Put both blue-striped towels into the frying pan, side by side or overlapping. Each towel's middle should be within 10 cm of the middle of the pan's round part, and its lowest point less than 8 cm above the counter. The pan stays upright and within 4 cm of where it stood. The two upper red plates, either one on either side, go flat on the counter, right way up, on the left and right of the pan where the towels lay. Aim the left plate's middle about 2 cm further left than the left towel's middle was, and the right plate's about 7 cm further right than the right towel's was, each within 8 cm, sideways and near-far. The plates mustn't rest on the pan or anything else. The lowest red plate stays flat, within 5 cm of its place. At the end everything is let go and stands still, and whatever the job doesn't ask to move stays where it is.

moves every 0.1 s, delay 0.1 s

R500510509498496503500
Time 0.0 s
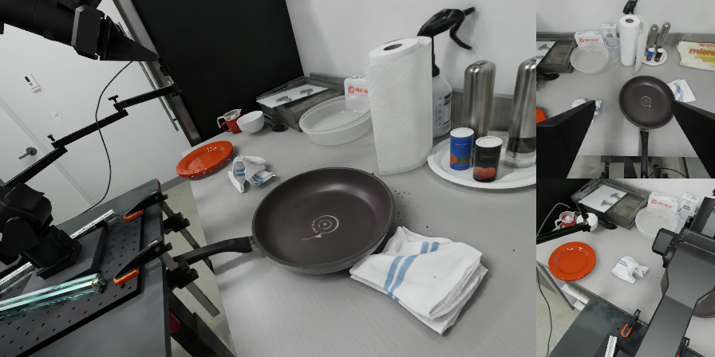C531 R450501372567568530538503408086

R499521517496492505500
R499534528494488508500
R499543536493485510500
R499548541491483511500
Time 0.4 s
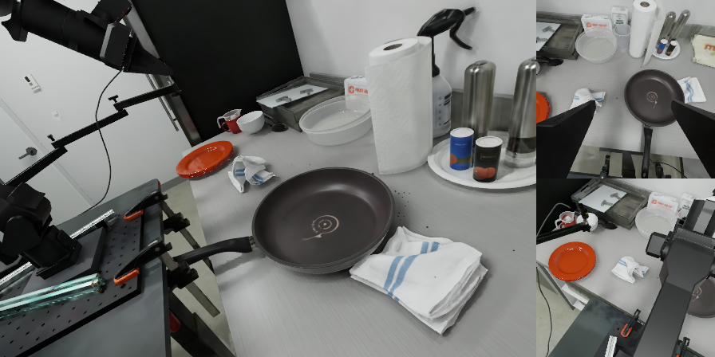C531 R450514382554577534552502414086

R498548541490482511500
R498547542490483510500
R499547541489483509500
R498547542489484509500
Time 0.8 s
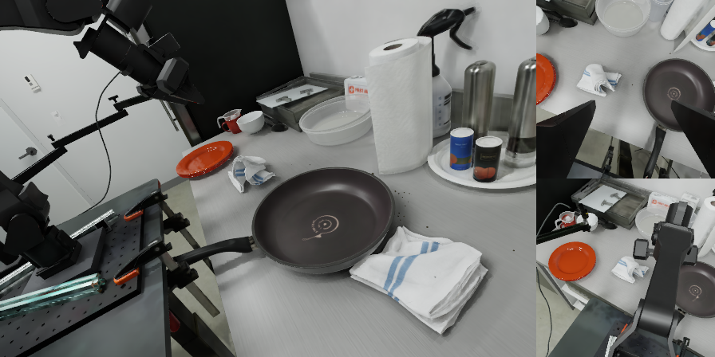C531 R449533398533588533571500429086

R499547542489484508500
R498547542488485508500
R498547542488485508500
R498545541488485507500
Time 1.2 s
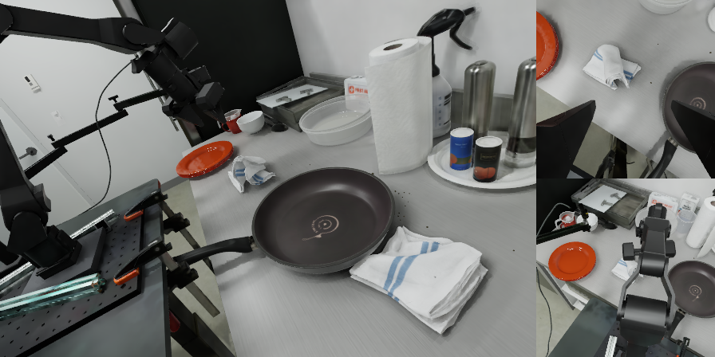C531 R448553415515596523585500447086

R498544539488486506500
R499534531491489505500
R499525523493493504500
R501512511497497502500
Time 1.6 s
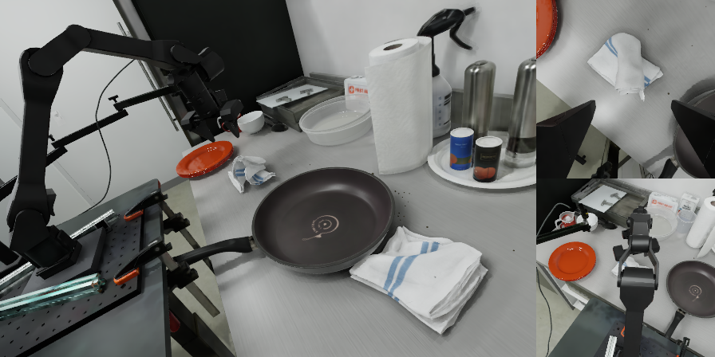C531 R448568427504599512592501460086

R501503503
hold
hold
hold
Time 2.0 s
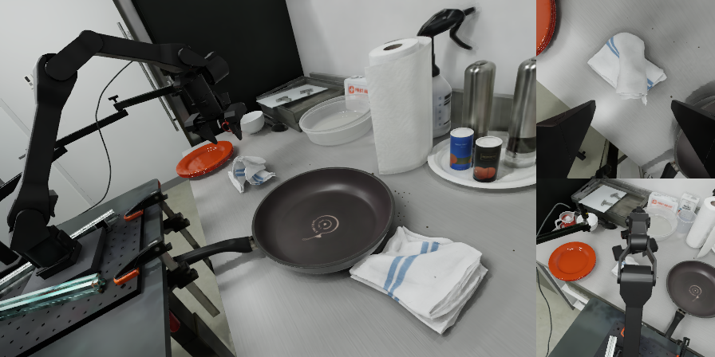C531 R448569428503599511592501461086

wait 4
R501514504
R503529508
R504539509
R504542510
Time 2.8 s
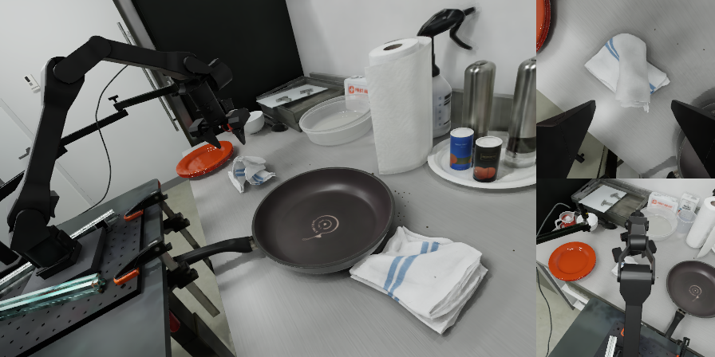C531 R448578430503599511592501462086

R504537509
R504532508
R504527506
R504525506
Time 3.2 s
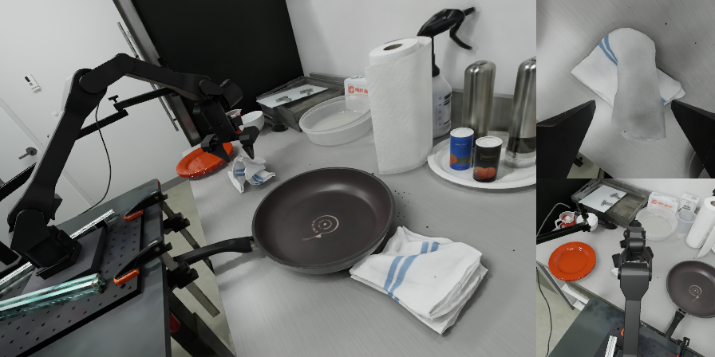C531 R450592433503599511592501462086

R503523505
R503520506
R502513502500500500460
R500507500499500500460
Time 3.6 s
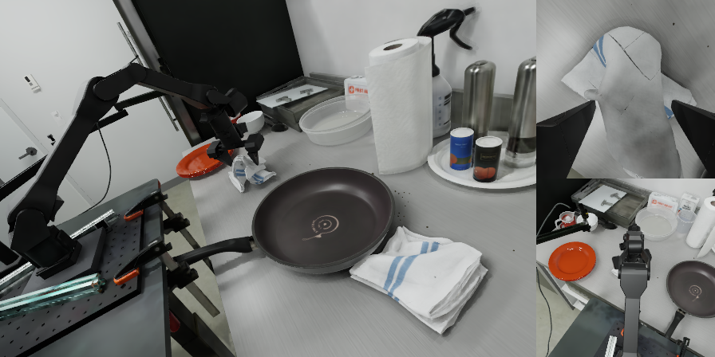C531 R450597435503599512592502462076

R500506498499500500460
R499506498499500500460
R498506498499500501460
R498505497499500501460
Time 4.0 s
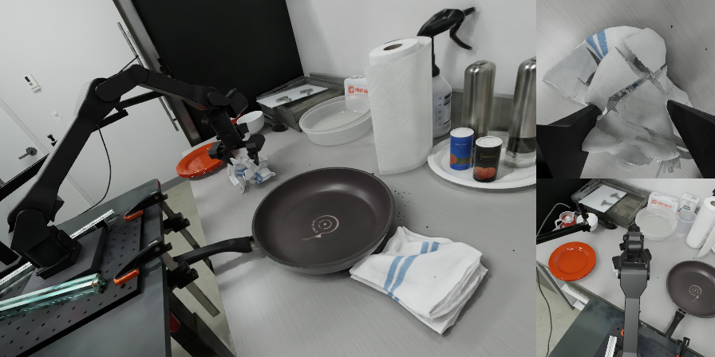C531 R451598436505599512592500462068

R498502498
R498500496
R497496495
R496492495499500501460
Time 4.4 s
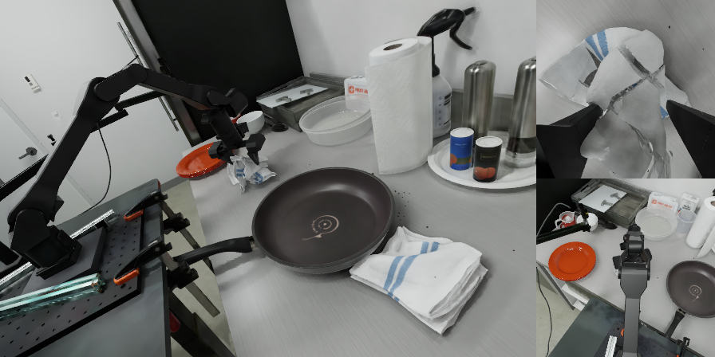C531 R452595435506599513592499461054

R491486497498500502460
R490477501499500501463
R491462497500500501465
R495449493500500500466
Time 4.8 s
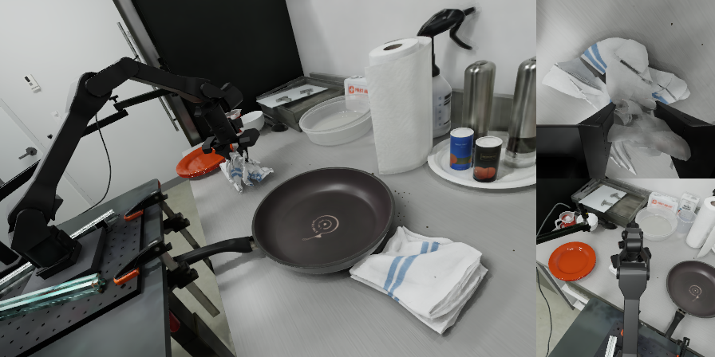C531 R448587435504599511593501462035

R498453489500500500466
R499462491
R501481494
R501494498
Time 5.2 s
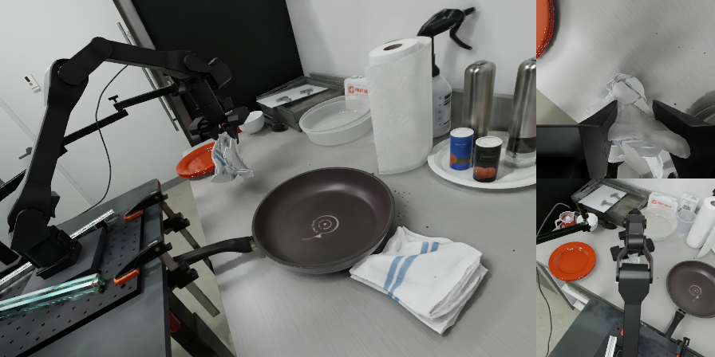C531 R448572431504599511592501462035

hold
hold
hold
hold
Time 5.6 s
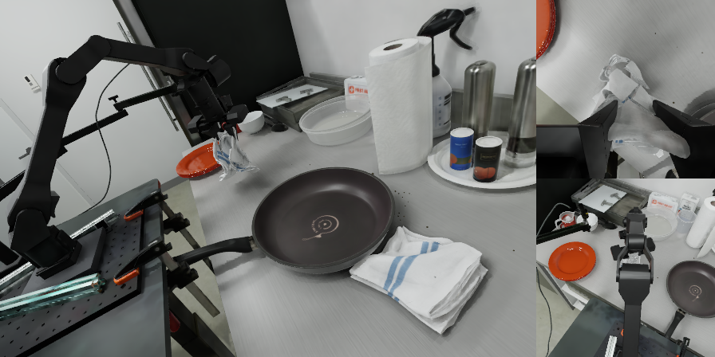C531 R448572431504599511592501462035

hold
hold
hold
hold
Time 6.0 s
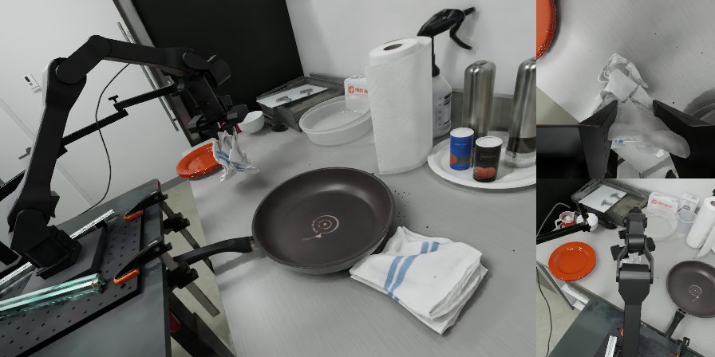C531 R448572431504599511592501462035

hold
hold
hold
R510500487500505500490
R521500474500510500490
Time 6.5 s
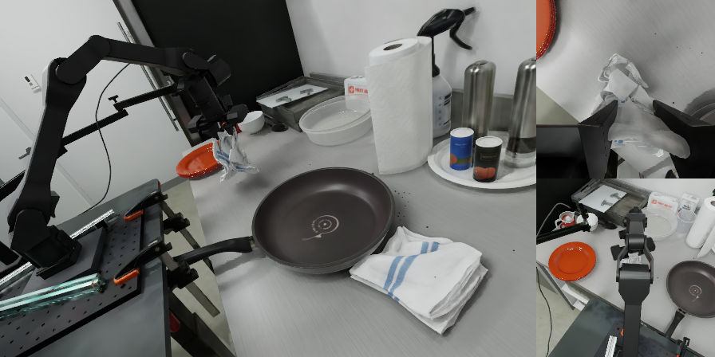C531 R448572430504599511592501461035

R534500458500516500490
R541499449500519500490
R544499444500521500490
R546499444500521500490
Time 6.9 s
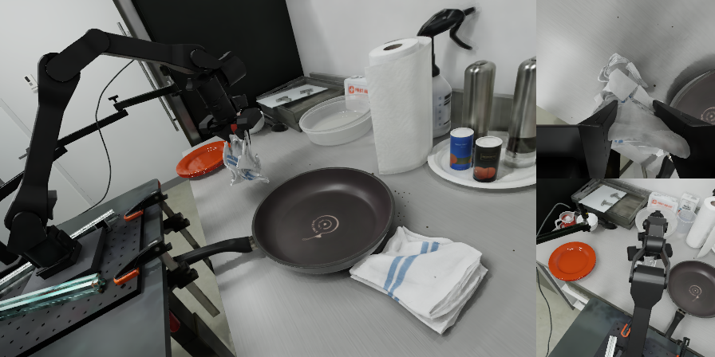C531 R463572411506599510579501439035

R546498444500521500490
R545498444500521500490
R546500442499521500490
R546500443500520500490
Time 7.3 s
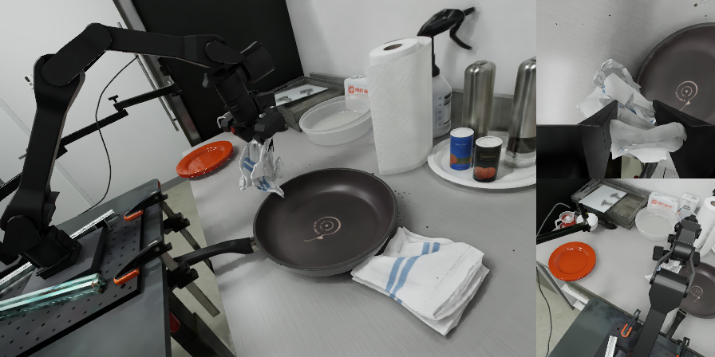C531 R481570389509599509558502419035

R539515452500516501490
R531528461499513500490
R518538481500507500490
R509542493500503500490
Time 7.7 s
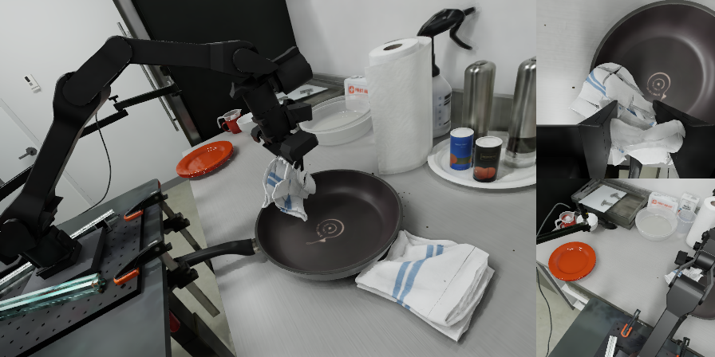C531 R493580373510599506542501409035

R503539499
R501534501
R498521502500500501540
R496512501500500502540
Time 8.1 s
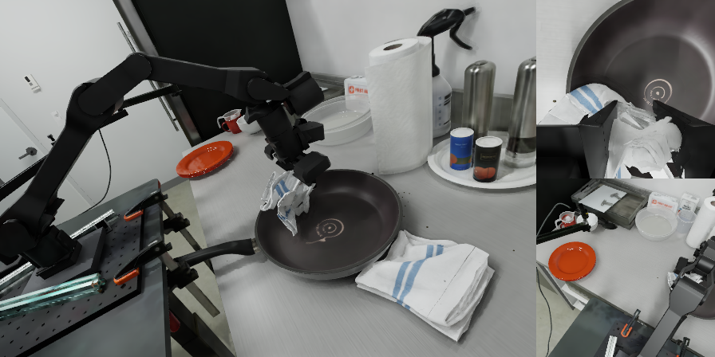C531 R496588372515599506541499409037

R494512500499500503537
R493511502499499503516
R494510501
R494510500499500503500
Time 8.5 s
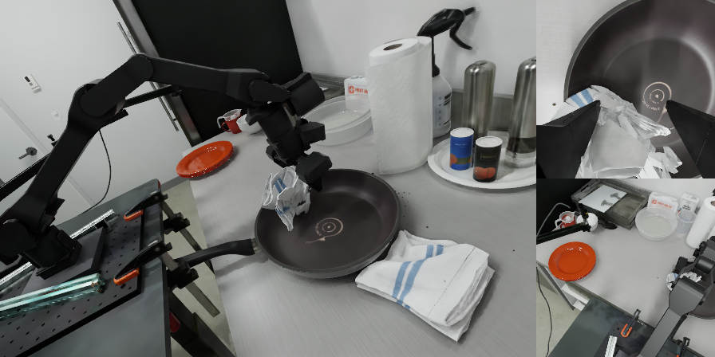C531 R496589373515599506541500409075

R494510499500500503500
R493510498499500503500
R494510499
R494510498
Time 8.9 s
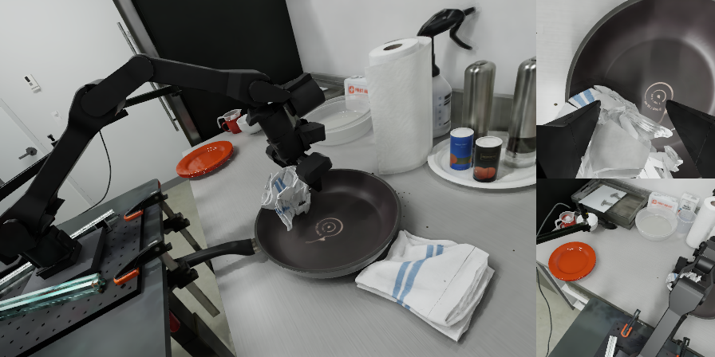C531 R496589373515599507542500409074

R494509499
R494509498
R494509498
R494510498499500503500
R494510498
R494509498
R494509498
R494510498
R494509498
R494509498
R494509498
R494509498
R495508497
R494510498
R493496497
R489482496
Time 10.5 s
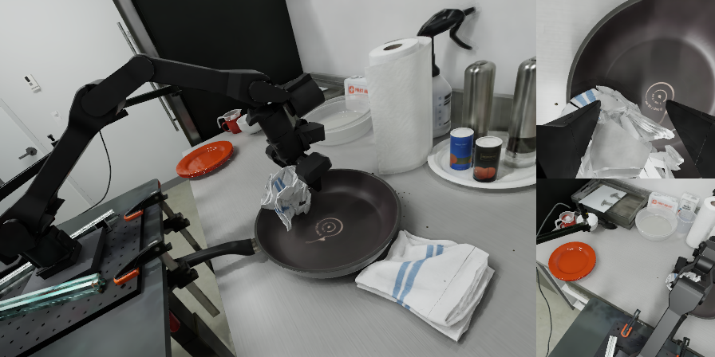C531 R495589373513599507542501409074

R488467496499501502508
R490454498500500501508
R494452488502503497509
R497455475502506494500
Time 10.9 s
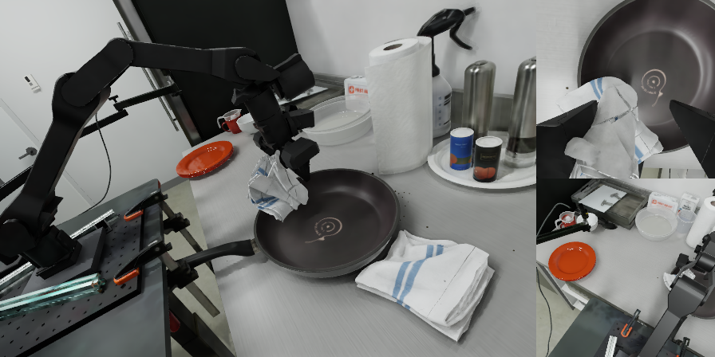C531 R491573371511599506541501409083

R505478456504511488500
R512496442505515485500
R516508435506517482500
R516508436506516482500
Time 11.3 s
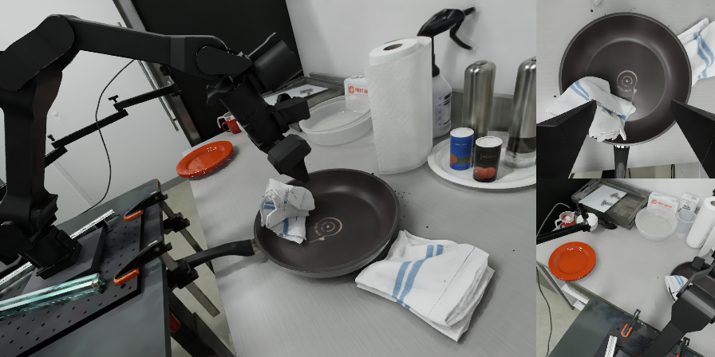C531 R494569349531595507523500403084

R518509438505515483500
R520511439504515485500
R524516443502513489500
R528520447501511492500
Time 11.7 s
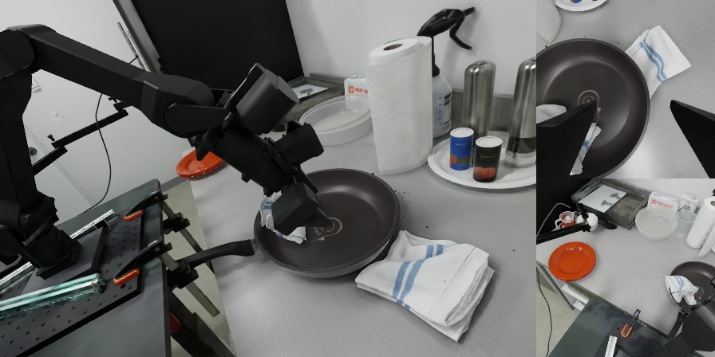C531 R502574325552585503502502400084

R525519463501507496500
R520515474501505499500
R510508489
R503503496
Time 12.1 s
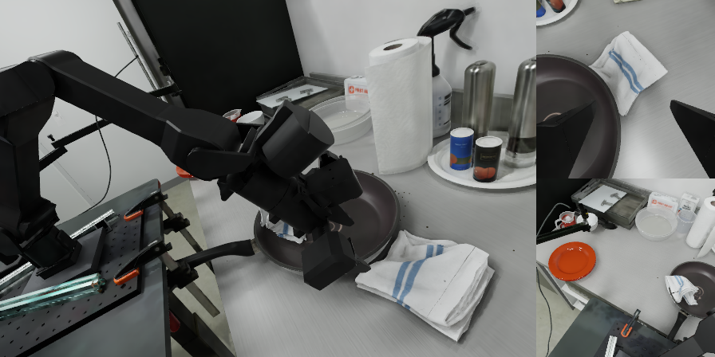C531 R509580314554584500495503400084

hold
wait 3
R509508500500504498500
R519517500500507495500
R526524499500508495500
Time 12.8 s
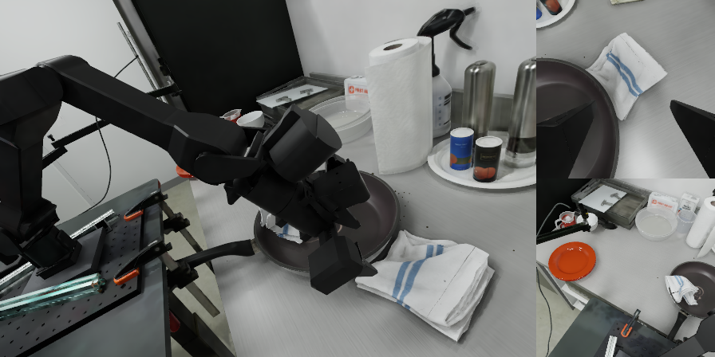C531 R512584314557582497491503400084

R528527498500508495500
R527523497500507496500
R523522497500504498500
R519519497
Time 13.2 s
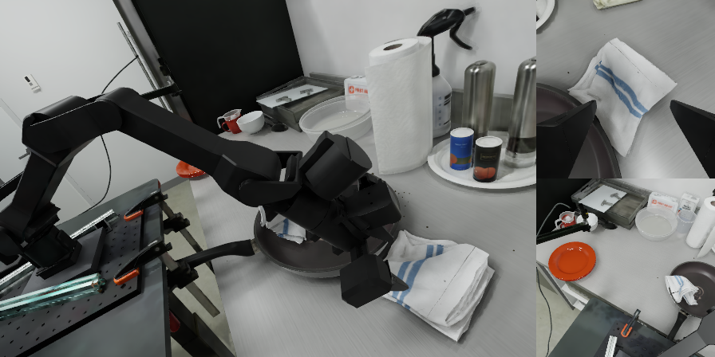C531 R522594313560579491482503402084

R517516497
R515514498
R514513497
R508508497500501500460
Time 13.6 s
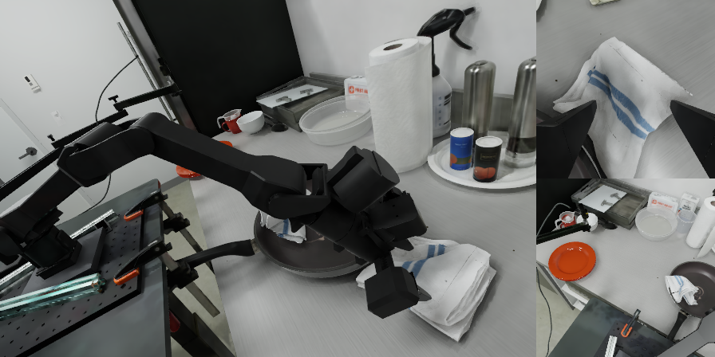C531 R529600312560579491482503402084

R502504500500501500460
R499502500500500500460
R498503499499500501460
R498504499500500501460
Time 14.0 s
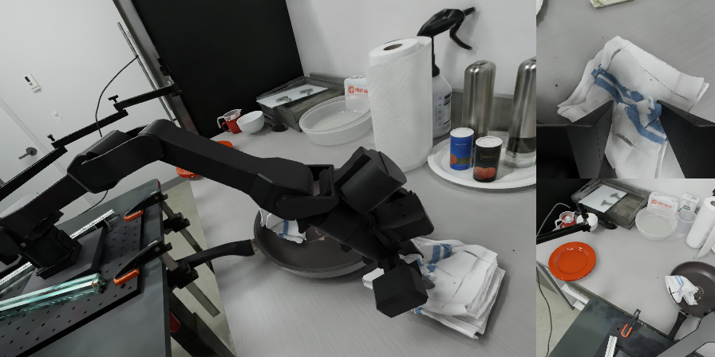C531 R530600313561579492482504402044

R499502498500501500460
R499502499500500500460
R498499500
R498496500
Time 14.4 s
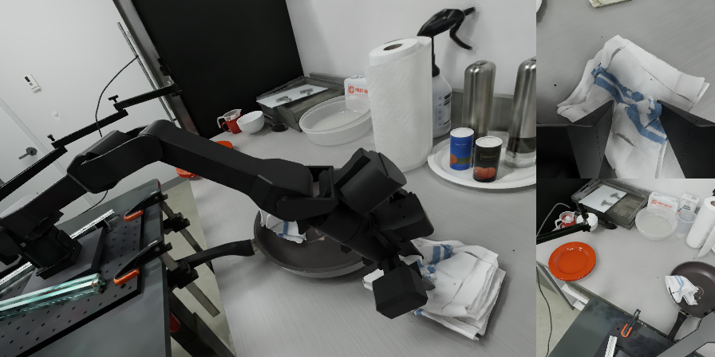C531 R530600312561579492482504402044

R497491500
R497487500
R499478500
R502471497
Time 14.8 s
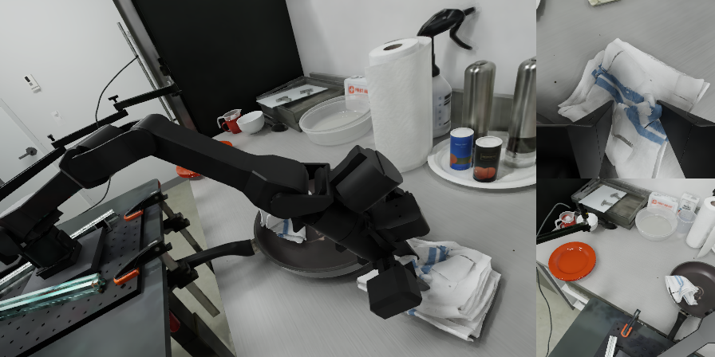C531 R528597312560580491481503402044

R500458497
R498450498
R494444504
R491443508
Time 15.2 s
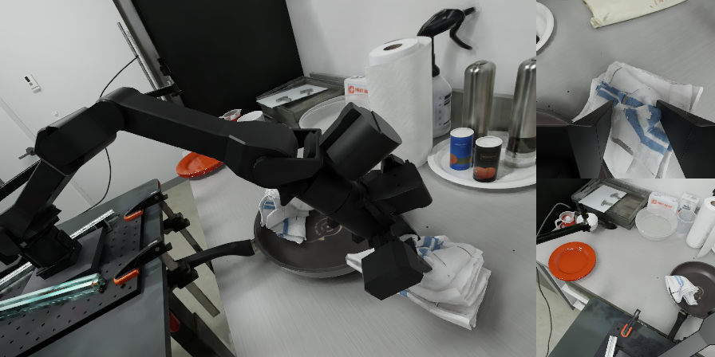C531 R527579310560579491481503402044

R491452508
R493462507
R496479504
R499491502
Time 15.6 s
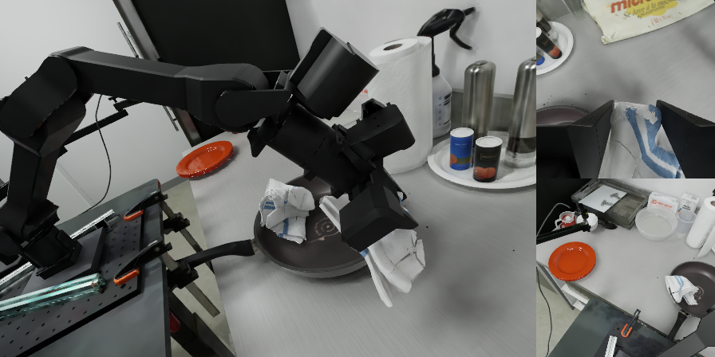C531 R525564312560579491482503402044

R501498502
R501497501
R501497501
R501498502
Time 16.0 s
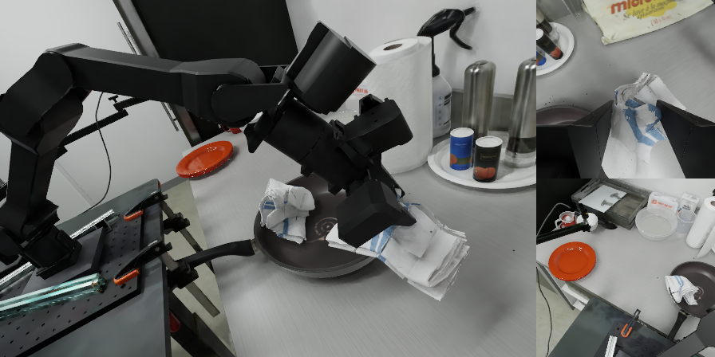C531 R524565312560579491482503402044

R501497501
R501498500
R501497501
hold
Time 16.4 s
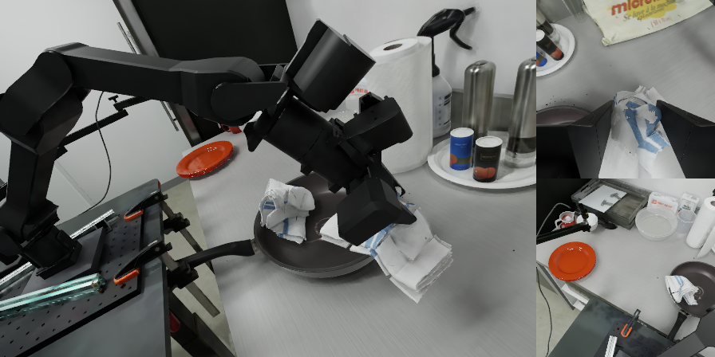C531 R525564312561579491482503402044

hold
hold
hold
hold
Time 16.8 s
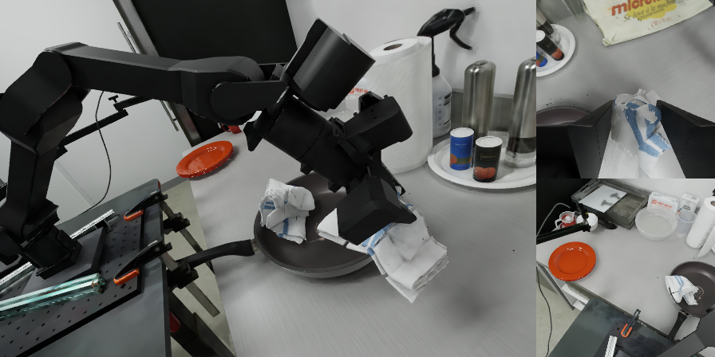C531 R525564312561579491482503402044

hold
hold
hold
hold
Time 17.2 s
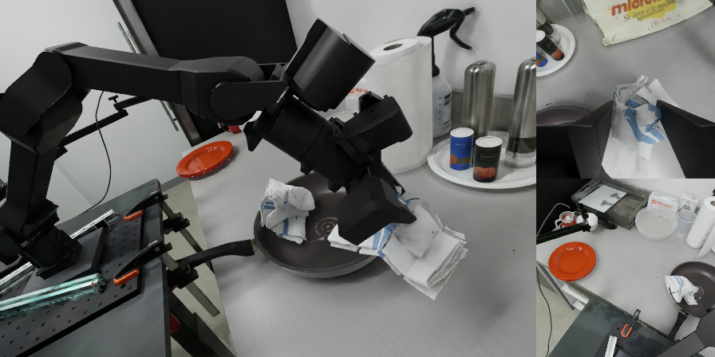C531 R525564312561579491482503402044

hold
hold
hold
hold
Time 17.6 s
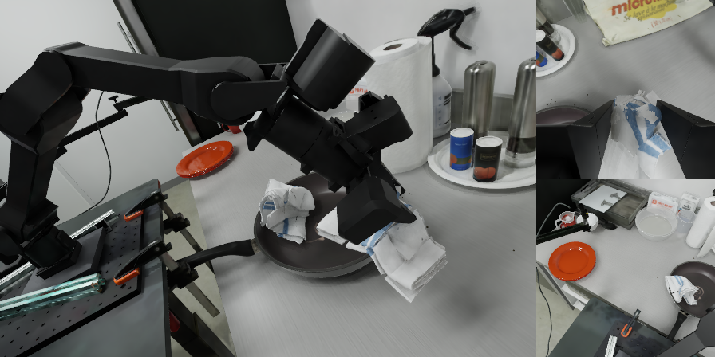C531 R525564313561579491482503402044

hold
R491502512500498500490
R482501524499496500490
R470501541500492500490
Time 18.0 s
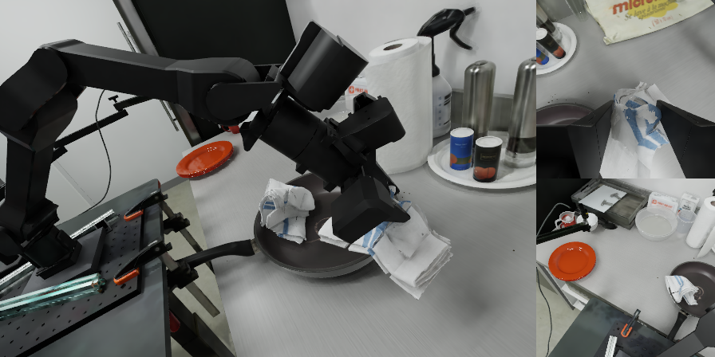C531 R521564317561579493484503401044

R462500550500490500490
R459503553500489500490
R461504553500488500490
R471520540500491500490
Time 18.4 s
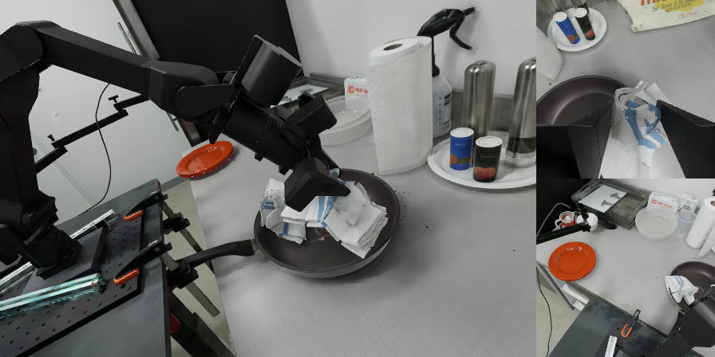C531 R506564338561579502499503400044

R481534527500494500490
R492541512500497500490
R499540504
R502536501
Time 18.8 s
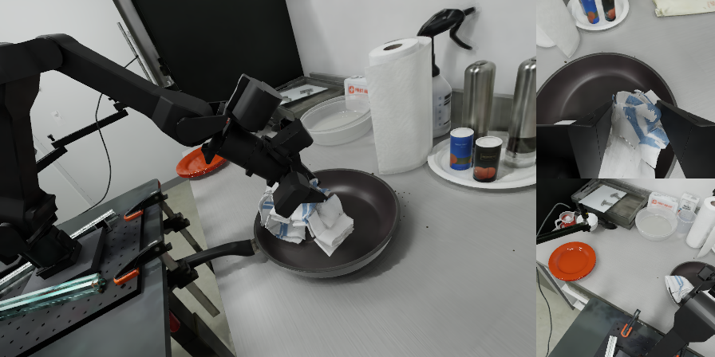C531 R502578345562579506505503400044

R501532500
R501518500500500500531
R500506500499500500531
R499502499499500501530
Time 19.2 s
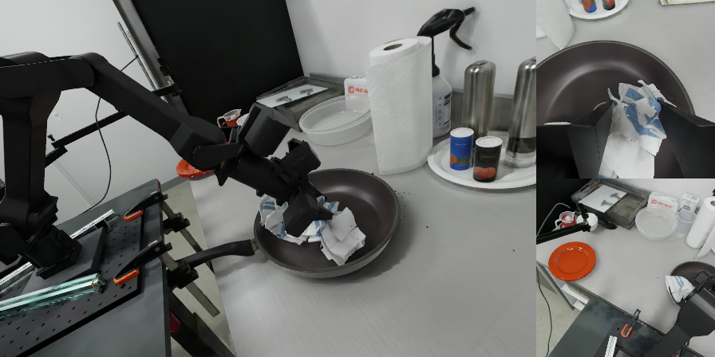C531 R502585345562578506505503400065

R499503500500500501509
hold
hold
hold
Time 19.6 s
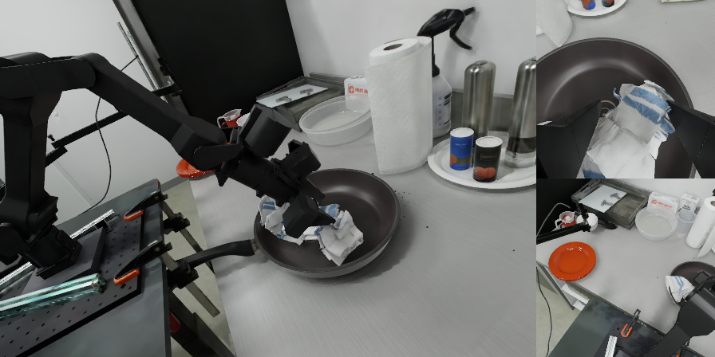C531 R502586345561579505505503400073

hold
hold
hold
hold
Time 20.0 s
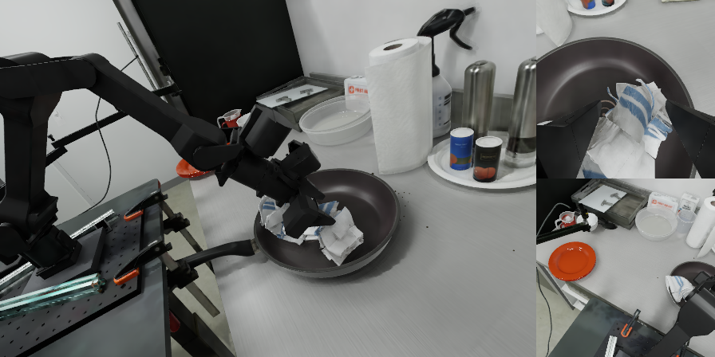C531 R502586345561579505505503400073

hold
hold
hold
hold
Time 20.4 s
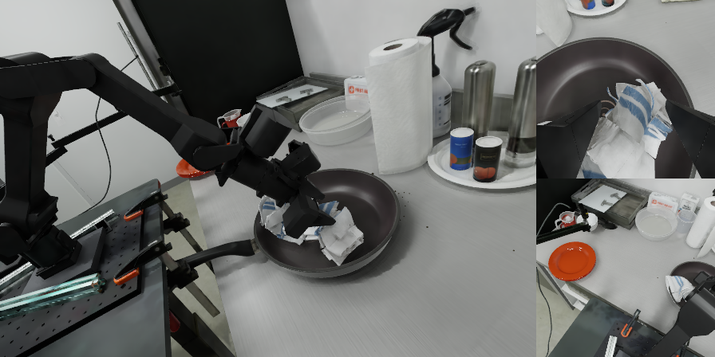C531 R502586345561579505505503400073

hold
hold
hold
hold
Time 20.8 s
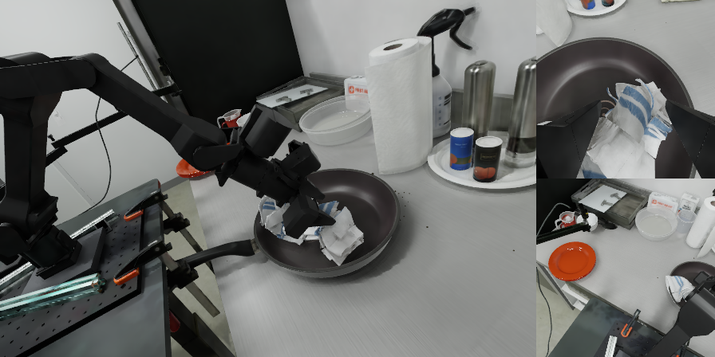C531 R502586345561579505505503400073

hold
hold
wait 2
R494486499
R487473499
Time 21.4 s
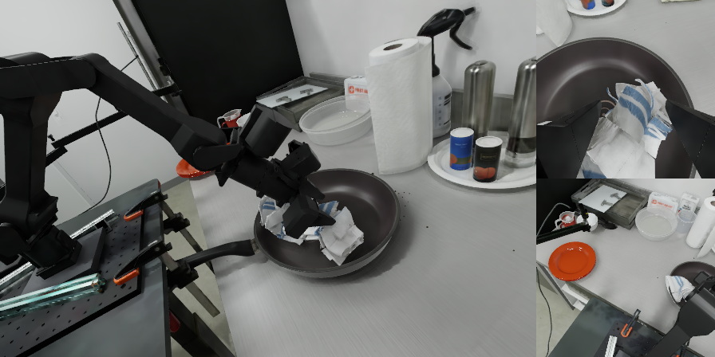C531 R501585345561579505505503400073

R480459499
R476453501
R470458514503499500500
R464466529507498500500
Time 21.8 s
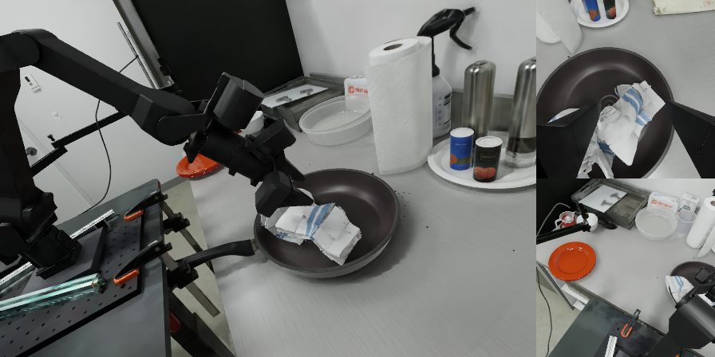C531 R492567346561579506505504400073

R462485547510497502494
R463498557512496503494
R463504561513495504492
R463504561513495505500
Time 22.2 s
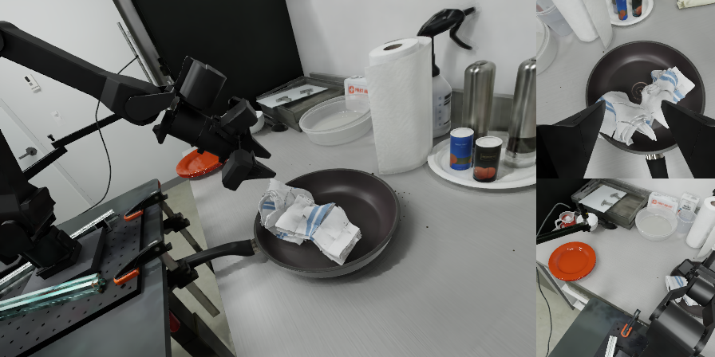C531 R478564368558578521510519402066

R464502560512495506492
R463504562512494506500
R462506561512494507493
R461507558511494508500
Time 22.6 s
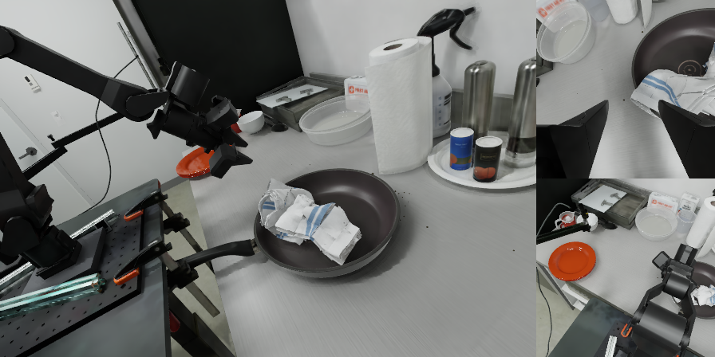C531 R464565392550578538514536408056

R459508557511494509493
R456511557511495510500
R454515554510495511494
R454516552510495511500
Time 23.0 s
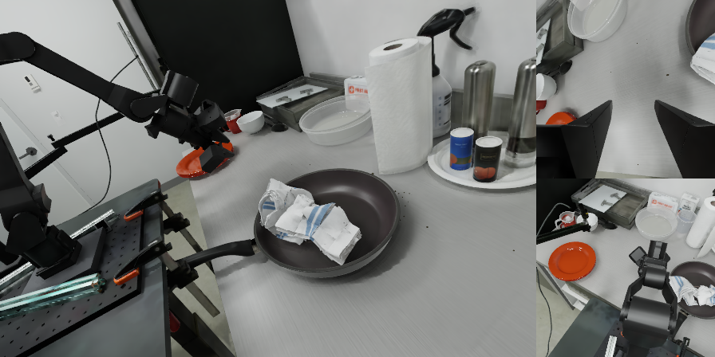C531 R447570415537577552514551415047

R452519549509495512493
R451520547509496513500
R450521546508496514494
R450522546507496515500
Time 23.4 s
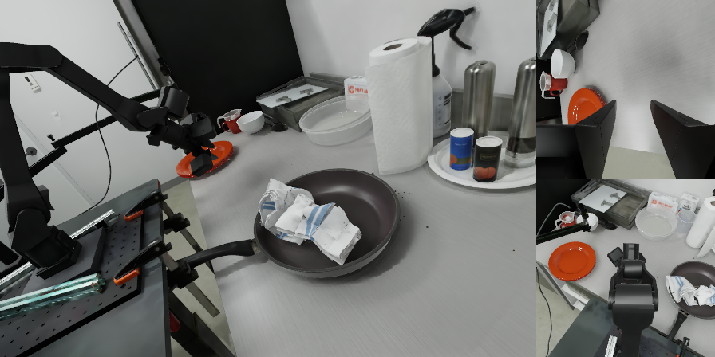C531 R428578434521575563509562422038

R450522547506496515494
R450522547505497515500
R453522548503495512500
R457521549502492509500
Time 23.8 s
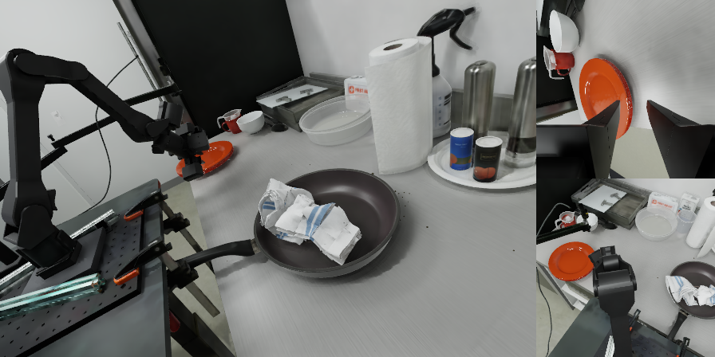C531 R408588453504573568498568427031

R469517540501492505500
R478512531501493502500
R491506516500497501500
R497502505
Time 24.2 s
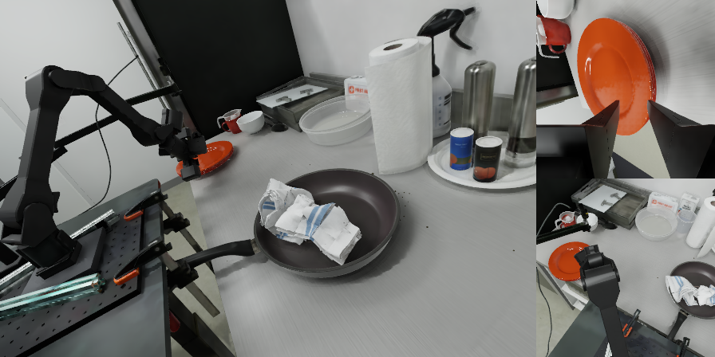C531 R399594466494572569503569428031

hold
hold
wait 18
R497503515499499499500
R494505529497499499500
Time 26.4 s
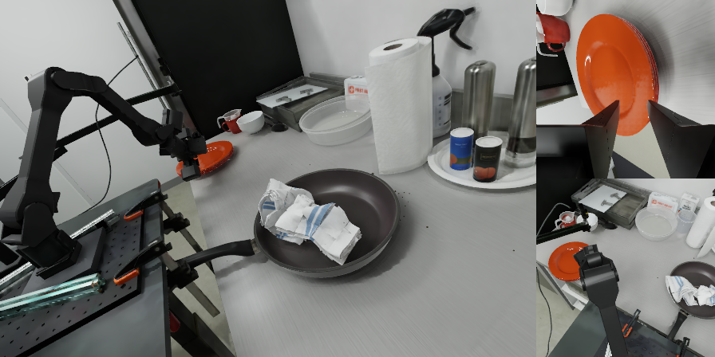C531 R399594467494573568503568427031

R492509538496499500500
R493513539495499500500
R495518528496500500500
R497521517
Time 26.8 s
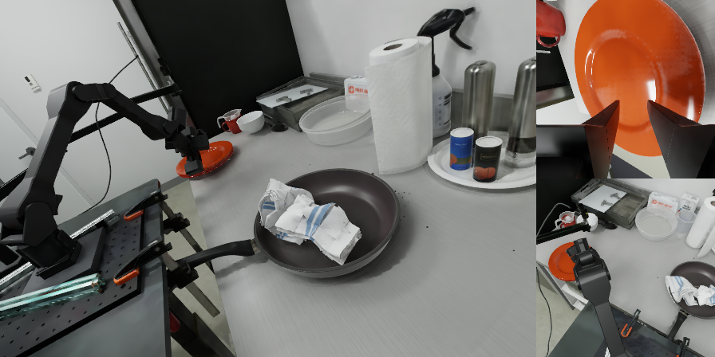C531 R396599482493577564504564423031

R500519505
R502513499
R502508493
R501507489
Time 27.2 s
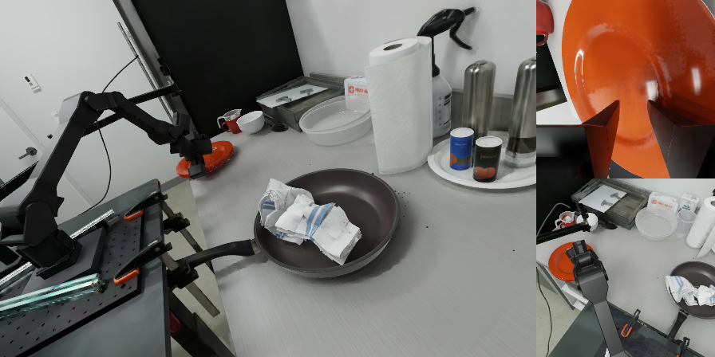C531 R396604482494577564504564423031

R501507483
R502506479
R502505478
R502506478
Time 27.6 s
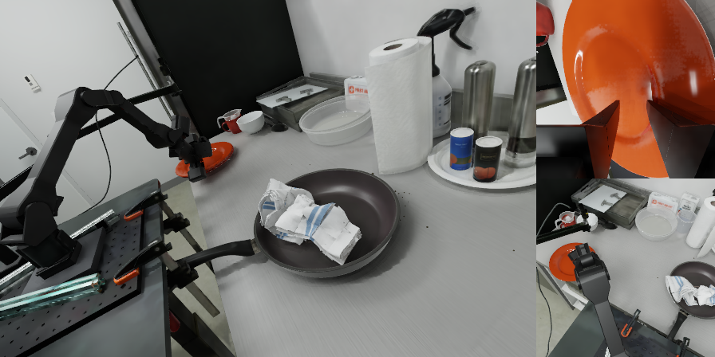C531 R397605476494576565504565424031

R501494483
R501482488
R501481482503499500500
R503485473507499500500
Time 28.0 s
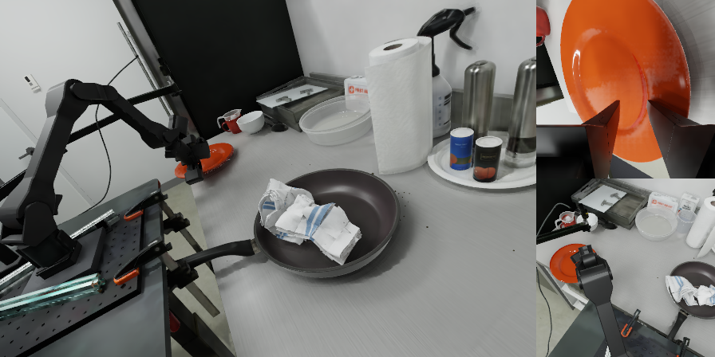C531 R397600469494576565504565424030

R504496465509500501500
R504503463510500501500
R503513477507500500500
R501519492503500500500
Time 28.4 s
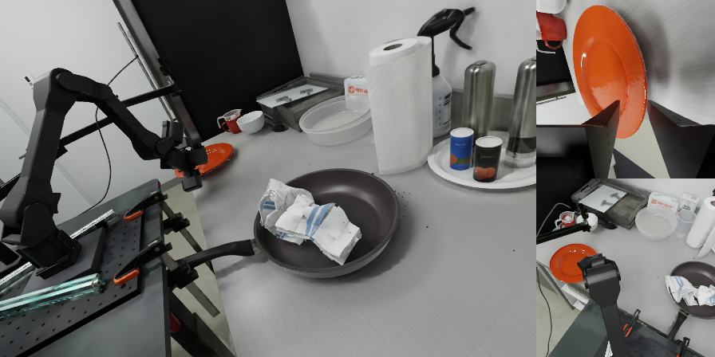C531 R399600457493567574503574433030

R500512500
R500504500
hold
hold
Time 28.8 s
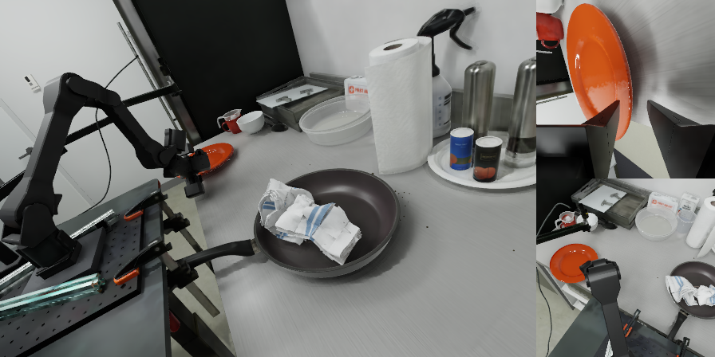C531 R398603457493567574503574433030

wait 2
R500501507
R499501513
R497501514
R497502512
R499499506
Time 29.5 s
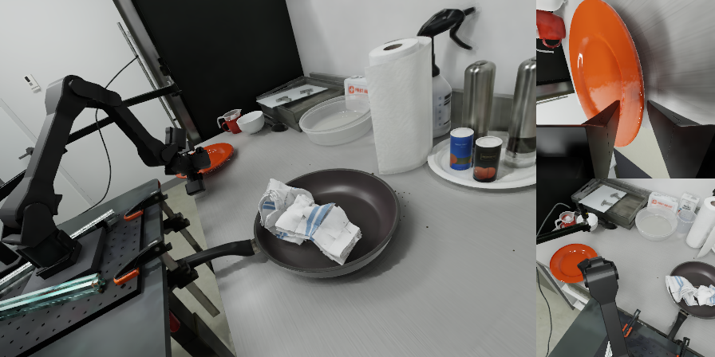C531 R398604462493567574503574433030

R499496502
R499498499500500500470
R499499499500500500470
R499500499500500500483
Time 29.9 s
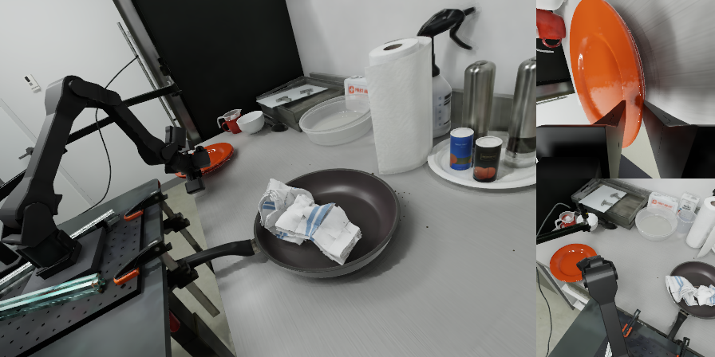C531 R398603462493567574503574433003

R500500500
hold
hold
R500500493
R501499486
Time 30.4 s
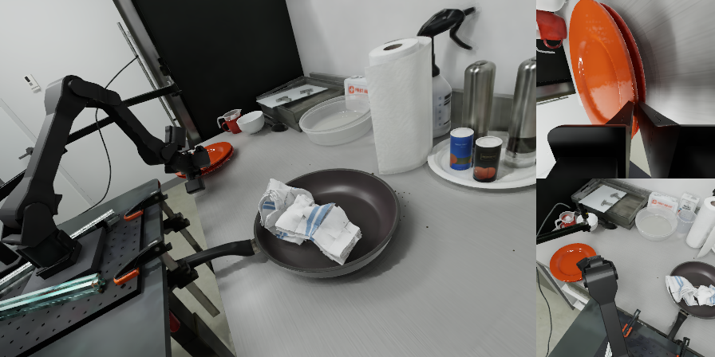C531 R398603462493567574503575433003

R502499482
R503499482
R502500482
R502500483
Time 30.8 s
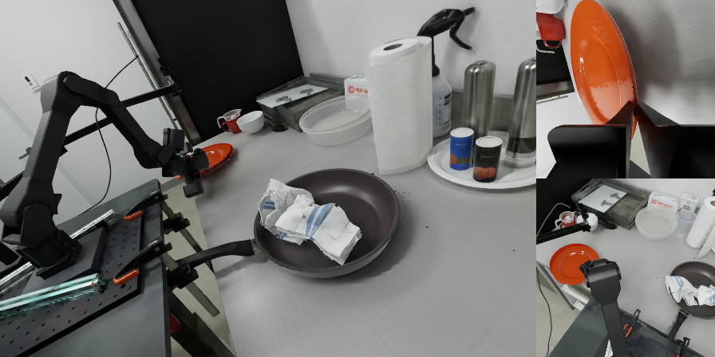C531 R398602454493567574503575433002

R501500490500500500528
R500499497500500500528
R500500500500500500523
hold
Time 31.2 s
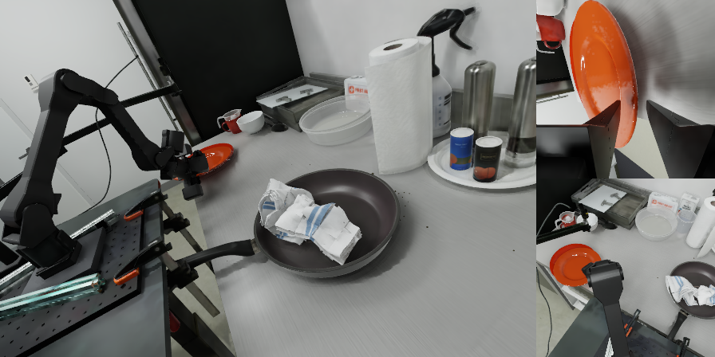C531 R399602452493567574503575433032

hold
hold
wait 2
R499502507
R499504515
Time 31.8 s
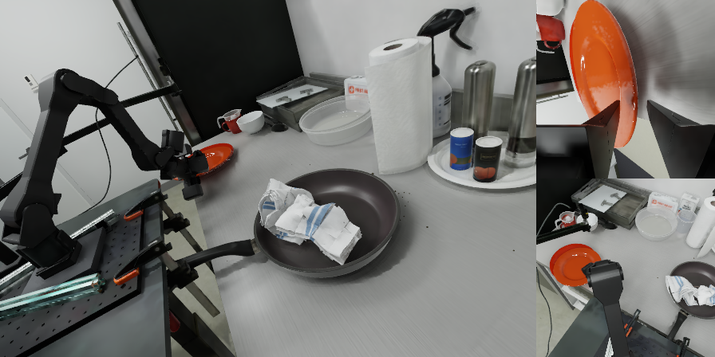C531 R399602453493567574503575433030

R499505519
R499505518
R498503510500500500470
R499500504500500500470
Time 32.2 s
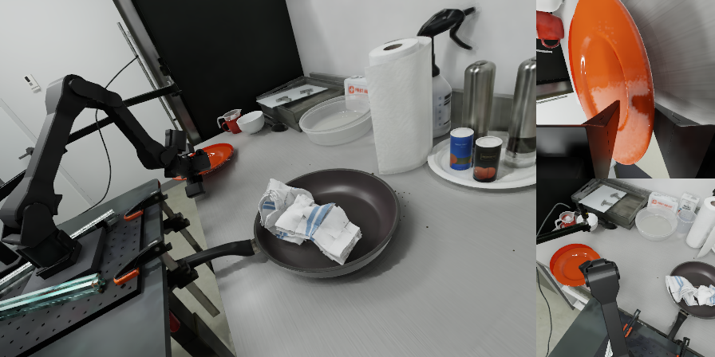C531 R398605459493567574503574433016

R499501499499500500485
R500501499500500500492
R500501500500500500492
R500502499499500500492
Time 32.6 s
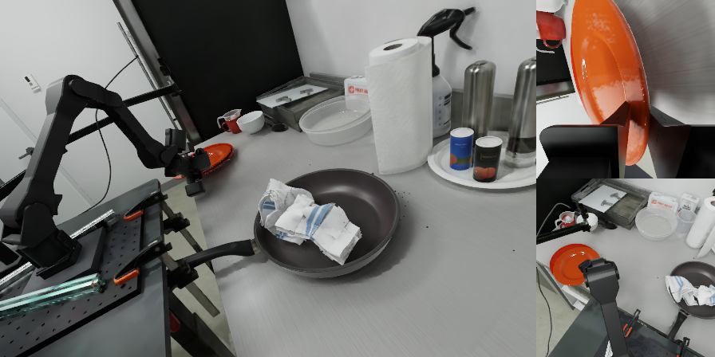C531 R398604459493566575503575434008

R500494499501500500492
R500485500504501501492
R499474500507501501493
R499467500509502501494
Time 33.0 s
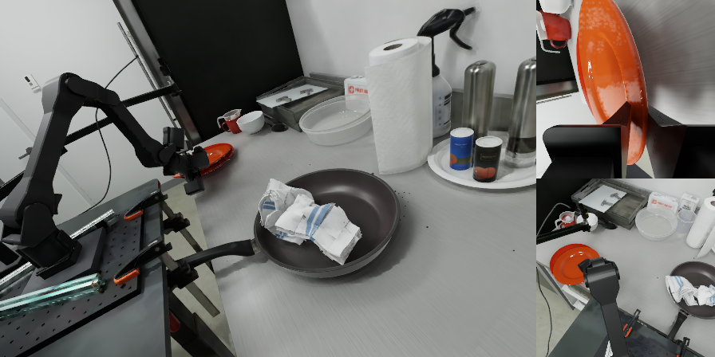C531 R398599460494563578502578437003

R499463501510502501500
R499462501510502501500
R499467501509502501500
R500471502508502500500
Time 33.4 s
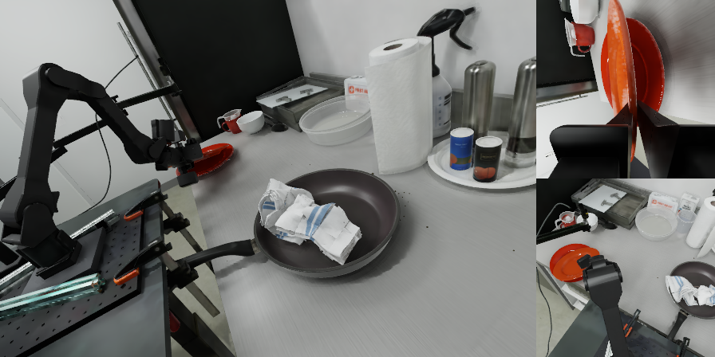C531 R398587459496554584499584446001

R500482503505500500499
R500491502
R500497501
R500496502
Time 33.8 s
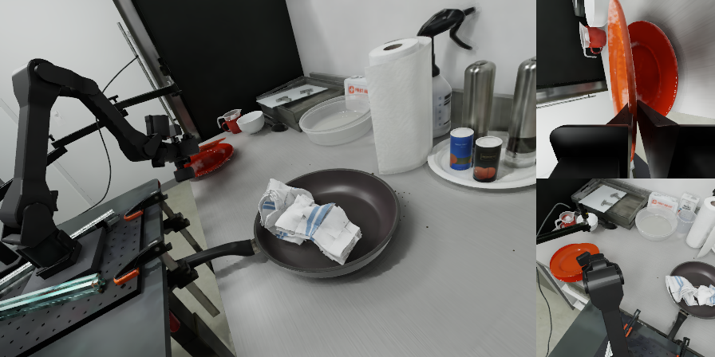C531 R398583460496551586498586449001

R499496502
R500496502
R500497501
R500498501
hold
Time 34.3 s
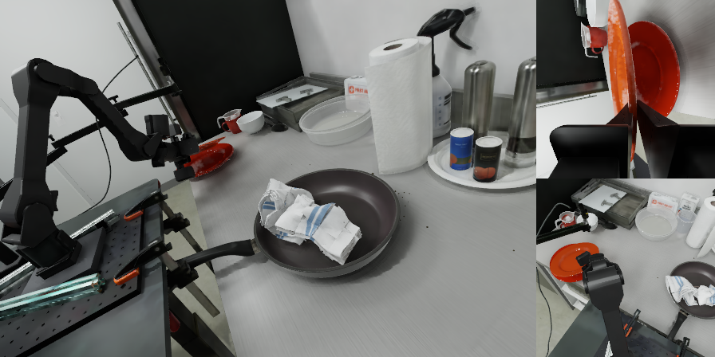C531 R398582460496550587499587450001

hold
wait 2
R509500493499506500499
R517499486499511500499
R531499474498519501499
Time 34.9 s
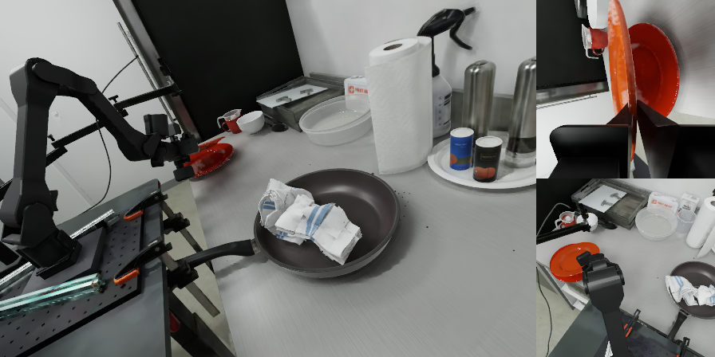C531 R401582458502550586496586450001

R539499466497524502499
R546498460497528502499
R549498457496531502499
R548498458497531502499
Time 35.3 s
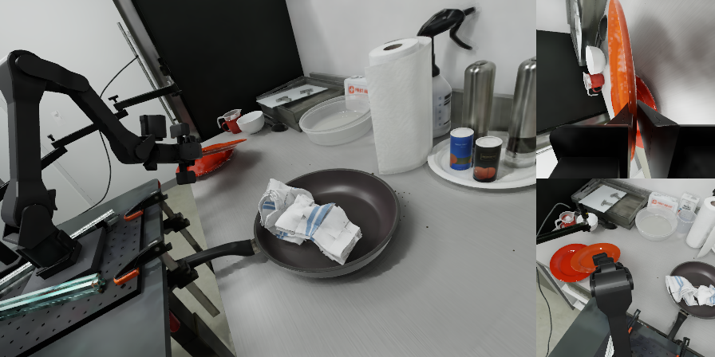C531 R417580443532554577476584451001

R548499458497531502499
R542509463497527503499
R535515469498523503499
R521526481497514503499
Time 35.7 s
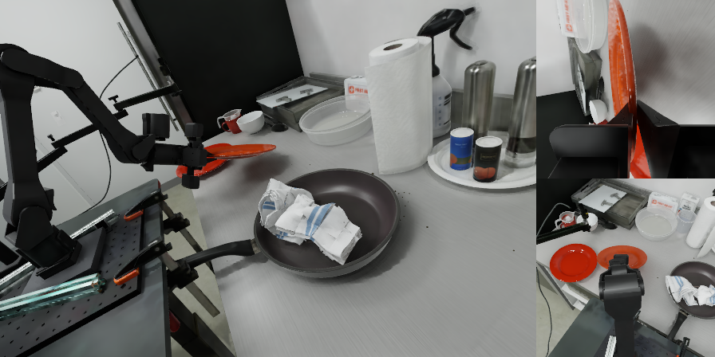C531 R433583428557559558457581460001

R510533492497506503499
R504533498496501504499
R502529500495500505499
R501528501495500506499
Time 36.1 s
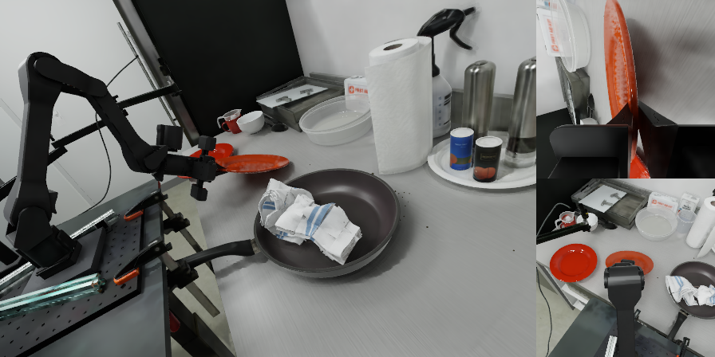C531 R436594426557564552451577459001

R500529500494501506499
R499528500494500506499
R500526499495500505500
R499518497496500503537
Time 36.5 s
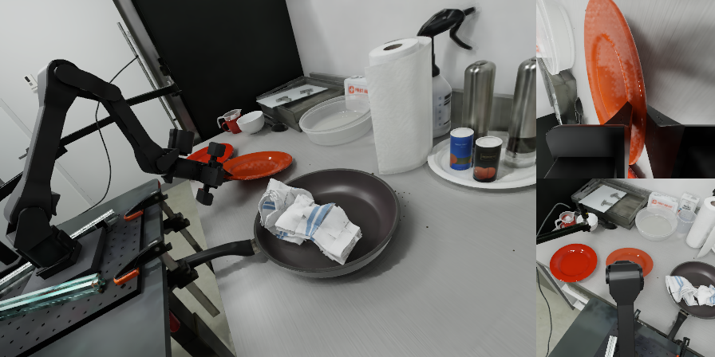C531 R437602427554569549447572456005

R497510496497500502535
R498505497499500501527
R500502499500500500506
hold
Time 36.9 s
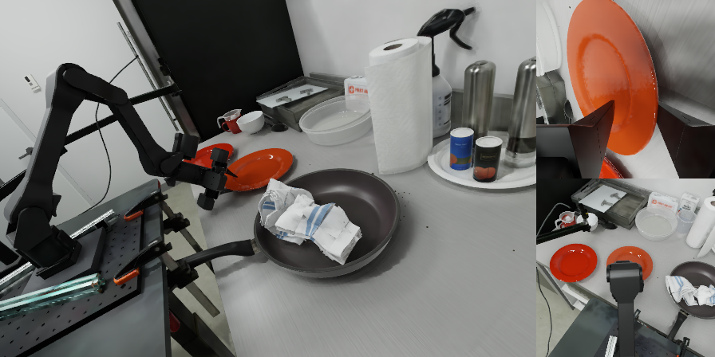C531 R436605426552572547445570454041

R499501498
hold
hold
hold
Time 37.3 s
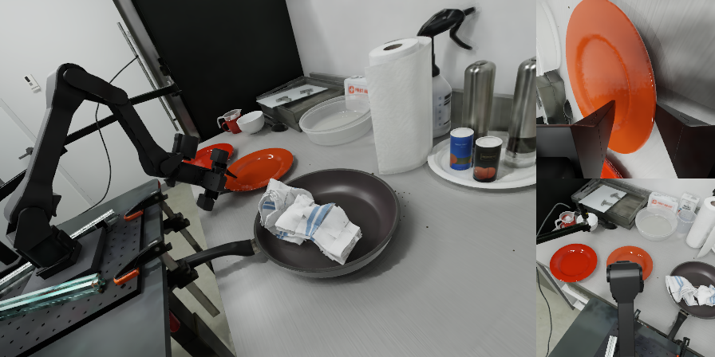C531 R436606425551572547445569454041

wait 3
R494501494
R487501489
R479493487499497501500
R475484490498494502500
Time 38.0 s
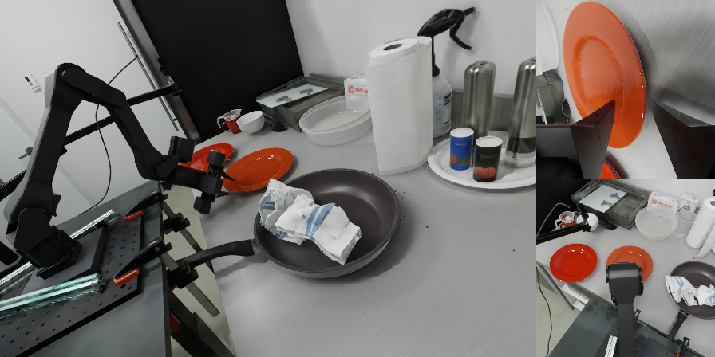C531 R431605422551572547445569452041

R471471507497483502490
R469462523496472502490
R467475539498466500500
R464492548501464498500
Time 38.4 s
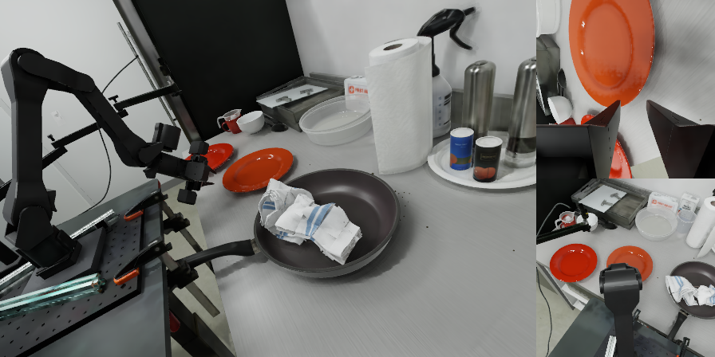C531 R420593429531576557462565434032

R461504552504464498500
R460506552505466498500
R463513545506473499500
R467519537506480500500
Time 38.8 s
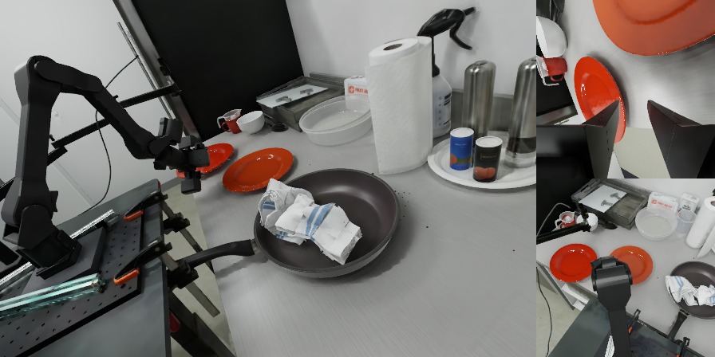C531 R405596450502571570496570429031

R476521527505488500500
R481519521504492500500
R490511510502496500500
R498503503
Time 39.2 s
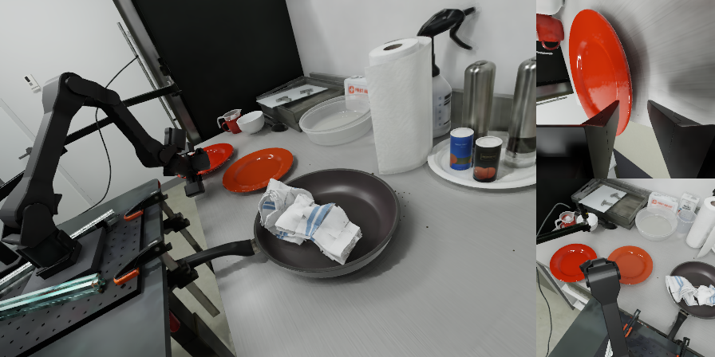C531 R398604458492567574503574433031

hold
hold
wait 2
R499502509
R497505516
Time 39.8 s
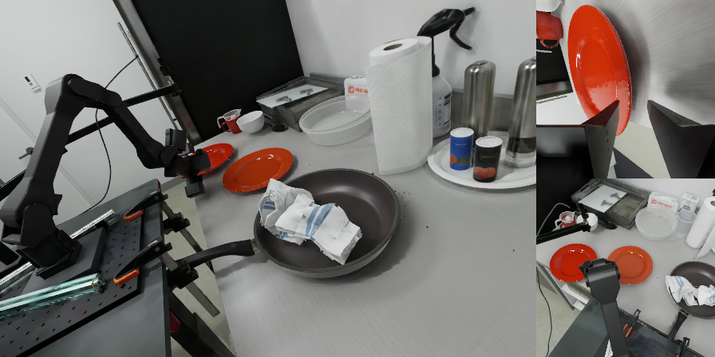C531 R398604459493567574503574433031

R498504518
R498502516
R499499508
R500496502
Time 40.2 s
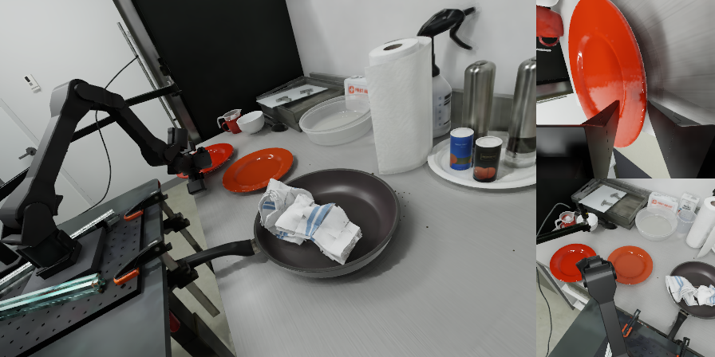C531 R397605465493567574504574433031

R500498499500501500469
R501500499500501500469
R501500500500500500484
hold
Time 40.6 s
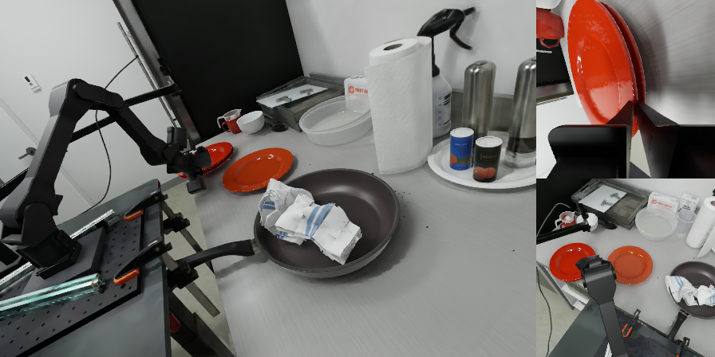C531 R397605465493567574503574433002

hold
hold
R501500493
R501500486
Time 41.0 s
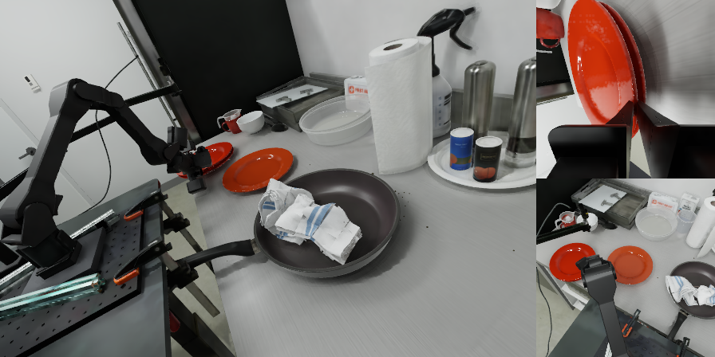C531 R397605464493567574503574433002

R502500482
R502500481
R502500481
R503499483
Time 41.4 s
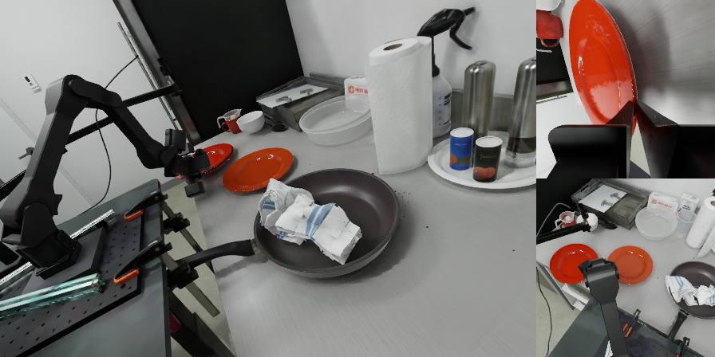C531 R398604457493567574503574433002

R502499491500500500528
R500500497500500500528
R500501499500500500522
hold
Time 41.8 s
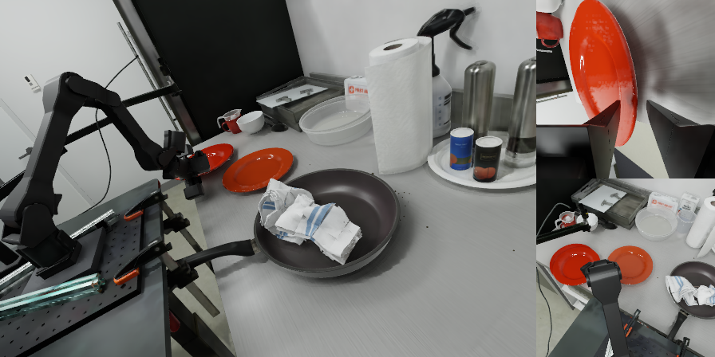C531 R398604455493567574503575433032

hold
hold
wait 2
R499503507
R498506515
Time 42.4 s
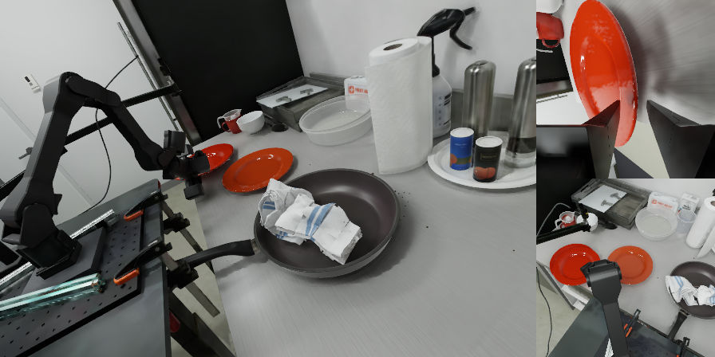C531 R398604455493567574503575433030

R498505518
R498505517
R499504509500501500470
R500501503500501500470
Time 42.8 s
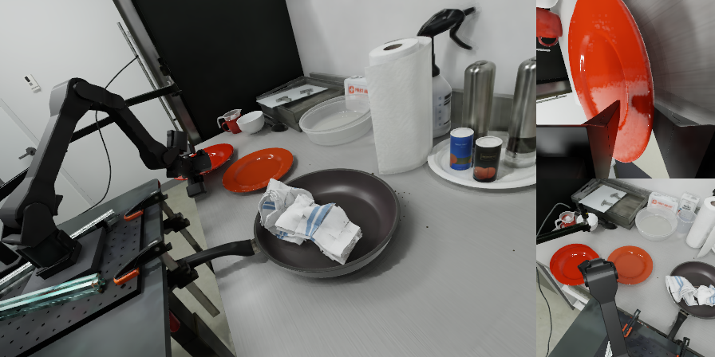C531 R397606461493567574504574433015

R501500500500500500485
R501500500500500500492
R500501500500500500492
R500501500499500500492
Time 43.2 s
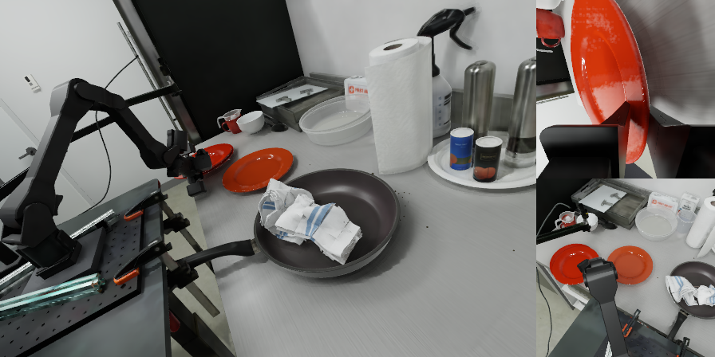C531 R398606462493566575503575434008

R500493500502501500492
R499485500504501501492
R500474500508501501493
R500467500510502501495
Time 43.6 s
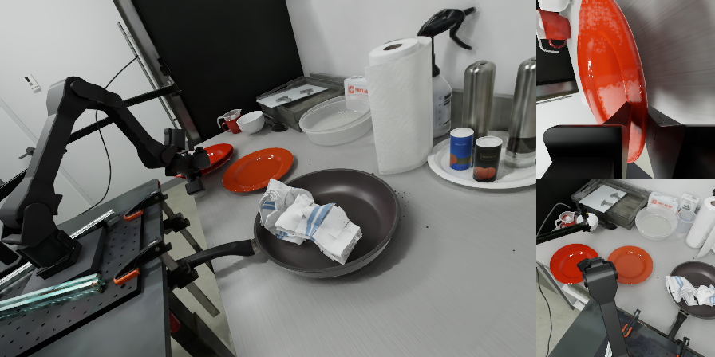C531 R397601462493562578502578438003

R499463500511502501500
R499461501512502501500
R500466501511502501500
R500470502509501501500
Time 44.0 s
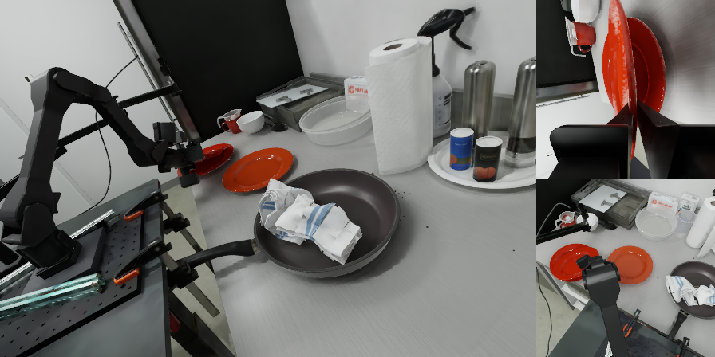C531 R397588462496551586499586449001

R500482502505500500499
R499493502
R500496502
R500496502
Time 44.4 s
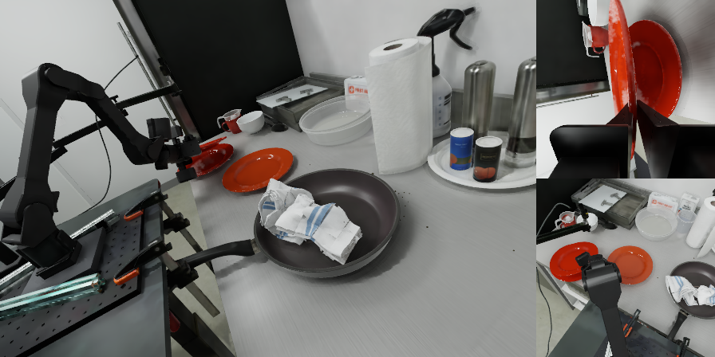C531 R397584463496547588499588453001

R501496502
R500497501
R500497501
R500498501
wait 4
R508497493501503501499
R516493487501506500499
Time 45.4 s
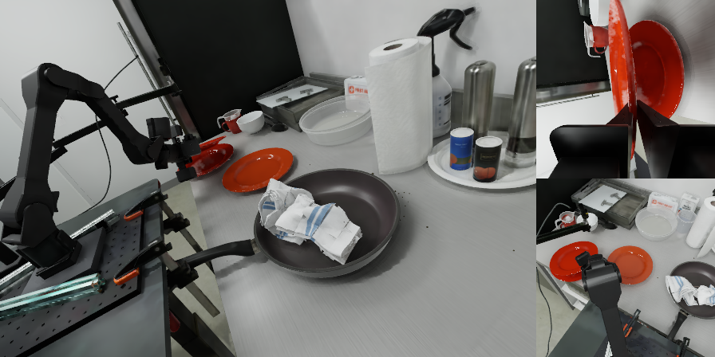C531 R398583462497546588499589453001

R529490474501511500499
R537486467502514500499
R546483460503518500499
R550481457503520500499
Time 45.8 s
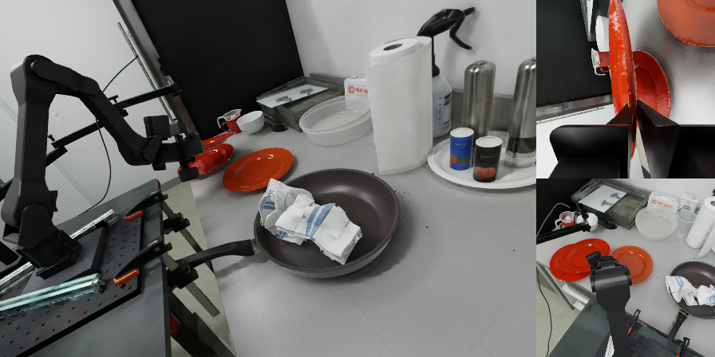C531 R412577450514544589491590457001

R550480455503521500499
R550481453503521500499
R548482452503521499499
R547483450502521499499
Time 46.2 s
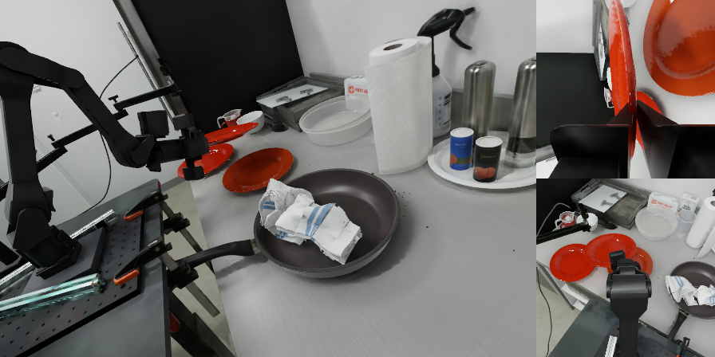C531 R431569432539540583480592466001

R545485449502522499499
R544486448502522499499
R542488445501522499499
R540488444501521499499
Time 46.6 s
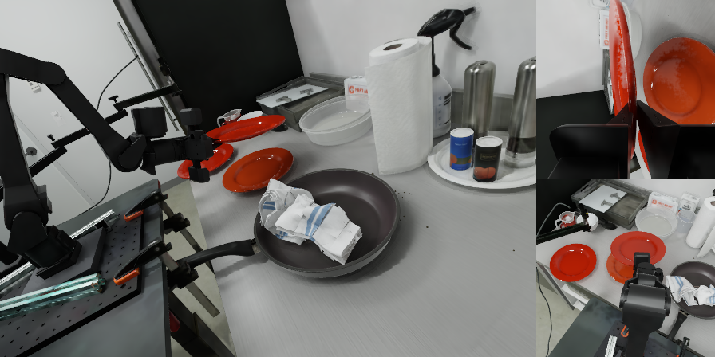C531 R449563411563537568473593475001

R538490442501521500499
R538491441501522500499
R536493441500521500499
R536494440500521500499
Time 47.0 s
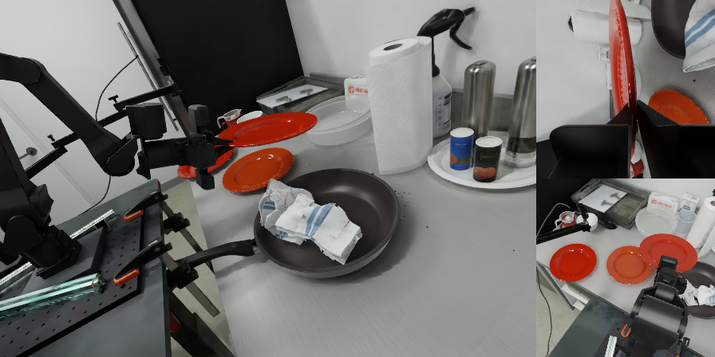C531 R463559388581536546467593484001

R536496439500520500499
R536496440500519500499
R536497441500519500499
R537500441500518500499
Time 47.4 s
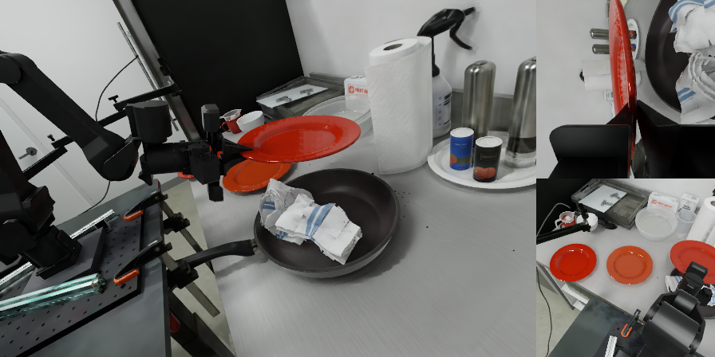C531 R477557364590536523465593493001

R537500441500516500499
R537502441500516501499
R537503442500515501499
R538503444500513501499
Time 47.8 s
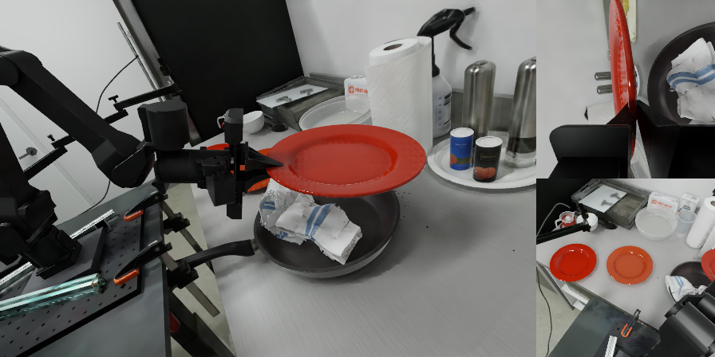C531 R492558341593537503463593501001

R538504442500512501499
R538504442500512501499
R536509444500511502499
R535514447500510502499
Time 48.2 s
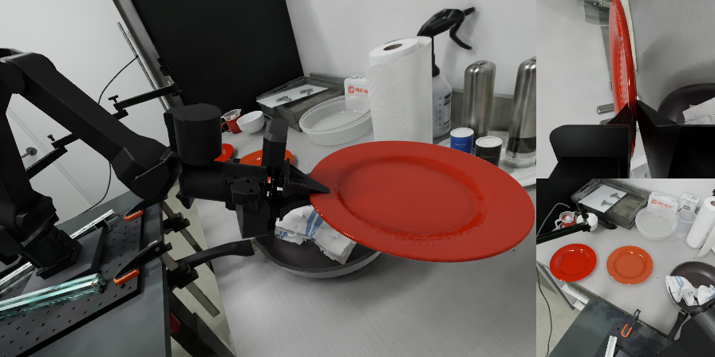C531 R507561318592538487463592508001

R529527457500507504499
R524537466501505505499
R514545480501503505499
R507549492501502505499
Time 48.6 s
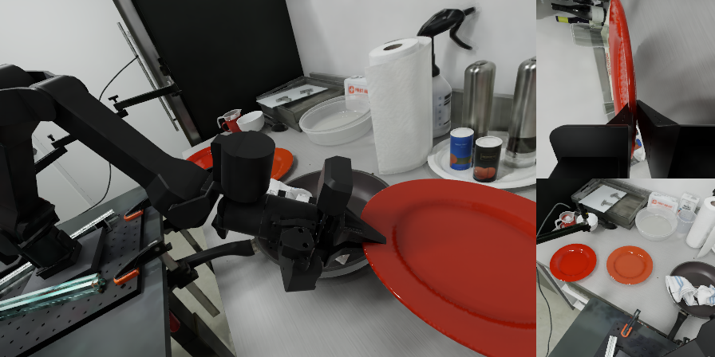C531 R516575304588544480458590512001

R503550498501501506499
R504548500501500507499
R502541499502500510499
R501534499503500513499
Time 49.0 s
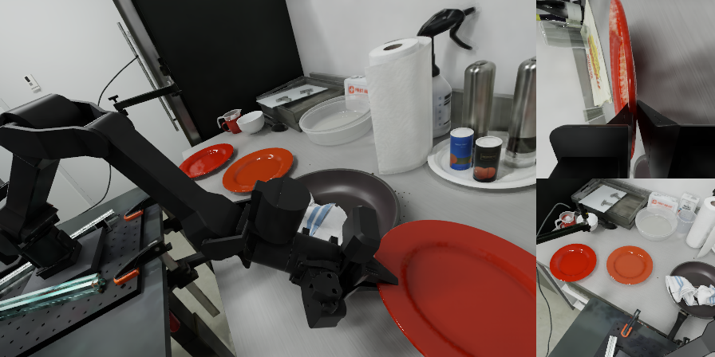C531 R516594304583553481449585514001

R500528499503500515499
R501523500503500514500
R498524500503500514499
R497524500503500513500
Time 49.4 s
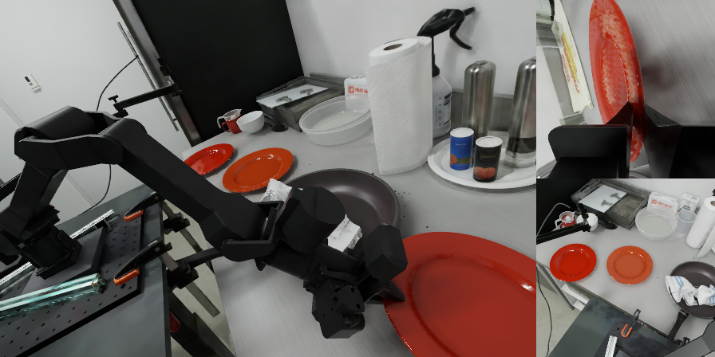C531 R517600303573566483436575517003

R496517501502500509537
R495513501501500505536
R494511501501501503527
R498503500500500501506
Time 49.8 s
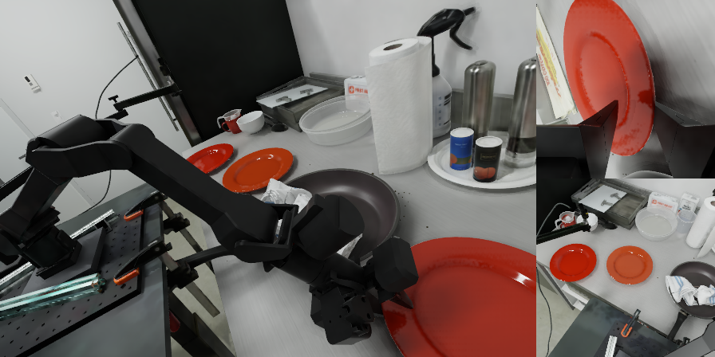C531 R515606304567573485430568519043

R499502499
hold
hold
hold
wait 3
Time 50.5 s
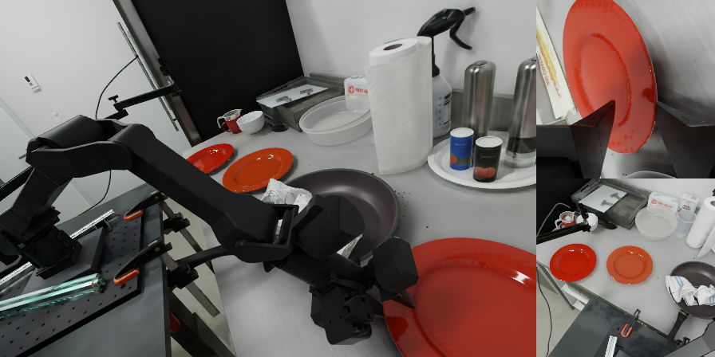C531 R515606304567573485429568519041

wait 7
R491500502
R482500503
R476492505500500500509
R475482506500500500509
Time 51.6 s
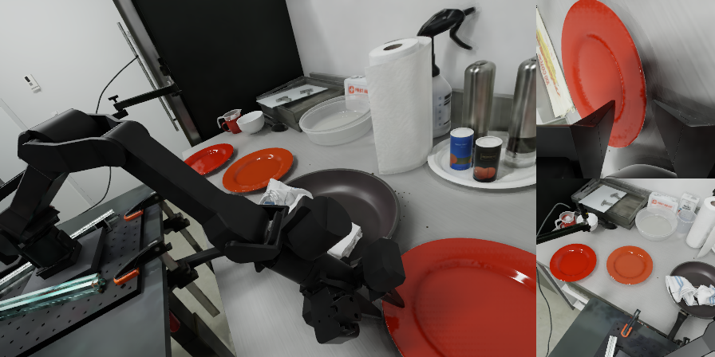C531 R509605305566573485429568519044

R478465505500500500528
R482452503500501500522
R486455502500501500525
R489464503500500500511
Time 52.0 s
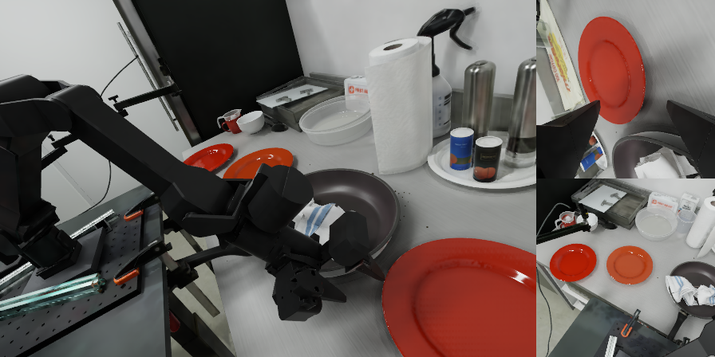C531 R503587307567572485430569518079

R492484502500500501507
R497496502
hold
R499502499
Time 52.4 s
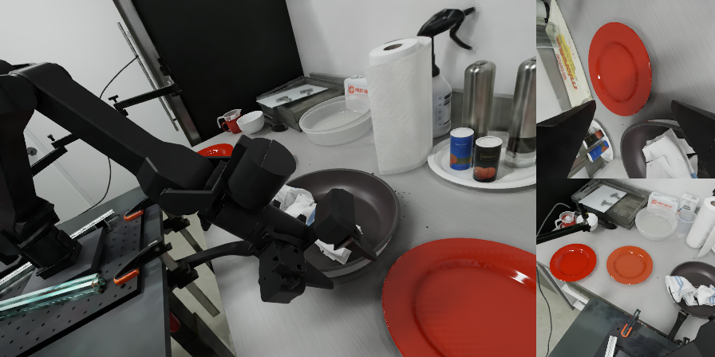C531 R502583307567573485430569518086

hold
R499502501
hold
hold
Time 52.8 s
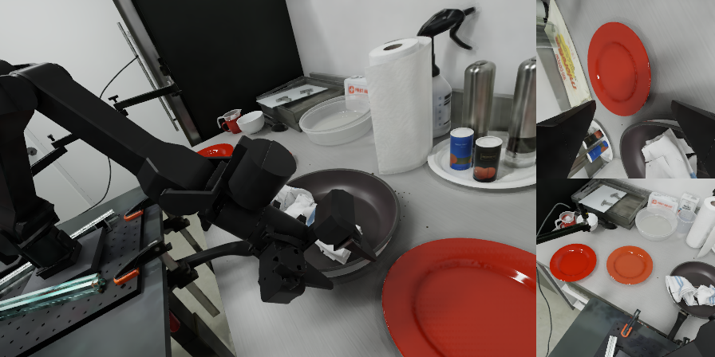C531 R502583307567573485430569519086

hold
hold
hold
hold
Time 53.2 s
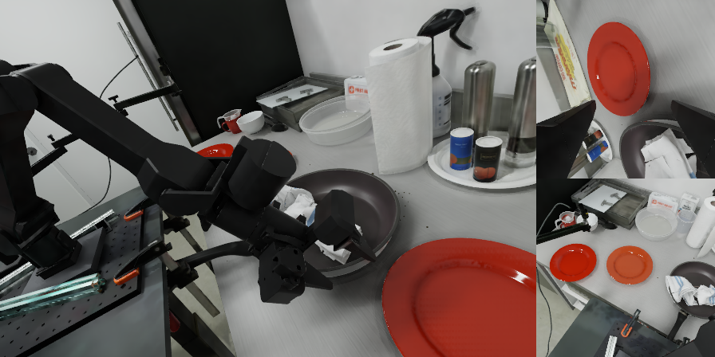C531 R502583307567573485430569519086

hold
hold
hold
hold
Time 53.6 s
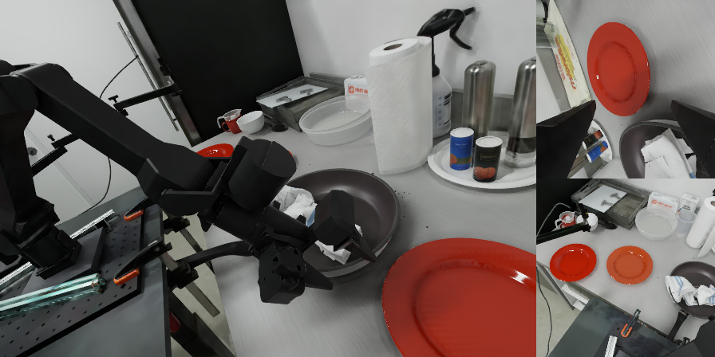C531 R502583307567573485430568519086

done
